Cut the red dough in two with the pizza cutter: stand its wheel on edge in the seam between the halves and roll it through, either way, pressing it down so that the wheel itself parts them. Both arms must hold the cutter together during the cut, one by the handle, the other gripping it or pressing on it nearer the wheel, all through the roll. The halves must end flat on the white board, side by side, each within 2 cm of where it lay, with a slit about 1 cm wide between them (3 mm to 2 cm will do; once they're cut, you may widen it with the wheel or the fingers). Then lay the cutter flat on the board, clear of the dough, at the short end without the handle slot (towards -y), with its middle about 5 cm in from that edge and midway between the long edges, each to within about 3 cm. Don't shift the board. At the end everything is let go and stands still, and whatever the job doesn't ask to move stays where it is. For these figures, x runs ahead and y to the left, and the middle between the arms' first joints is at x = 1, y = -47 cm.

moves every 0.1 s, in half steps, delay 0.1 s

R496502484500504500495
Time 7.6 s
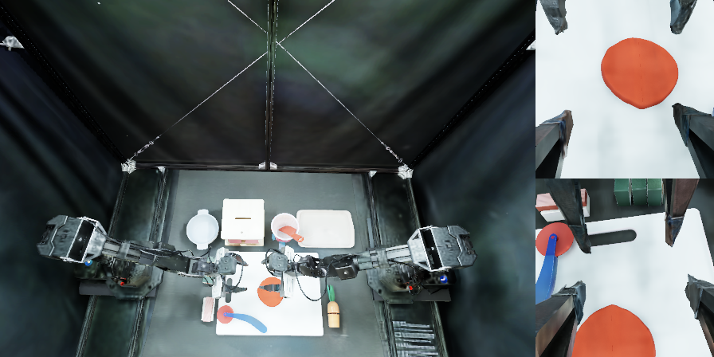C564 R502750289420560499507512599070 L491758288581558492499488401070

R499512473501510496495
R498522450501518494500
R496522443500524494500
R492524432497528495494
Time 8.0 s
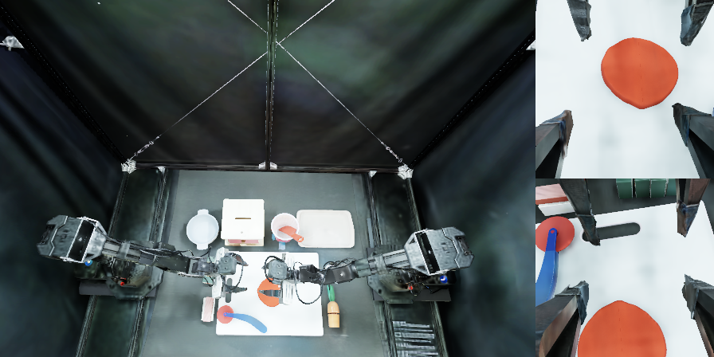C564 R502754284421562505513509599065 L491758288581558492499488401070

R489522431499530496494
R488518441501524496500
R491520438503524495493
R489522437503528495494
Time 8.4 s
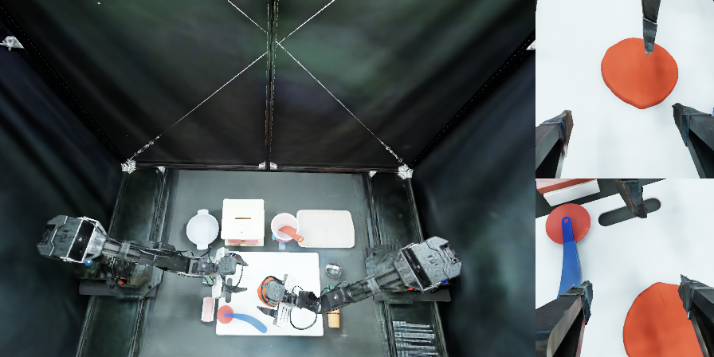C564 R502759272426565517530508595059 L491758288581558492499488401070

R491518446503522497500
R492516442503522497494
R488518450503524497494
R489516452503524497500
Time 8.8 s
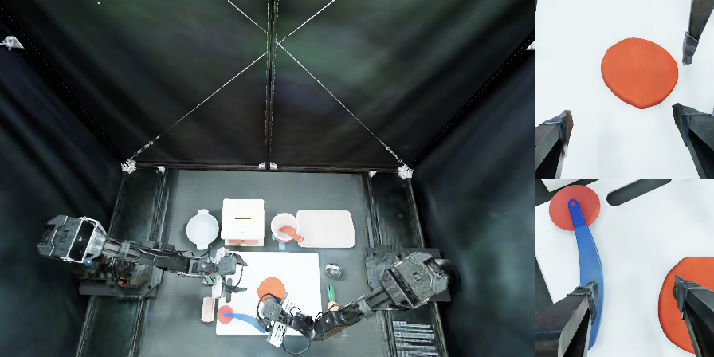C564 R502765263433568530544504590051 L491758288581558492499488401070

R490504465502512500500
R490500473501508502493
R489502477500508502493
R490502475500508502500
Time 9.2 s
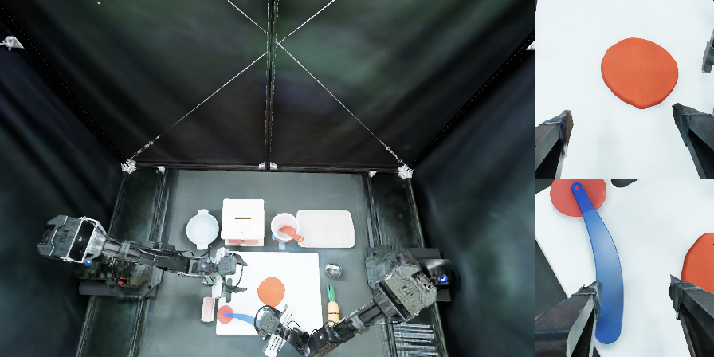C564 R501769257438569537552501585045 L491758288581558492499488401070

R490498475
R491496479499504504500
R490496481
R490496481500504502500
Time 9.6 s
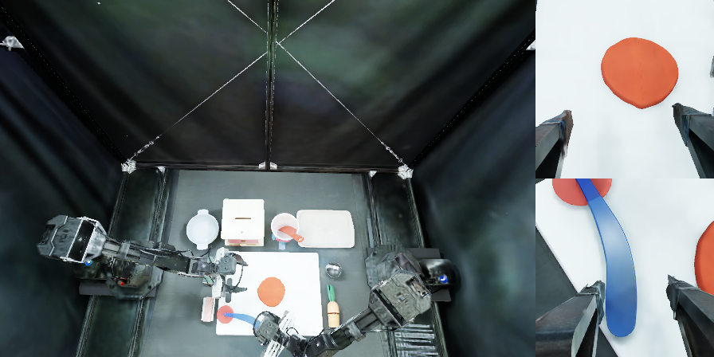C564 R501772254440570539555500583043 L491758288581558492499488401070

R490494481
R490492481500502502500
R491488487
R492486492
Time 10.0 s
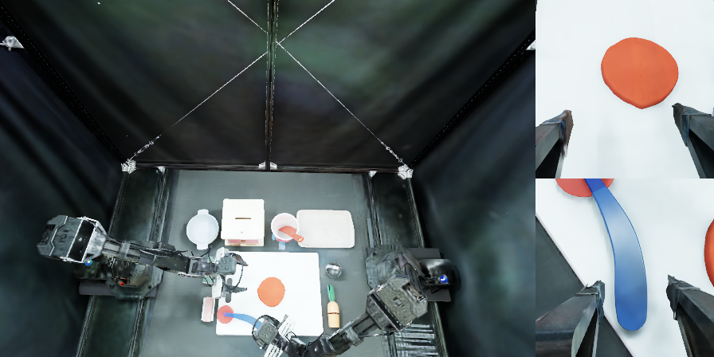C564 R501773252442570541558500582043 L491758288581558492499488401070

R491484496
R491484496
R489484495
R491484496
R493486496
R495488497
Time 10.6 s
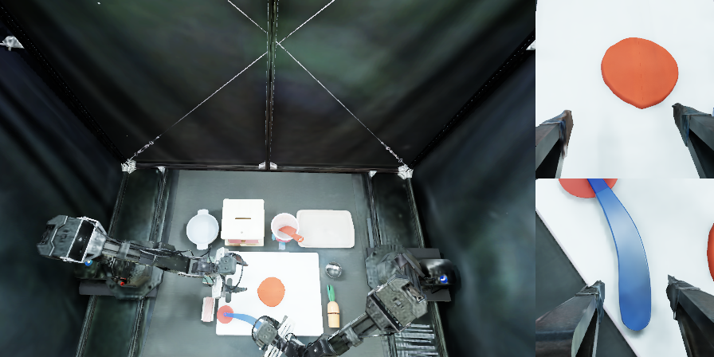C564 R501773251441570541558500582043 L491758288581558492499488401070

R497492497
R499494498
R498494500
R498494500
R498494500
R498494500
R498494500
R498494500
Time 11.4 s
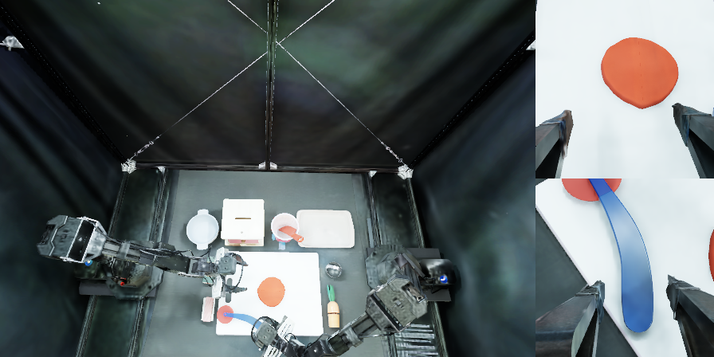C564 R500772251441570541557500582043 L491758288581558492499488401070

R500498500
hold
hold
R497516503
R494534509
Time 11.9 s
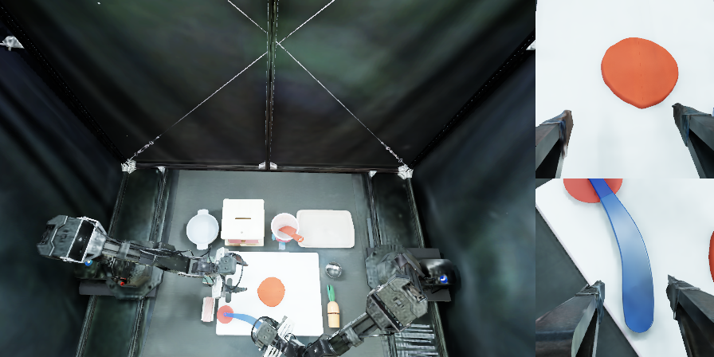C564 R500772251440569540557501582043 L491758288581558492499488401070

R493540511
R497548514
R500542516
R500536516
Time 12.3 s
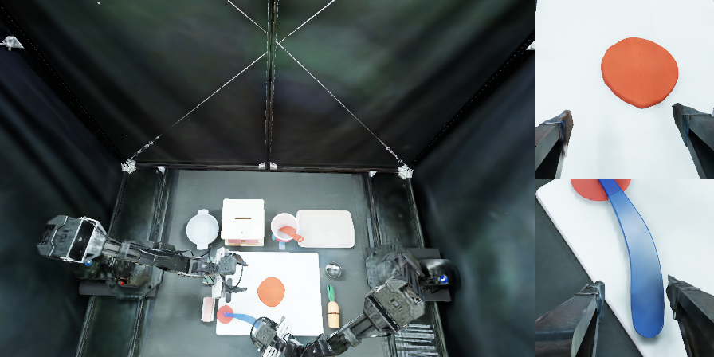C564 R499774250439569539556503583043 L491758288581558492499488401070

R502528515503502497487
R505526512503502497487
R506526510501502496493
R507526512
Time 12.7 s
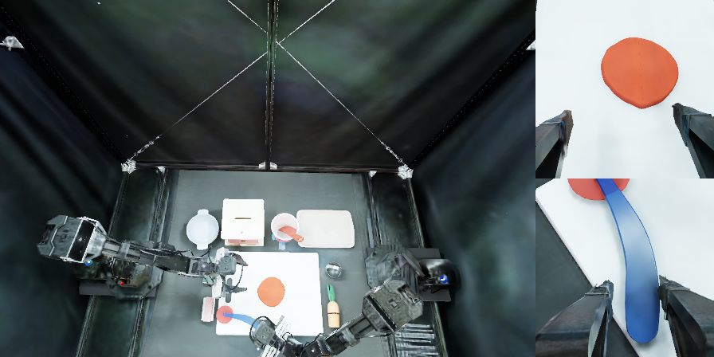C564 R498775251438568539555503583031 L491758288581558492499488401070

R507526512
R509526513
R507524512503502495470
R507524512503502497470
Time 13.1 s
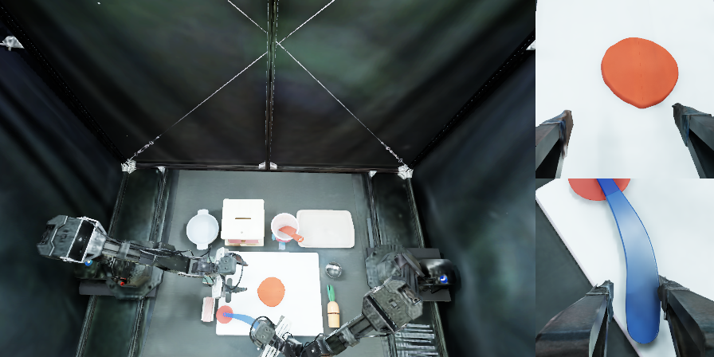C564 R498775251438568539556503583024 L491758288581558492499488401070

R508524508501502496484
R510522509501504494500
R508520508501502494500
R510520509501502494500
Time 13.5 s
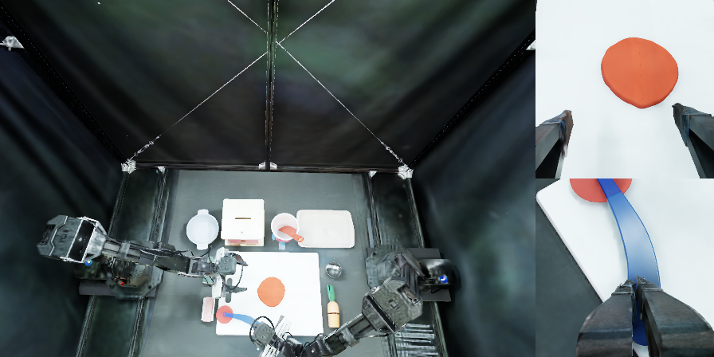C564 R497775251437567539555503583000 L491758288581558492499488401070

R515500516509498490500 L497496495501500502500
R519474523516496487500 L496492491503500503500
R523466533523490481500 L495484486503500503491
R520456536530486481500 L497478479502502500491
R512448534532482481500 L501472480500500500491
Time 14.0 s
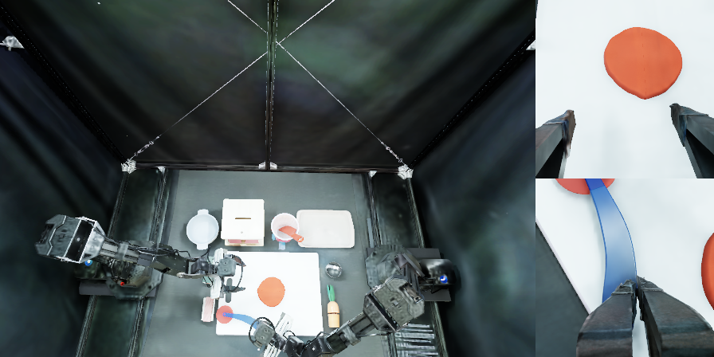C564 R501774255442569543550488586000 L489759288579561495500492400064

R511444530533482484500 L503470480500498500495
R513448530533480484500 L503470478498498500493
R513448530533480484500 L502470476498498500495
R513448530534480482500 L502470478498496500493
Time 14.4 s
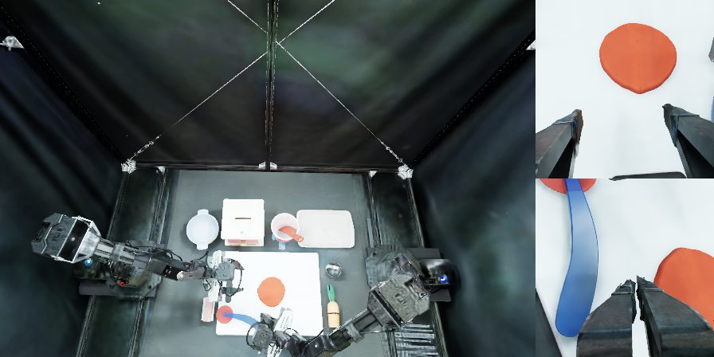C564 R503768260445566551535463586000 L488757286577563496498496400055

R511448530534480482500 L503470478496496499495
R511450530533480484500 L503470480496496499493
R513452530533480484500 L503472478498498501495
R513454530535480484500 L503470478498500501493
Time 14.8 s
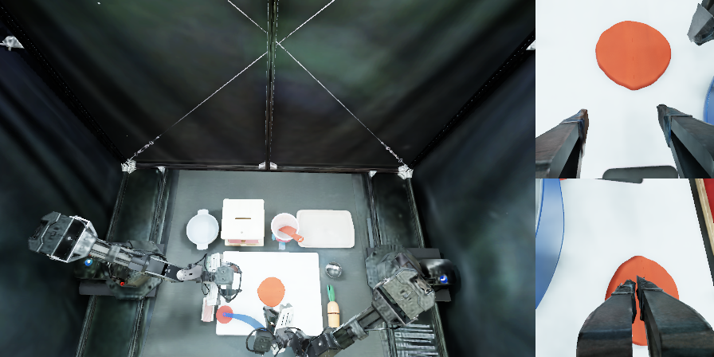C564 R506763265446562557517442579000 L487755284576565499500498400047

R511452530535480484500 L502470476498500500495
R510456525535480484500 L502470476498500500493
R509456523533480484500 L503470474502502499495
R509460523534480482500 L505472479
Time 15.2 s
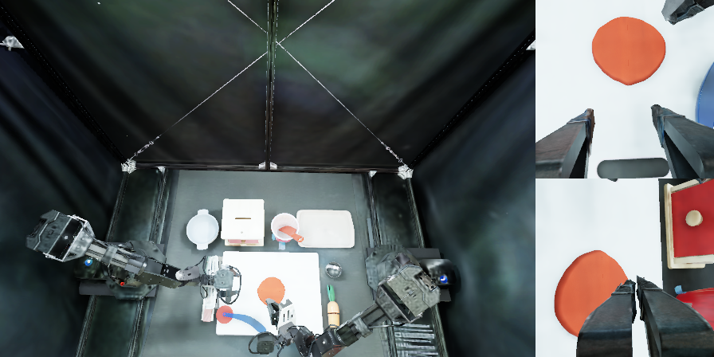C564 R508758271446555564499424565000 L485753282573568500501500400038

R507460520533478484500 L508476484
R505470514521486491500 L511478488497502495500
R503470511521486491500 L511480488497502495500
R503472511523484489500 L511480488497504495500
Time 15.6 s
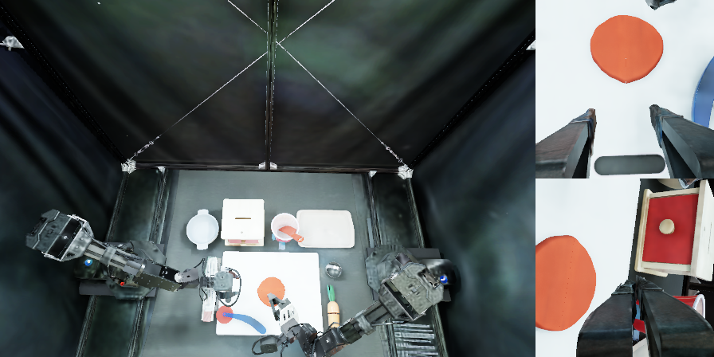C564 R509754274445550567483415550000 L485752281573569501501500400037

R504474509521488491500 L511480488500504494500
R504472507523486491500 L508486492
R504472509528484488500 L505490495
R503474505521486491500 L503496497
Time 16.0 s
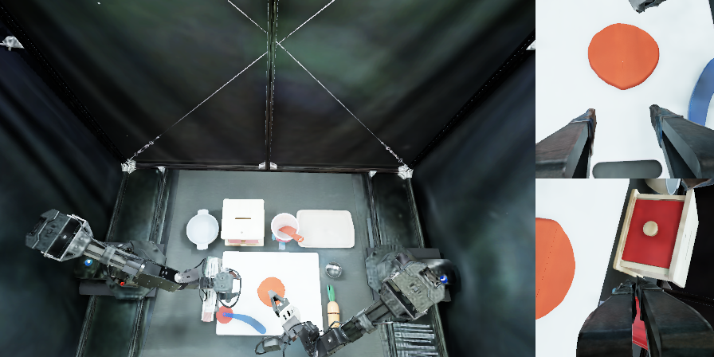C564 R509752276443545569472411535000 L486750280574567500500500400037

R501478502523486489500
R502478500528482487500
R500478498533478484500
R499480496534476482500
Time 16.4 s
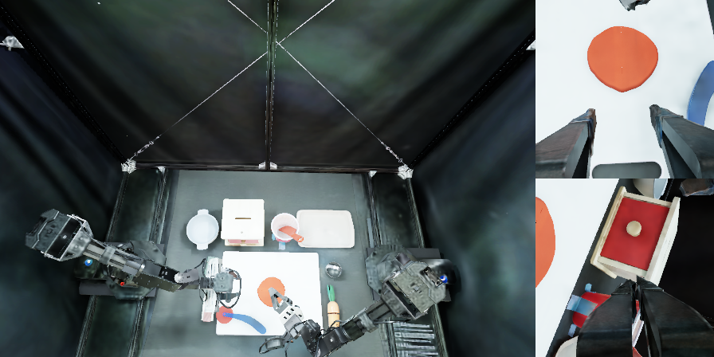C564 R510751278441539570461410517000 L486750280574567500500500400037

R499482496521484491500
R501486494509492498500
R500486492
R500486494
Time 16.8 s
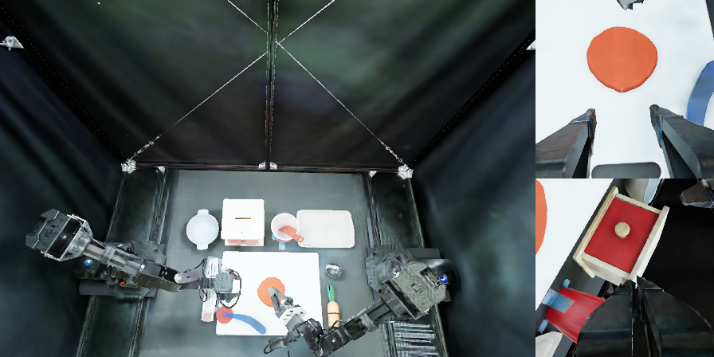C564 R510750278438535570453412503000 L486750280574567500500500400037

R501486494
R500486494
R501488496
R501492496
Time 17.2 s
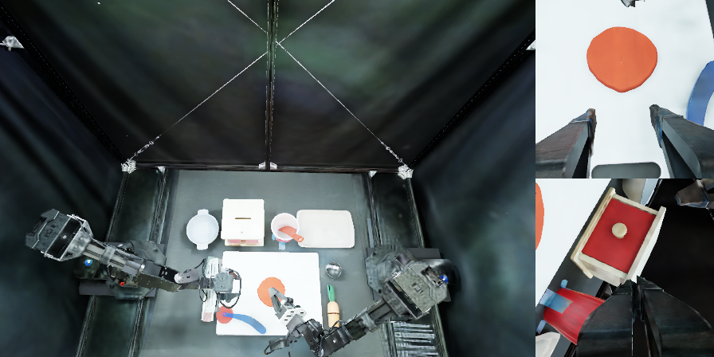C564 R510749278437535569454411503000 L486750280574567500500500400037

hold
hold
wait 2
R497506489488508507514
R491514479476514514508
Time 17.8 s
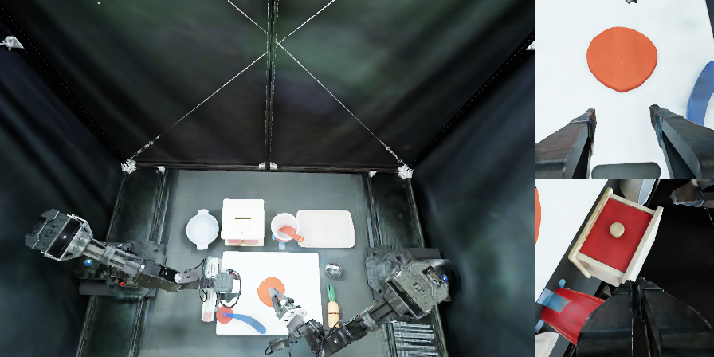C564 R510749277437535569455411503002 L486750280574567500500500400037

R487518470468520521507
R486526467466522520500
R487528468466522520508
R487528470464522520506
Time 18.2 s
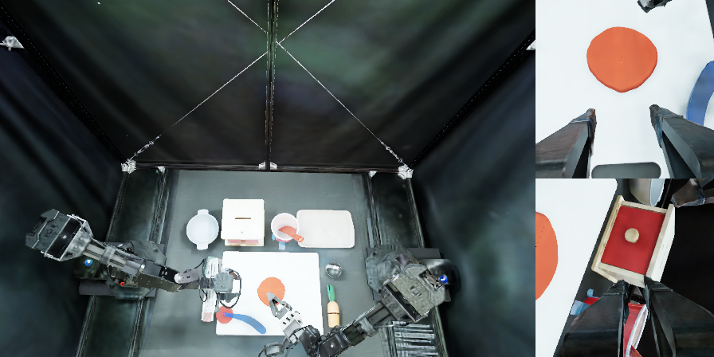C564 R508750273440540569467409524011 L486750280574567500500500400037

R485526469466520520509
R485528469464520520506
R485528469464520520509
R486528467464520520506
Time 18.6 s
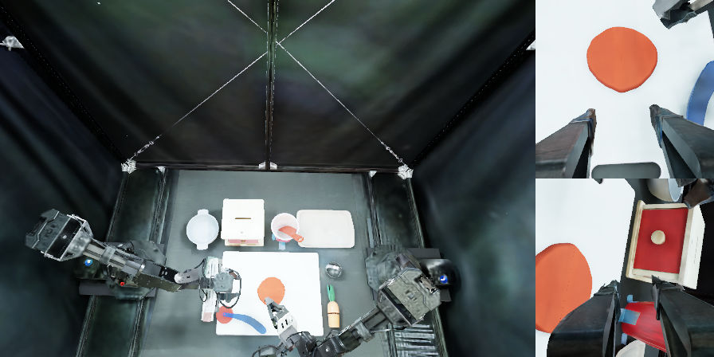C564 R507753269443547568483413547022 L486750280574567500500500400037

R485528469464522520509
R485528469464522520506
R487528470464520520509
R487528472464520522506
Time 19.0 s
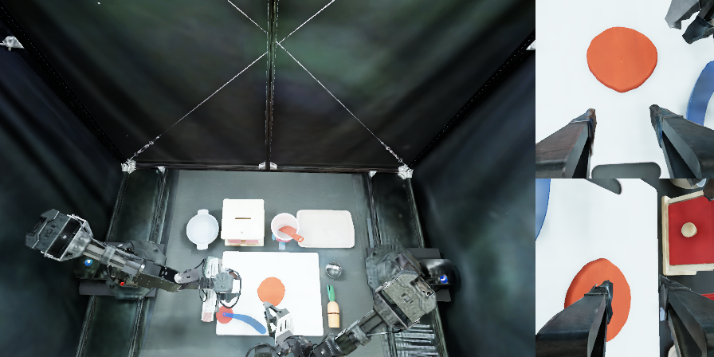C564 R505757264446554564501424565033 L486750280574567500500500400037

R485528471465520522508
R485528471466520520505
R486528474466520520500
R486528474464520520500
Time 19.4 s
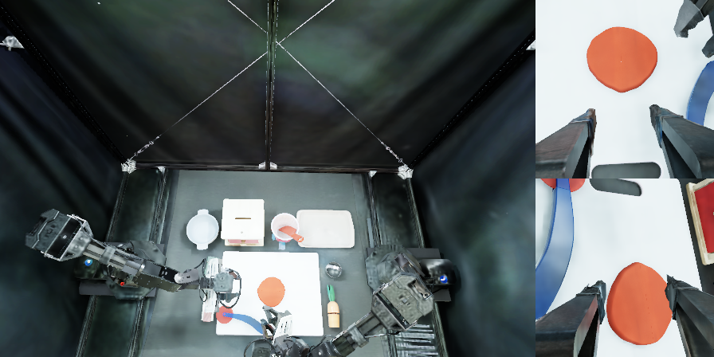C564 R504760260446560559519441578041 L486750280574567500500500400037

R486526476464520520500
R486528476464522520500
R485526480464522520500
R485526480464520522500
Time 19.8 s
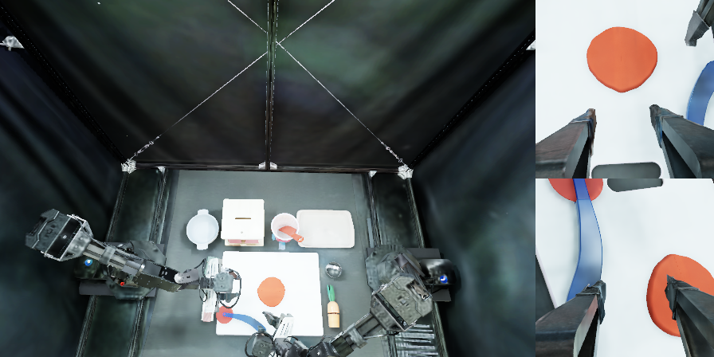C564 R503764256445565552536462585041 L486750280574567500500500400037

R485526480465520522500
R487528484466520520500
R489532487466520518500
R489532487467520516500
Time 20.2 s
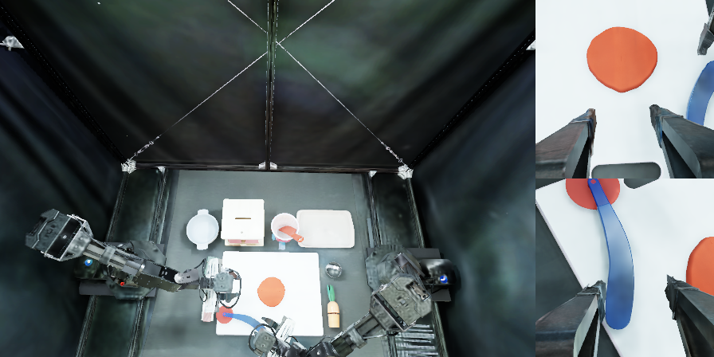C564 R501766252442567545549485586041 L486750280574567500500500400037

R490538498481514510500
R490540508493506502500
R491540512
R491534512
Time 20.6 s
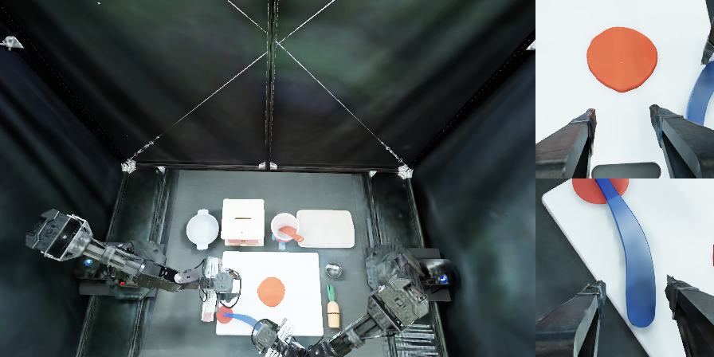C564 R500770250439569540557502582041 L486750280574567500500500400037

R495526511
R495524511
R495526511
R493530511
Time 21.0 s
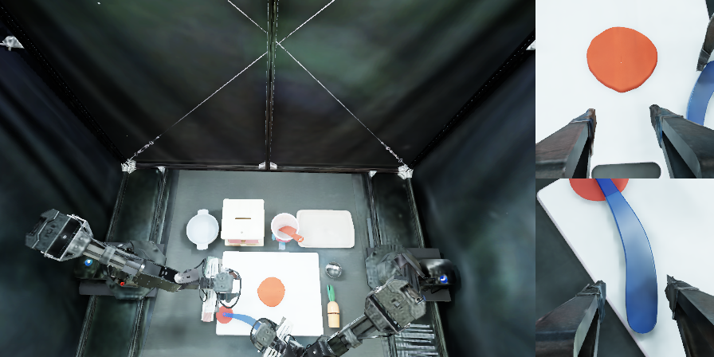C564 R499773250439569540556502583041 L486750280574567500500500400037

R493526511
R495520511
R496520509
R496516509
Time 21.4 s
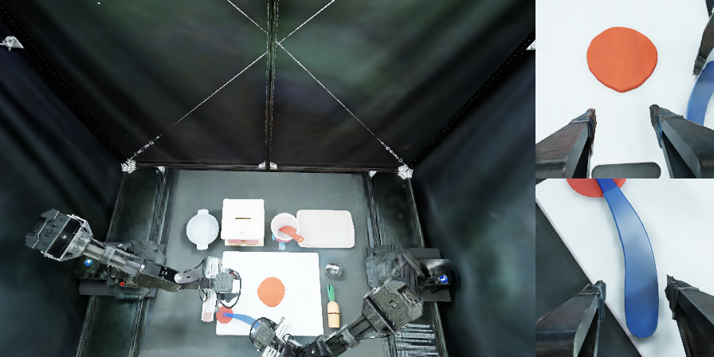C564 R499775250440569540556501583041 L486750280574567500500500400037

R496514509
R496514509
R496514509
R498512510
R499508506
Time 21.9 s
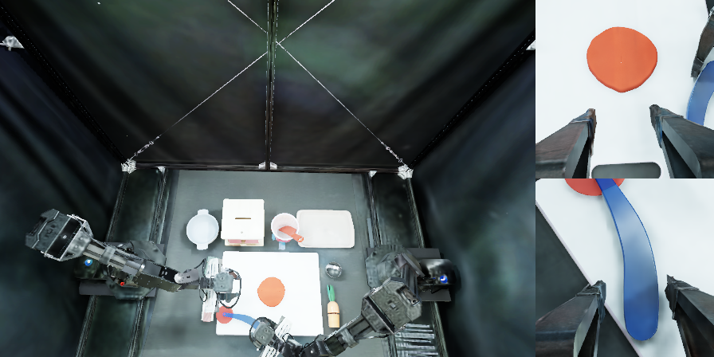C564 R498776251440569540557501582041 L486750280574567500500500400037

R499504504
hold
hold
hold
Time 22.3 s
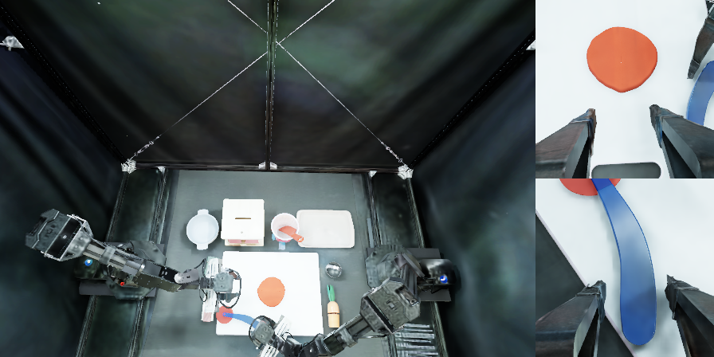C564 R498777252440569541557501582041 L486750280574567500500500400037

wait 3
R500502500
R500504500
R502506500500500500489
R502504500500500500489
R501502502500500500493
R502504500
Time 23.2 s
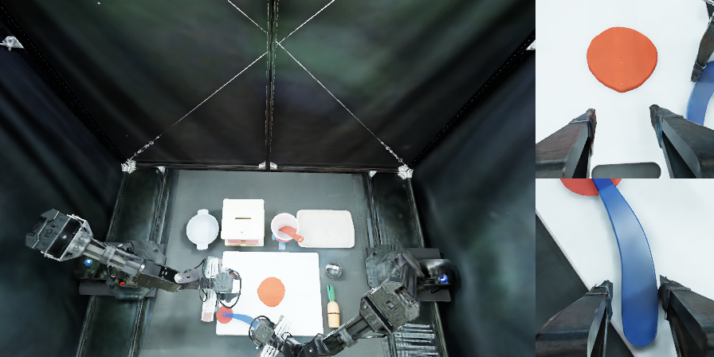C564 R498777252440569540557502582031 L486750280574567500500500400037

R502502500
R503502503
R501500502500500500470
R502502500500500500470
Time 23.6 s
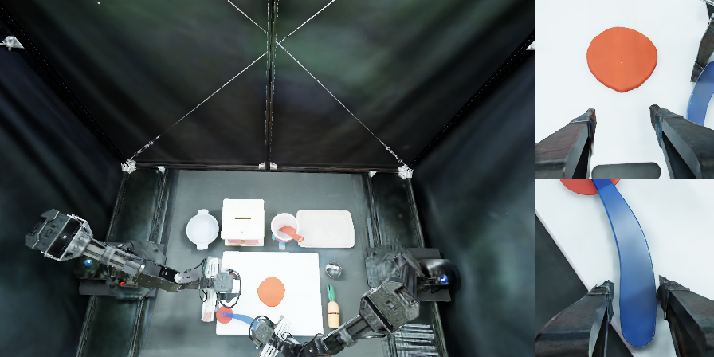C564 R498778252440569541557502582028 L486750280574567500500500400037

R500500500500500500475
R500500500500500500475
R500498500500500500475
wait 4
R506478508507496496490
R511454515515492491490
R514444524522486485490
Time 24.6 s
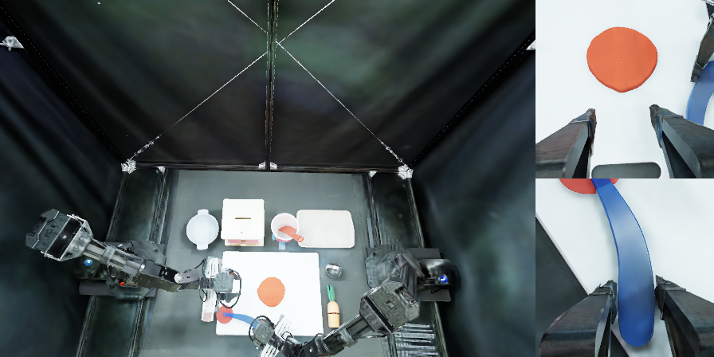C564 R499777253441569542556497583026 L486750280574567500500500400037

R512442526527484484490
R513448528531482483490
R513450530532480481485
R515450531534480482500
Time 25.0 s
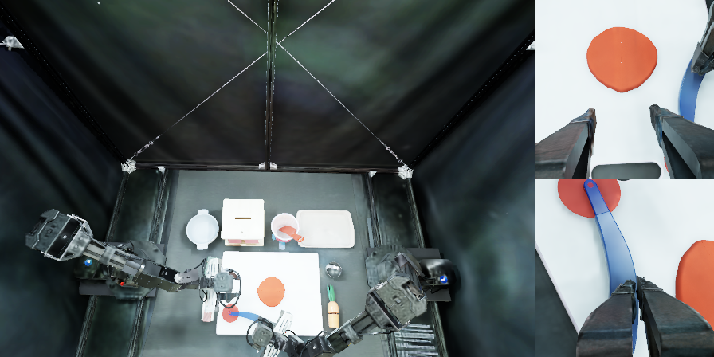C564 R501770257444568548544475586000 L486750280574567500500500400037

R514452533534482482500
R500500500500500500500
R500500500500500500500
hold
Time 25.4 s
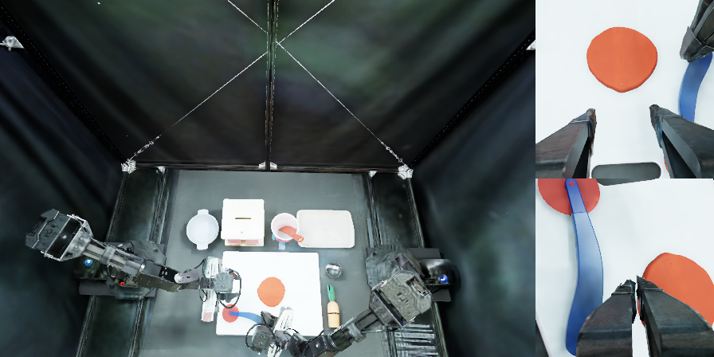C564 R503766261446565553535460585000 L486750280574567500500500400037

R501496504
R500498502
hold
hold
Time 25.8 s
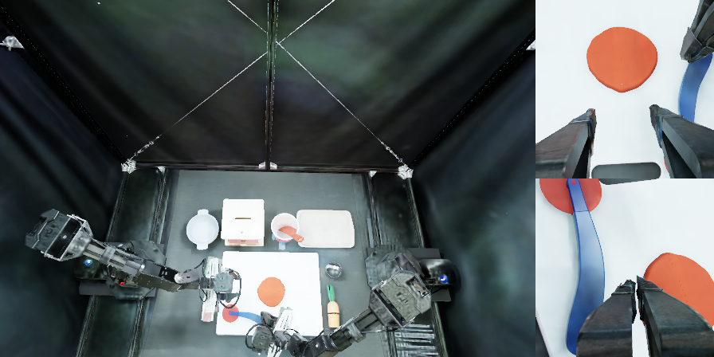C564 R503766261446566552534460585000 L486750280574567500500500400037

R497500495487504501517
R493500488475508502517
R490502483464510503529
R486494480461512507518
R485492478459514506516
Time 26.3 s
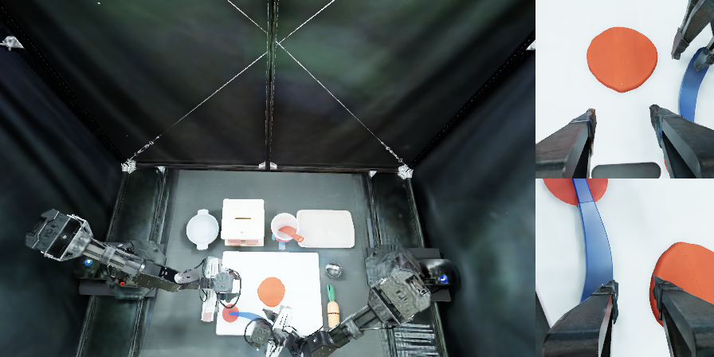C564 R503769260449573546537470588028 L486750280574567500500500400037

R485494478459514506508
R485496478457514508500
R485498478459512508500
R487508486472508505500
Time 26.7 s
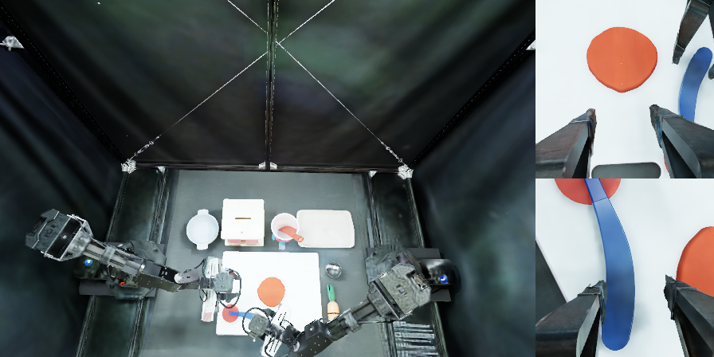C564 R502772257451581532545491589039 L486750280574567500500500400037

R491516494486504505500
R493518496495502503500
R497516497
R496520499
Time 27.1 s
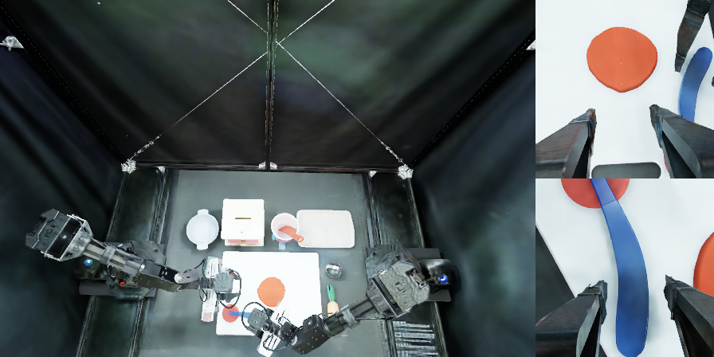C564 R500773256450582527547500588039 L486750280574567500500500400037

R496520499
R496520499
R496516499
R496516499
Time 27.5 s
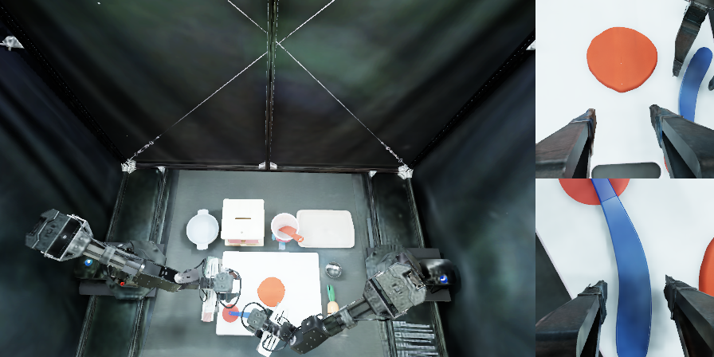C564 R500776256450582527547500588039 L486750280574567500500500400037

R498516501
R498514500
R498512500
R498510500
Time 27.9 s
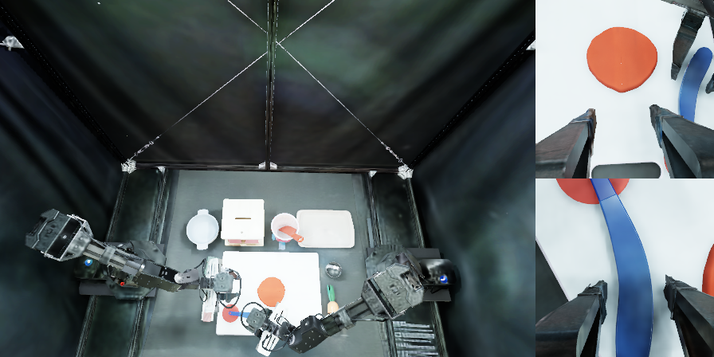C564 R500778257450582527547500588039 L486750280574567500500500400037

R500508498
R500506498
R500504498
R500506498
R500506498
R500506498
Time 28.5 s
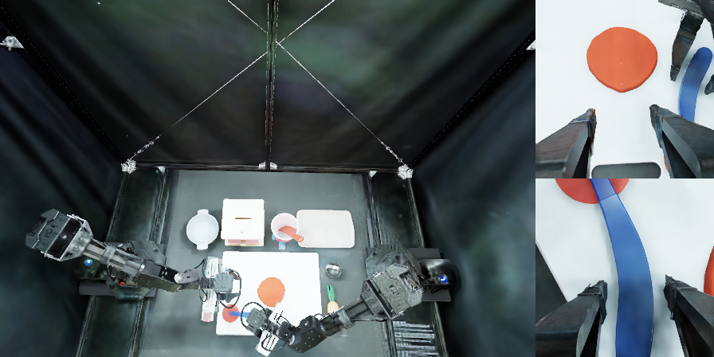C564 R499779257450582527547500588039 L486750280574567500500500400037

hold
hold
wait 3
R500500498498500500488
R500500498498498500488
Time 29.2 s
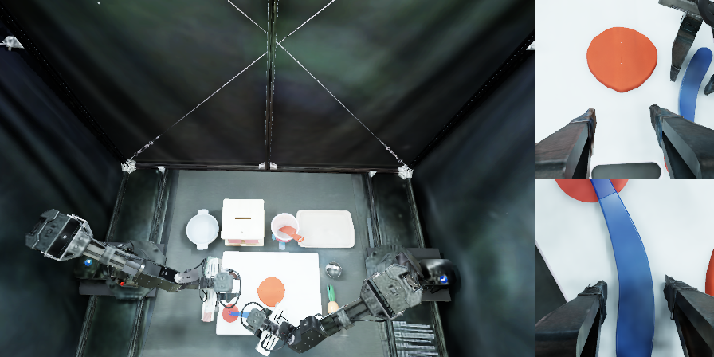C564 R499779257450583526547500588037 L486750280574567500500500400037

R502500500500500500492
R501500504
hold
hold
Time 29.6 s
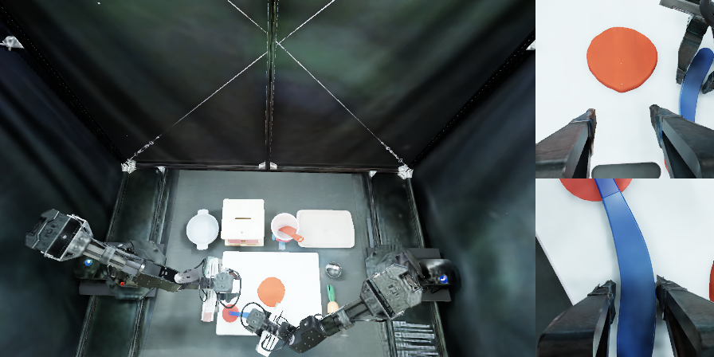C564 R499779256450583526547501588028 L486750280574567500500500400037

hold
R500500502500500500473
R500500502500500500473
R501500502500500500476
R501500502500500500476
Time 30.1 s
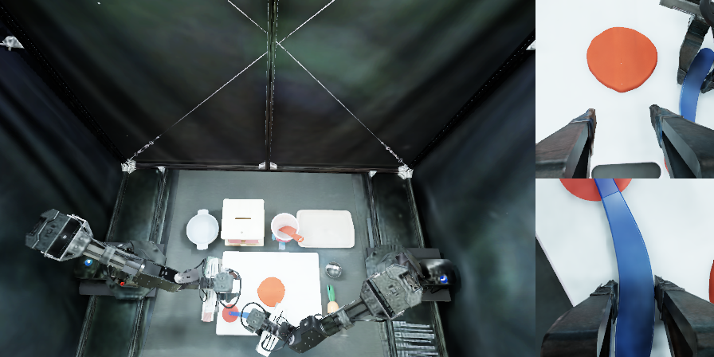C564 R499779256450582526547501588025 L486750280574567500500500400037

R500498502500500500476
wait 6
R500496502
R500494502
R500488500
R498484500
R499480498
R497474495
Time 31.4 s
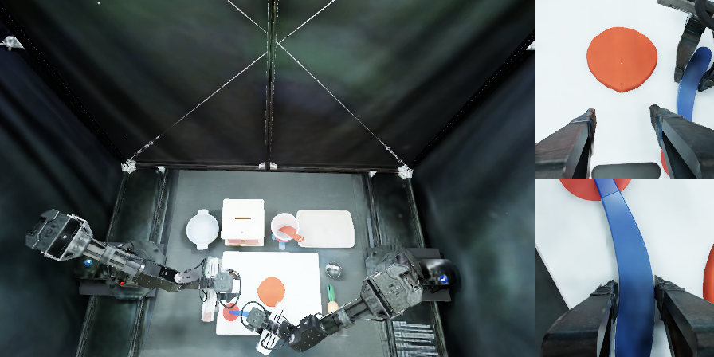C564 R500779257451583526547500588025 L486750280574567500500500400037

R496476493
R494478490
R495482488
R493482488
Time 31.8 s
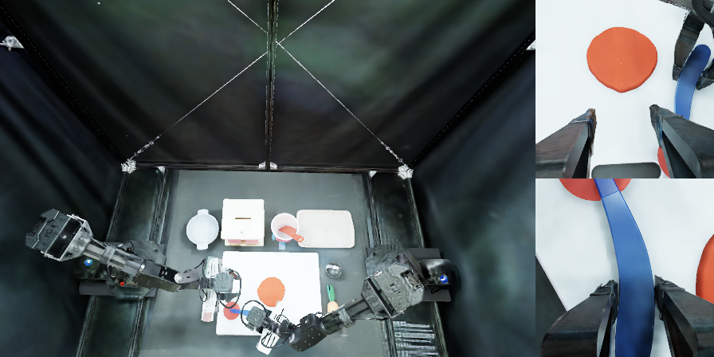C564 R500778258452583527548500588025 L486750280574567500500500400037

R495486488
R494490492
R496492493
R496494493
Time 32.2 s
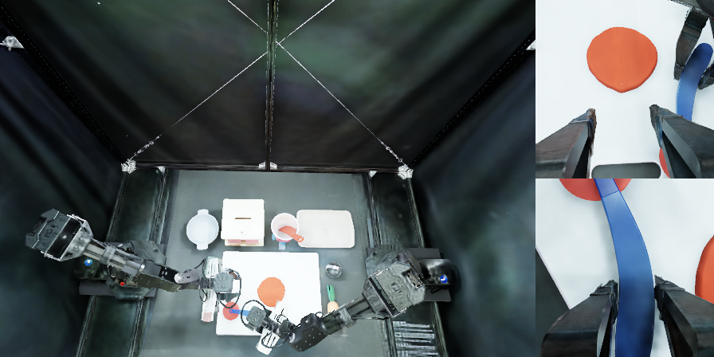C564 R500777258451583527548500588025 L486750280574567500500500400037

R497496495
R499496496
R499498496
hold
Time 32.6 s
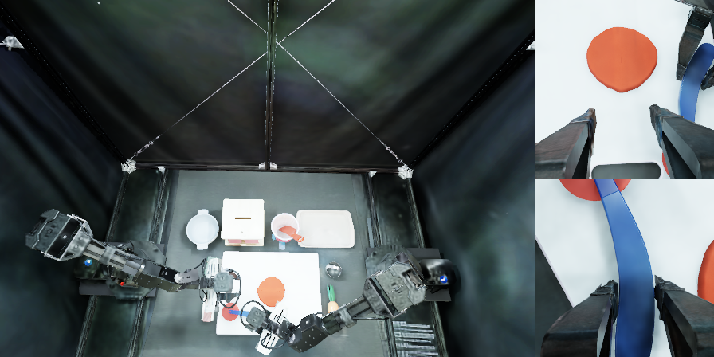C564 R499776257450583526547501588025 L486750280574567500500500400037

hold
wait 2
R501492502502498499490
R504484507505498497490
R506472510508496494490
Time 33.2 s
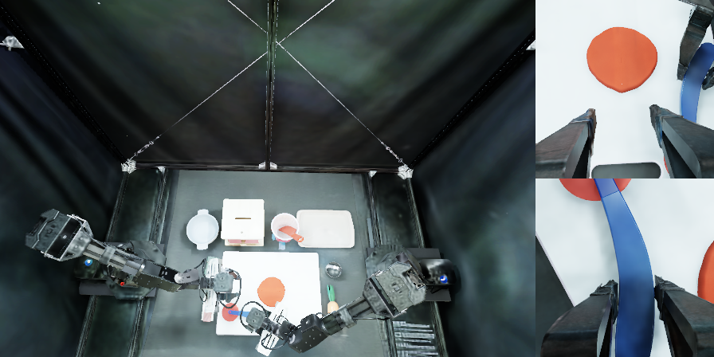C564 R499775257450583527546499589025 L486750280574567500500500400037

R505464512510496494490
R508464517519490488490
R509466521527484484490
R510466525532482481490
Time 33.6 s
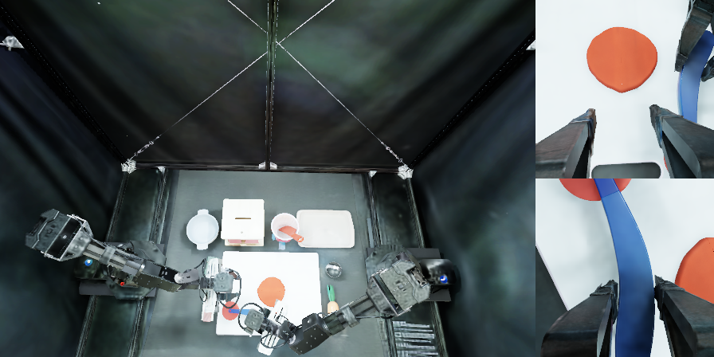C564 R500769260453583532540488591025 L486750280574567500500500400037

R512468526534482480490
R512468526534482480490
R510470525534482480490
R510472527536482480490
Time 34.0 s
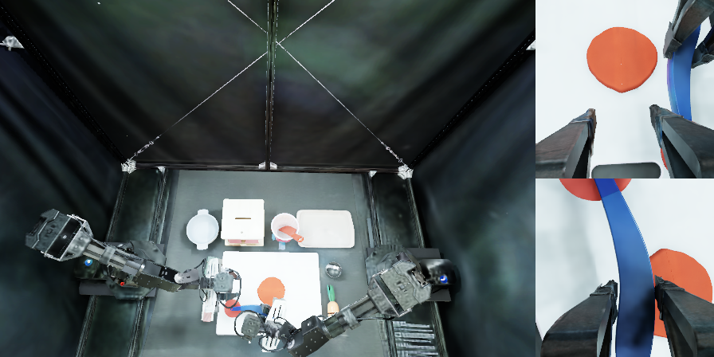C564 R502764264459580544525464590025 L486750280574567500500500400037

R510476527536482480490
R510478525536480480490
R510482527536480478490
R508484525536480478490
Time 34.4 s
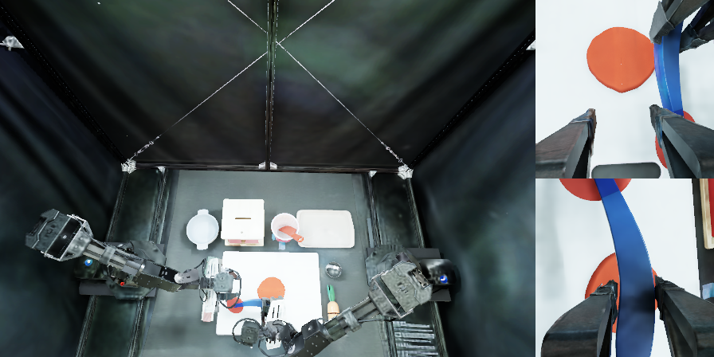C564 R504758269462574555508443582025 L486750280574567500500500400037

R508488525536482478490
R508492525536482478490
R507496522538482479490
R507498520538480479490
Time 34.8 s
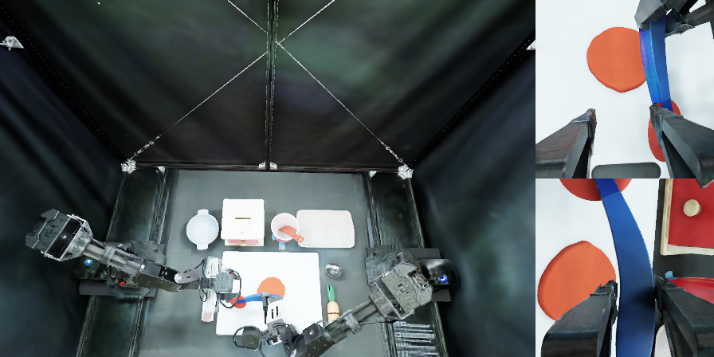C564 R505753273463566566491427568025 L486750280574567500500500400037

R509502521539480477490
R510506519539480475490
R510508519539482475490
R508512517539482475490
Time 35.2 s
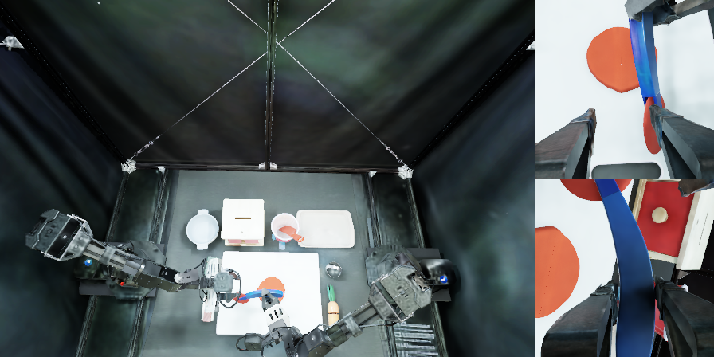C564 R505750276461555574473417548025 L486750280574567500500500400037

R508512517541480475490
R507514514541480475490
R505516512541480475490
R504516509539480477490
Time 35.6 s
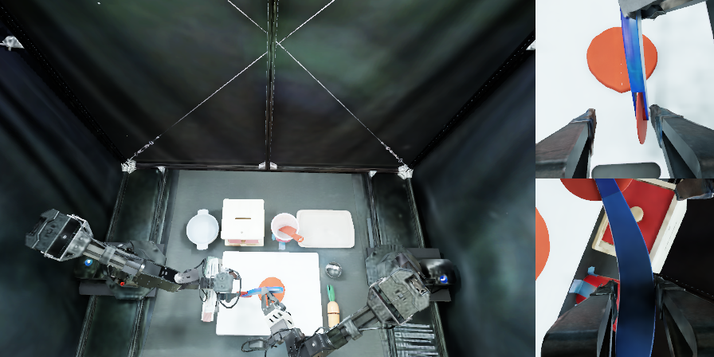C564 R505749277458543580458413524025 L486750280574567500500500400037

R504520507539480475490
R503520505527488482490
R505520503515494491490
R507518506507498496490
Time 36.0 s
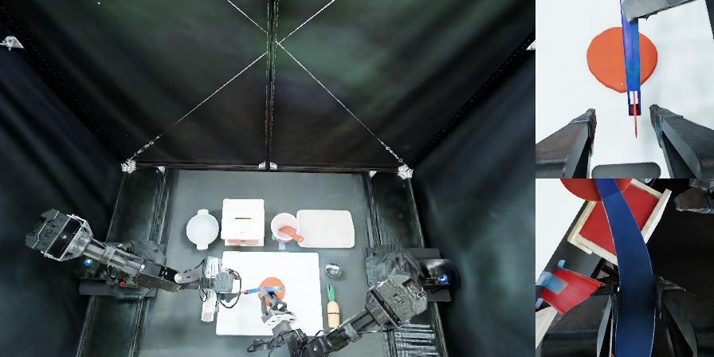C564 R505749278453533582448415505025 L486750280574567500500500400037

R507518506505500495490
R505518505505500497490
R505518505505500497490
R505514503
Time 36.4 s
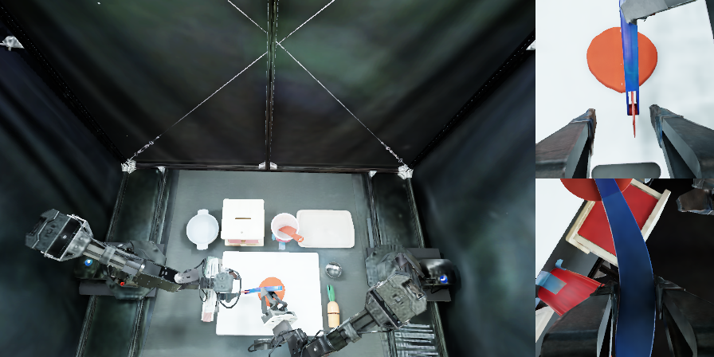C564 R505750278453532582447415502025 L486750280574567500500500400037

R503508503
R502504500
hold
hold
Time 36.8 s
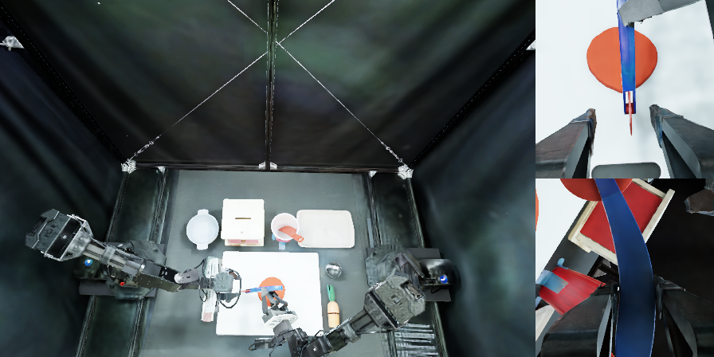C564 R506751278453531583446416501025 L486750280574567500500500400037

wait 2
R501500502 L521518499
R503498505 L538532497
R503496505 L542532496
R501494502 L541526502
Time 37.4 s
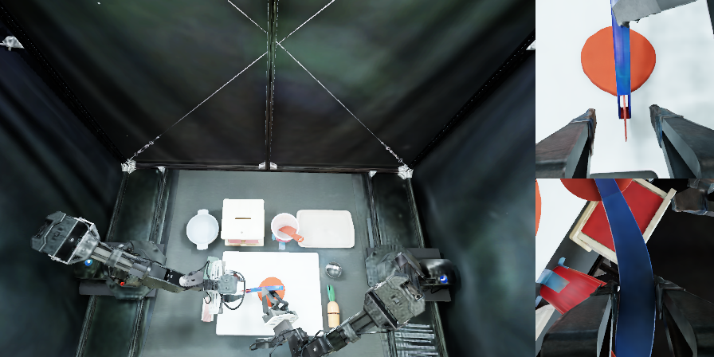C564 R506751279453531583446416501025 L490754278574567499500499400037

R501494502 L536522503
R501492504499502504490 L532518504
R501490502 L528514505
R501490502 L521508505
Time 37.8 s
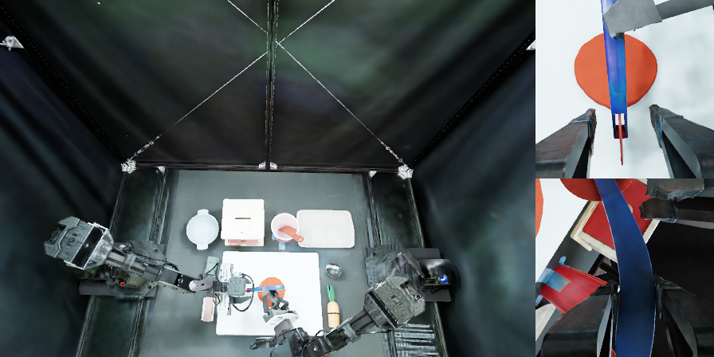C564 R507752279453531583446416501025 L495758278574567499499499400037

R500490502 L517506506
R501490502 L516504508
R501490502 L517504506
R501490502 L516504508
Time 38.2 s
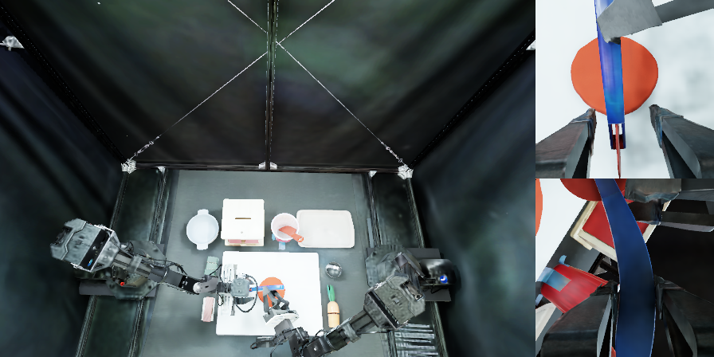C564 R507752279454531583446416501025 L497761277574567499499500400037

R500490502 L515502508
R500492502 L515500508
R500494500 L510498509500498498492
R500496500 L508494508499498498492
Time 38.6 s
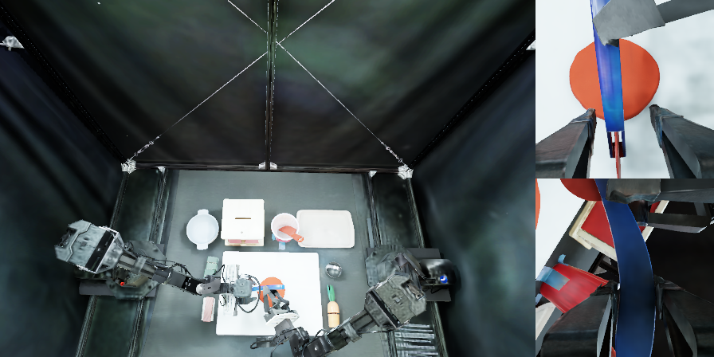C564 R507751279454531583446416501025 L499762277574567499498500400037

L504496509500498500495
L504494507
L504494507
L506494508
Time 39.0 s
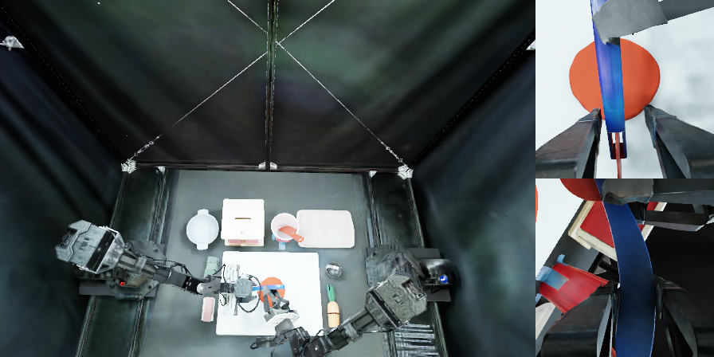C564 R507750279453531583447415501025 L499762277574568498498500400029

L504494507500498498472
L503496505500498498472
L502496500500500498485
L500498498500500498489
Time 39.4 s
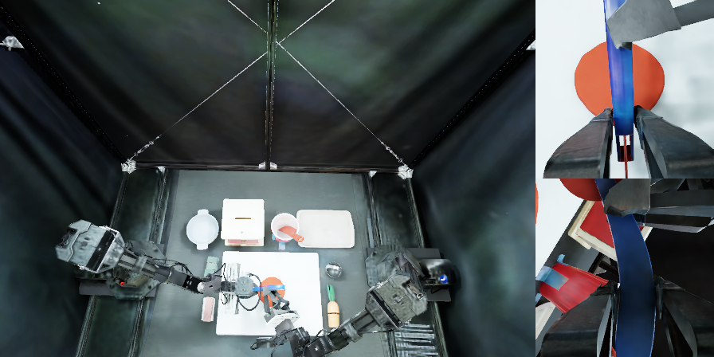C564 R507750279453531583447415501025 L500761279574567499500499400013

L500498498500502500489
L499500498500502500489
hold
hold
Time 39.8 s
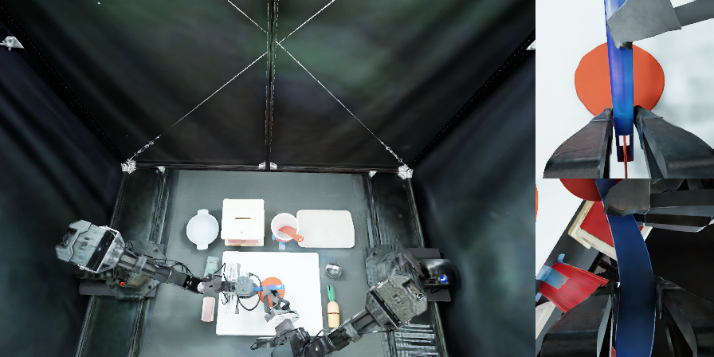C564 R507750279453531583447415501025 L500761279574567499500499400013

hold
hold
R497506503 L498504501
R495512505 L495510503
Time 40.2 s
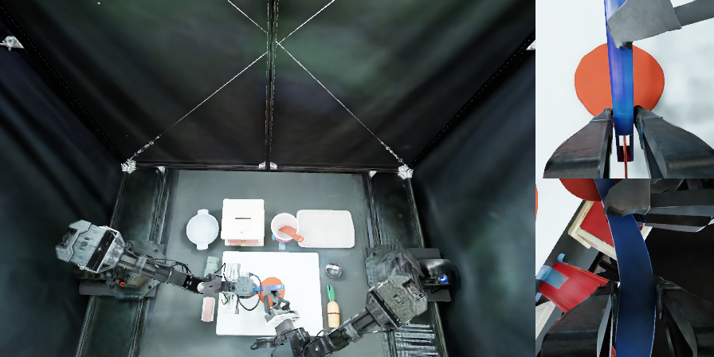C564 R507750279453531583447415501025 L500761279574567499500499400013

R497518505 L497516503
R499524506 L499522504
R502528507 L501526504
R505526505 L503526503
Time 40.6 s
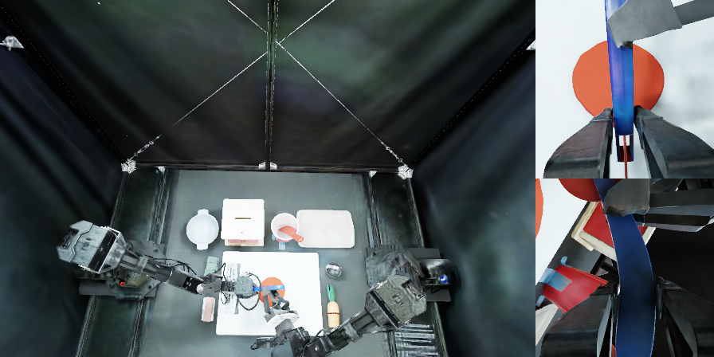C564 R507752279453531583447415502025 L500763278575566498499498400013

R513524505 L514522503
R521522505 L522520502
R532516502 L532514502
R539510500 L539508500
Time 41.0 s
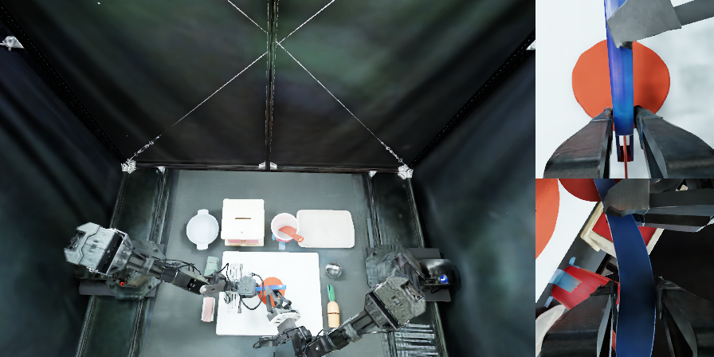C564 R510755279453531583447415502025 L502766279575567499500499400013

R545508503 L546506499
R549508502 L549506500
R551508503 L552508499
R549510502 L550510498
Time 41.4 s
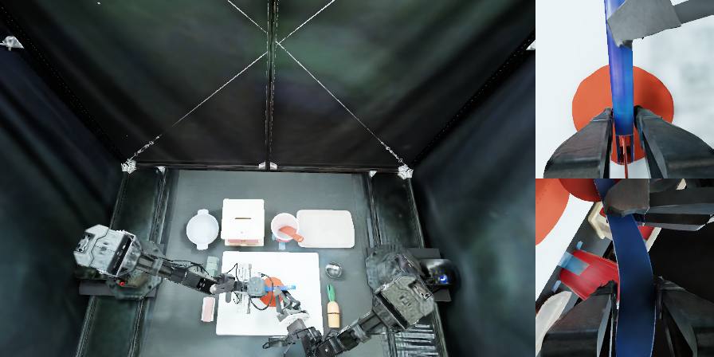C564 R517754279453530583448414501025 L510765279575566499499499400013

R549510502 L550512498
R549510502 L550510498
R551510503 L550510498
R551510503 L552510499
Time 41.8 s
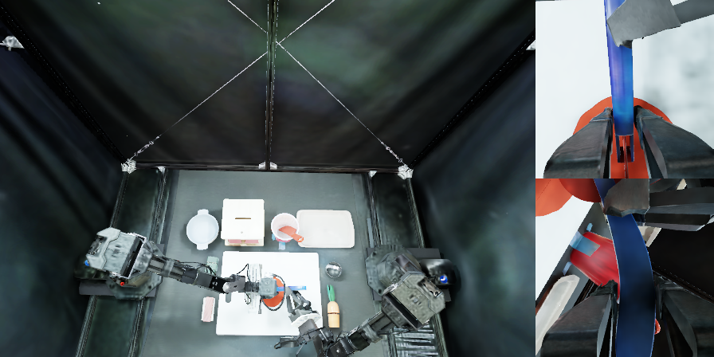C564 R526754279453530583448415501025 L518765279575566499499500400013

R553510503 L554512499
R554510506 L556510500
R554508506 L556508500
R554506506 L554506499
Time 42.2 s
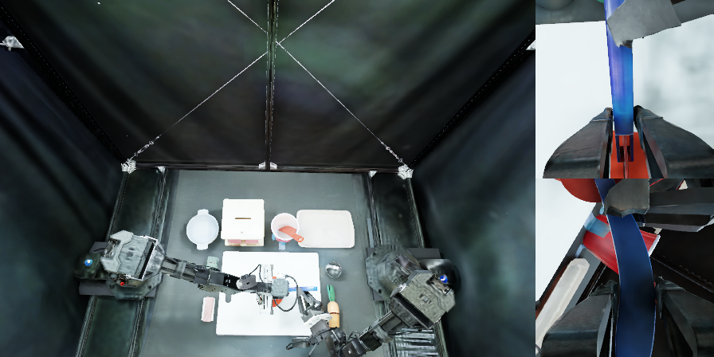C564 R535755279453530583448415501025 L527766279575567499499501400013

R540506504 L541506500
R530506505 L531508500
R505504505 L506504500
R486502505 L486504498
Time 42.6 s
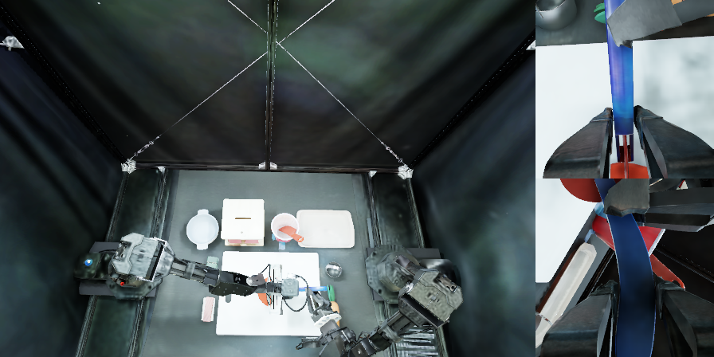C564 R541755279453530583448415501025 L534766279574567499499500400013

R463502507 L463504501
R445500507 L444502500
R439502505 L438500499
R439502503 L440502499
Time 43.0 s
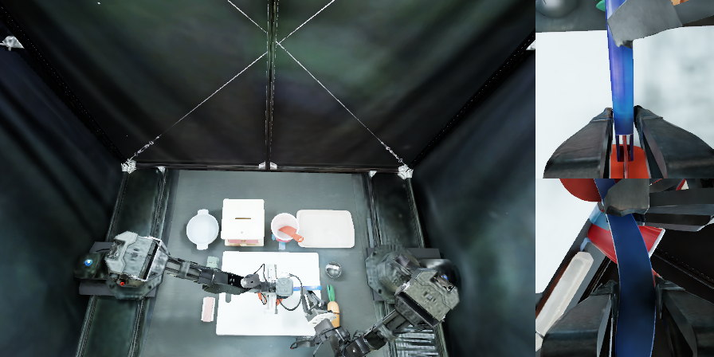C564 R536755279453531582447415502025 L528766279575567500500499400013

R452500502 L452498500
R462498503 L463496499
R477498494 L477496492
R487498486 L487496486
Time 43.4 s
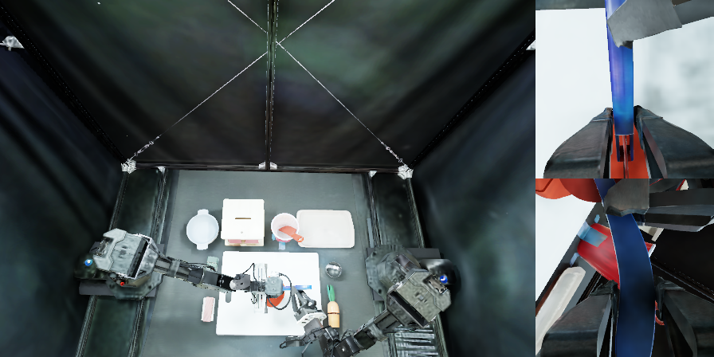C564 R529754280453532583447415502025 L521766279574567499500499400013

R492500483 L492498482
R493502480 L493500480
R494498484 L494496482
R494496490 L495496486
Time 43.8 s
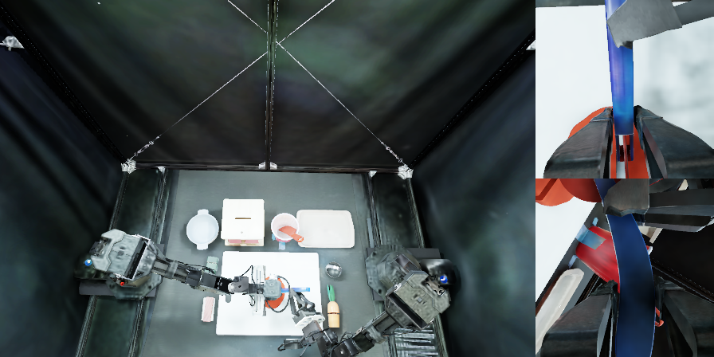C564 R528754278454531583447415502025 L520765277574567500500500400013

R497470495 L498468493
R498446500 L499446498
R500454500 L501452496
R500474498 L500470492494496499490
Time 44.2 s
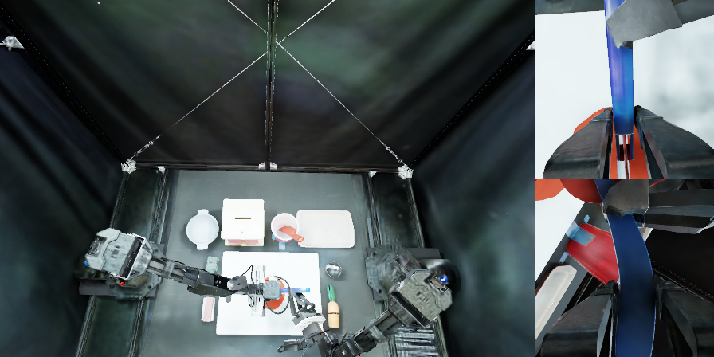C564 R527750277453531583446416501025 L520761277574568500498502400013

R500490498 L501488494494496499490
R500492500 L501490494
R500494498 L501492494
R500496500 L501492494
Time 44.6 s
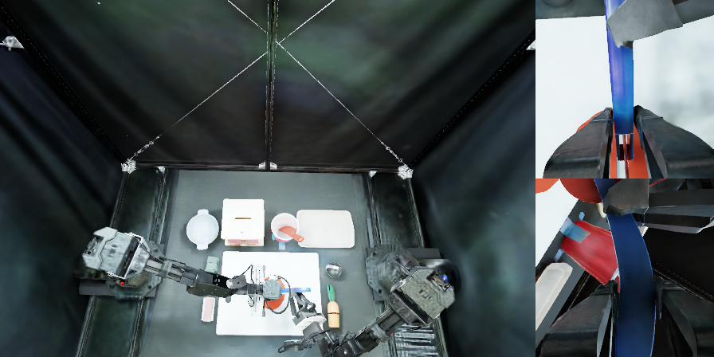C564 R527748277453531583446416501025 L520759277574567500499501400013

L501494496
L501496496
L500496498
hold
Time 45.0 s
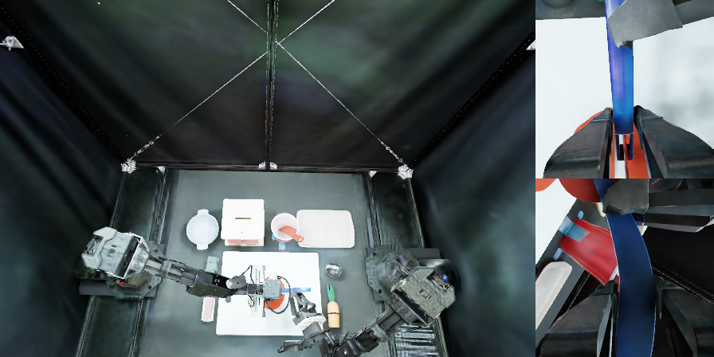C564 R527747277453531583447415501025 L520759277574567500500500400013

hold
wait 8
L500500498500502500523
L500500500500502500523
L500500500502502500517
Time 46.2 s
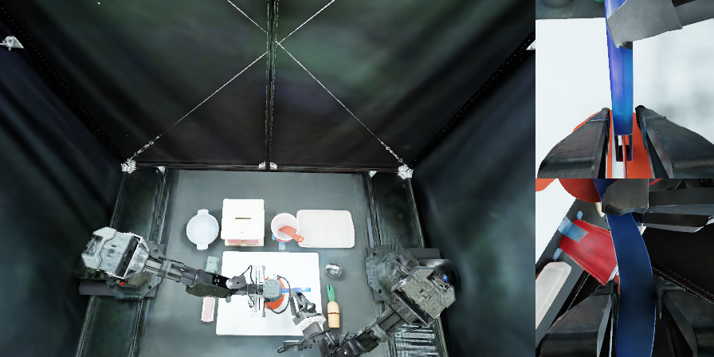C564 R527747277453530583447415501025 L520758276574567499500499400024

hold
hold
hold
hold
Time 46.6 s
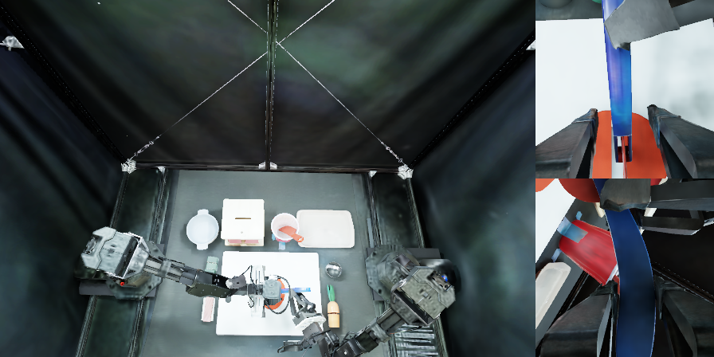C564 R527747277453530583447415501025 L520758276574567499500499400034

R512504503491510510490 L477482502500498500512
R522508503485518519490 L454464503500498498512
R518506502488516515490 L454472503500500500507
R518506502487518517490 L444480500501500502513
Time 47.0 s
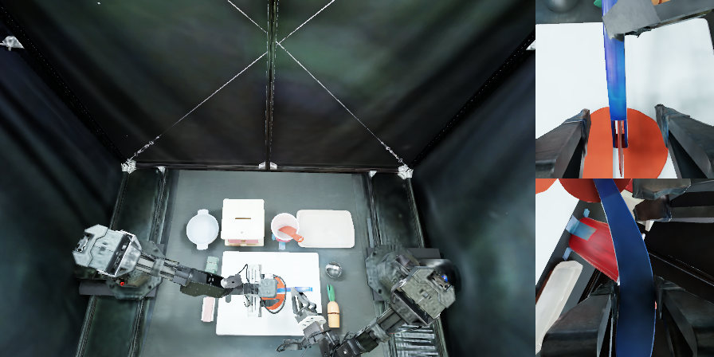C564 R529748278457532584453412509025 L516753276575566500500499400045

R522508502484522523490 L431482503501500504512
R518508502488516515490 L444490502501500504507
R521510499488516515490 L437494503501500504513
R523512500484520521490 L427498504500500506513
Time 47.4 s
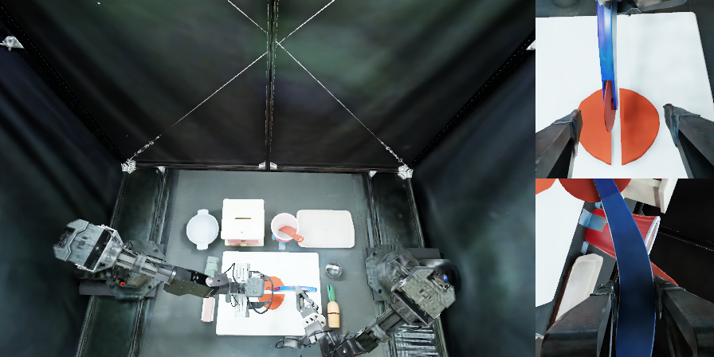C564 R532749279463534586466409522025 L508748276576565499500499400060

R519510499488516515490 L439500503501500504507
R519512499485518517490 L467510502
R523516498482522522490 L484518504
R528518497479526526490 L491520504
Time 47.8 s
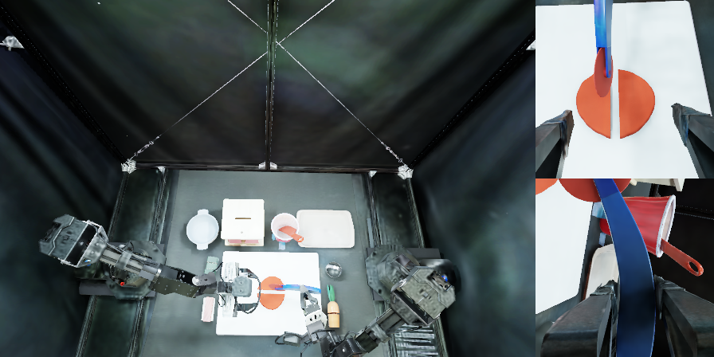C564 R536751279469538587480408534025 L500745276576565499500499400069

R527520499479526526490 L491518504
R527520499479526528490 L491518504
R525520498479528528490 L491520504
R525522498479528526490 L493516502
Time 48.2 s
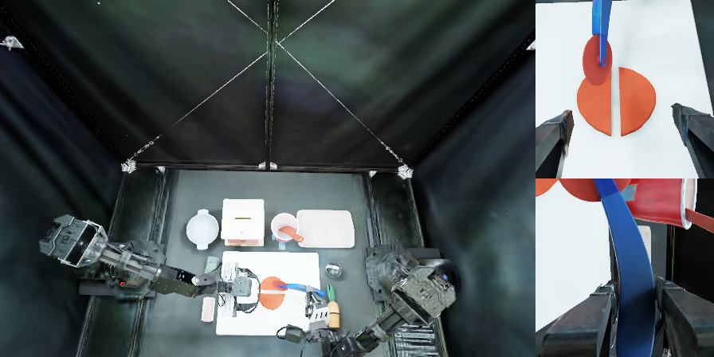C564 R541754279476545586504412547025 L500746277575566499500499400069

R525524500479528526490 L496510501
R525526500479528526490 L498508500
R524526502479528526490 L498508500
R522528502479528526490 L500506500
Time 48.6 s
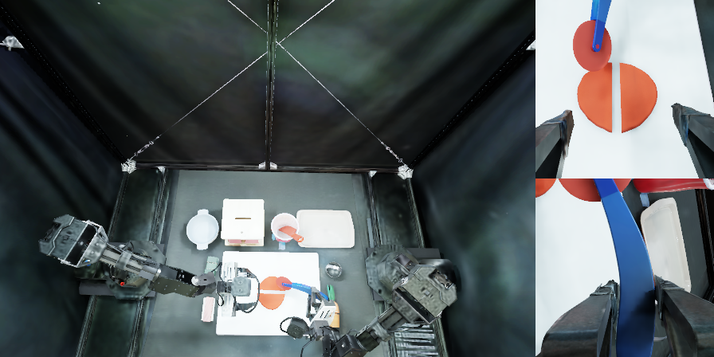C564 R544758278483553583528422556025 L499747277575566500500499400069

R520528501479526526490
R518528501479526526490
R516528500479528526490
R515528500479528526490
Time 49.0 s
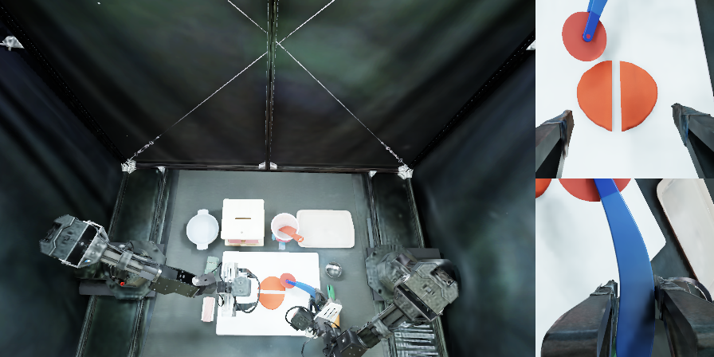C564 R547762277486561578551437558025 L499747277574567500500499400069

R515528500479528526490
R511528499479528526490
R509528498479526526490
R507528498480526524490
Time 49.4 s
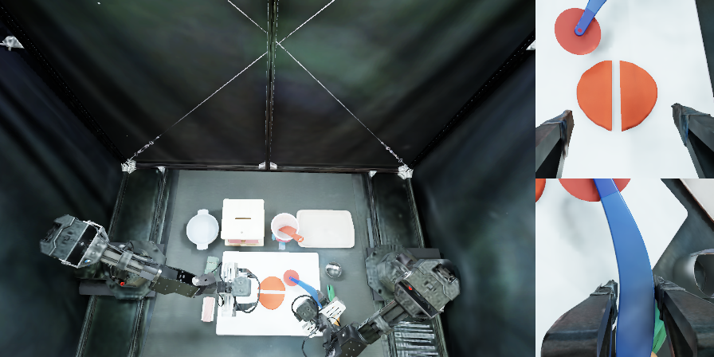C564 R549767276488569571571456555025 L499747277574567500500499400069

R505526497479526526490
R503528497479528526490
R501528496479528526490
R500528498480526524490
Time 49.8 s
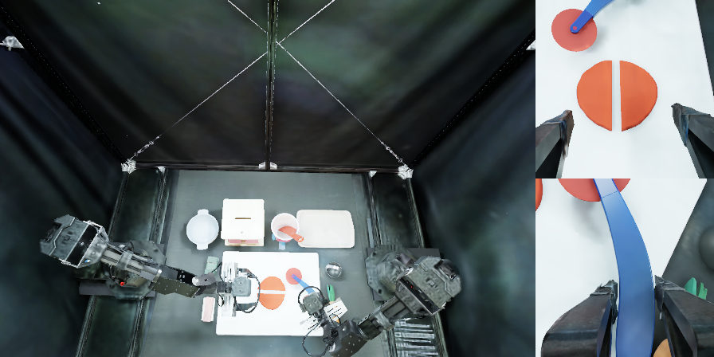C564 R549771274487576564586477545025 L499747277574567500500499400069

R499526498480524522490
R500520498486516515490
R501518502492510508490
R503520503495506505490
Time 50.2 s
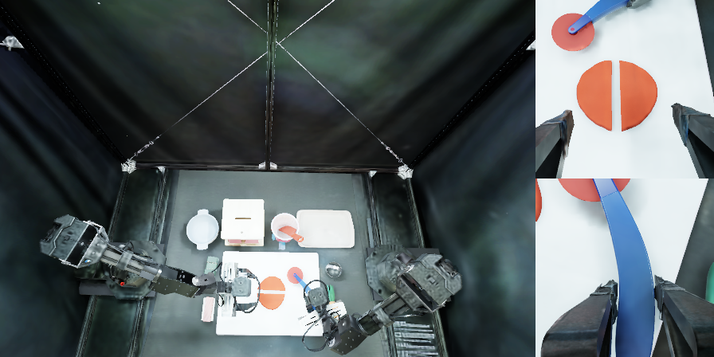C564 R547774273485581557594494534025 L499747277574567500500499400069

R503522505495508505490
R503524505495508503490
R505526505497506503490
R507522506
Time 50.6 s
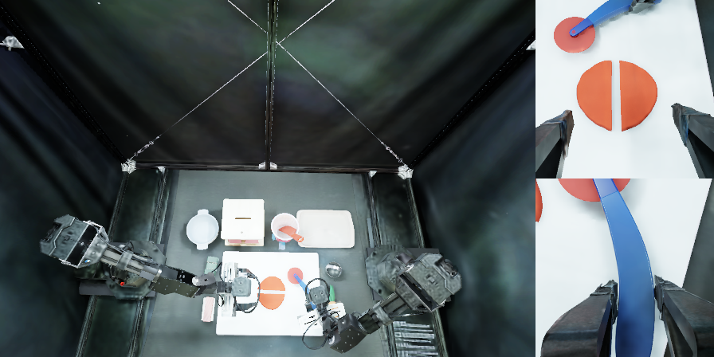C564 R547776272483583554596501529025 L499747277574567500500499400069

R509518506
R509516506
R510516509
R507510506
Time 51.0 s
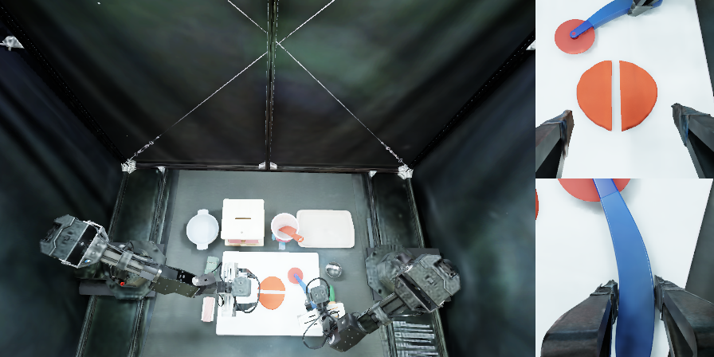C564 R547778272483583553596502528025 L499747277574567500500499400069

R505506503
hold
hold
hold
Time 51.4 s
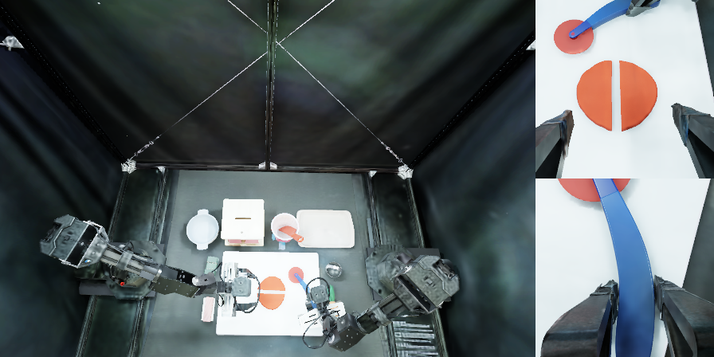C564 R548779273483582554596500529025 L499747277574567500500499400069

hold
R500500500500500500516
R498500500500502500516
R498498500500500500514
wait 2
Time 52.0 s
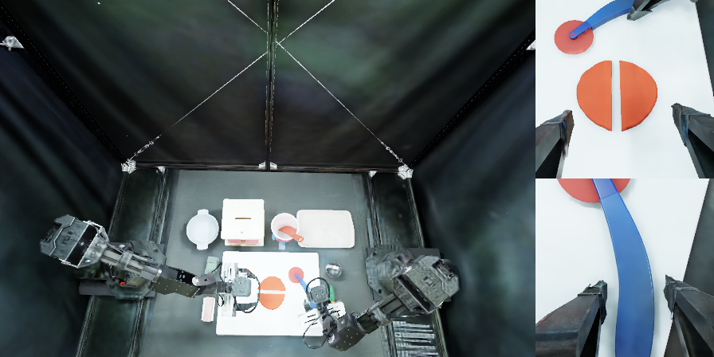C564 R548779273484582554596500529040 L499747277574567500500499400069

hold
hold
R501458496500500500511
R502418490498500501511
R499386479497500503525
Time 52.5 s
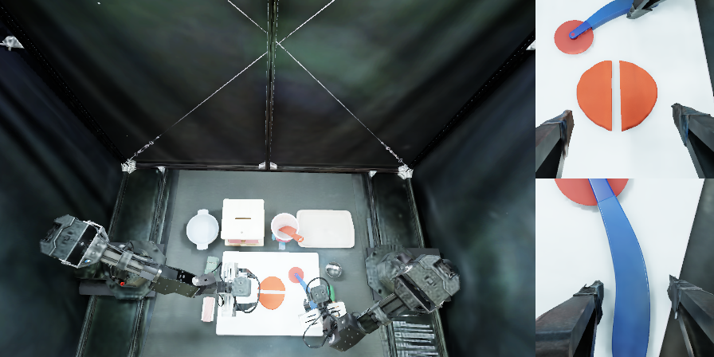C564 R548776274485582555596499528047 L499747277574567500500499400069

R501380471497500503520
R502420476497500503510
R500460484
R498484491
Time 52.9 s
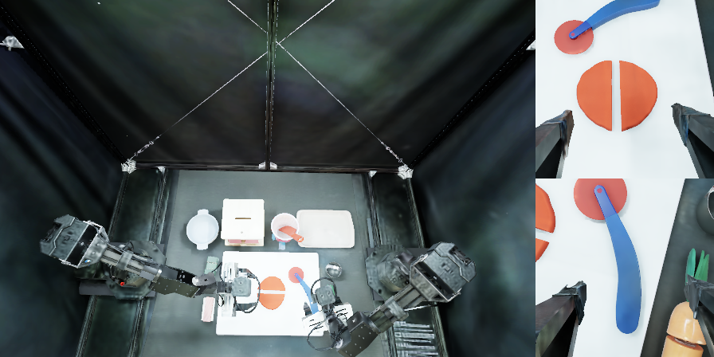C564 R549760271485582555596499527068 L499747277574567500500499400069

R496490493
R496490493
R496492493
R498492493
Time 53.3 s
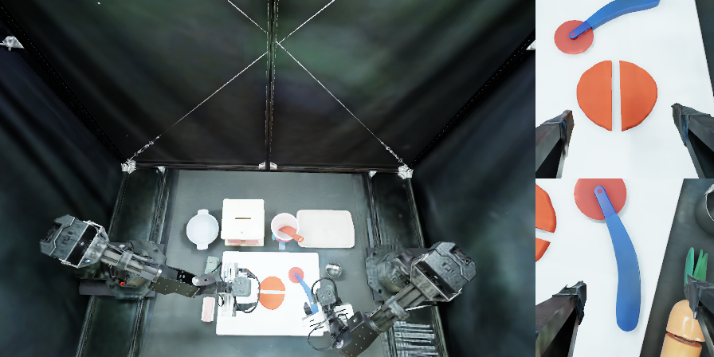C564 R549760271485583554596500527068 L499747277574567500500499400069

R497496495
hold
hold
hold
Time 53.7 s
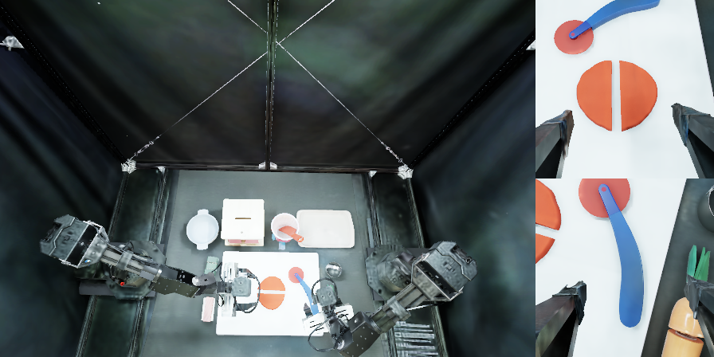C564 R549759270484583554596501528068 L499747277574567500500499400069

hold
hold
hold
hold
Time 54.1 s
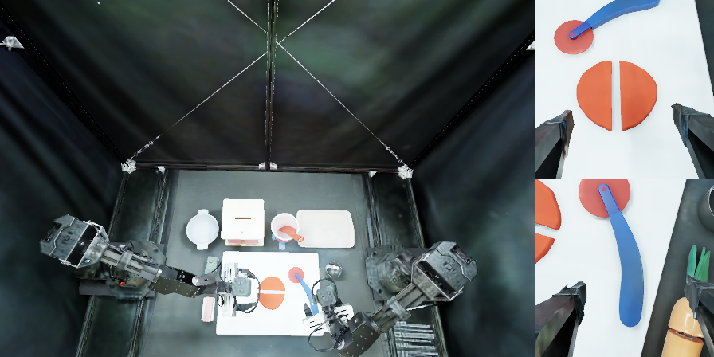C564 R549759270484583554596501528068 L499747277574567500500499400069

hold
hold
hold
hold
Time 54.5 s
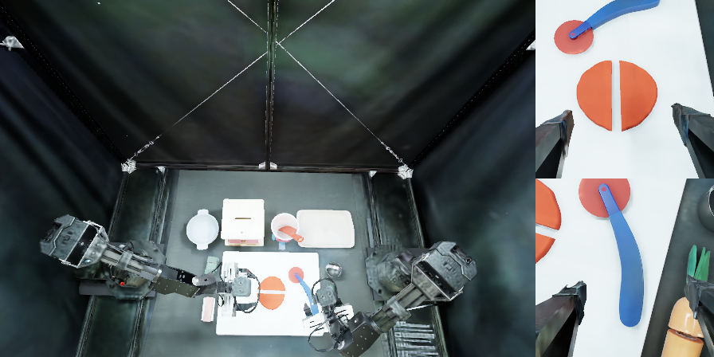C564 R549759270484583554596501528068 L499747277574567500500499400069

hold
hold
hold
hold
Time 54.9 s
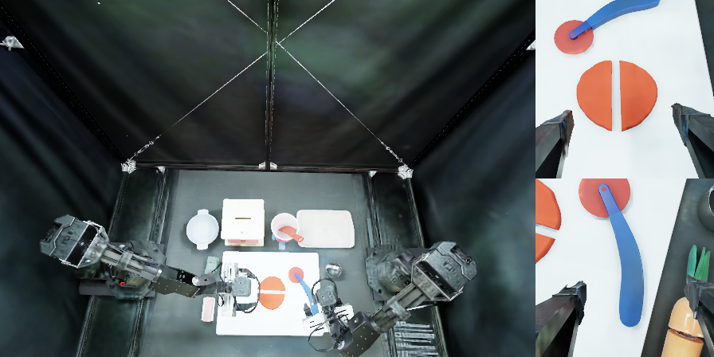C564 R549759270484583554596501528068 L499747277574567500500499400069

done
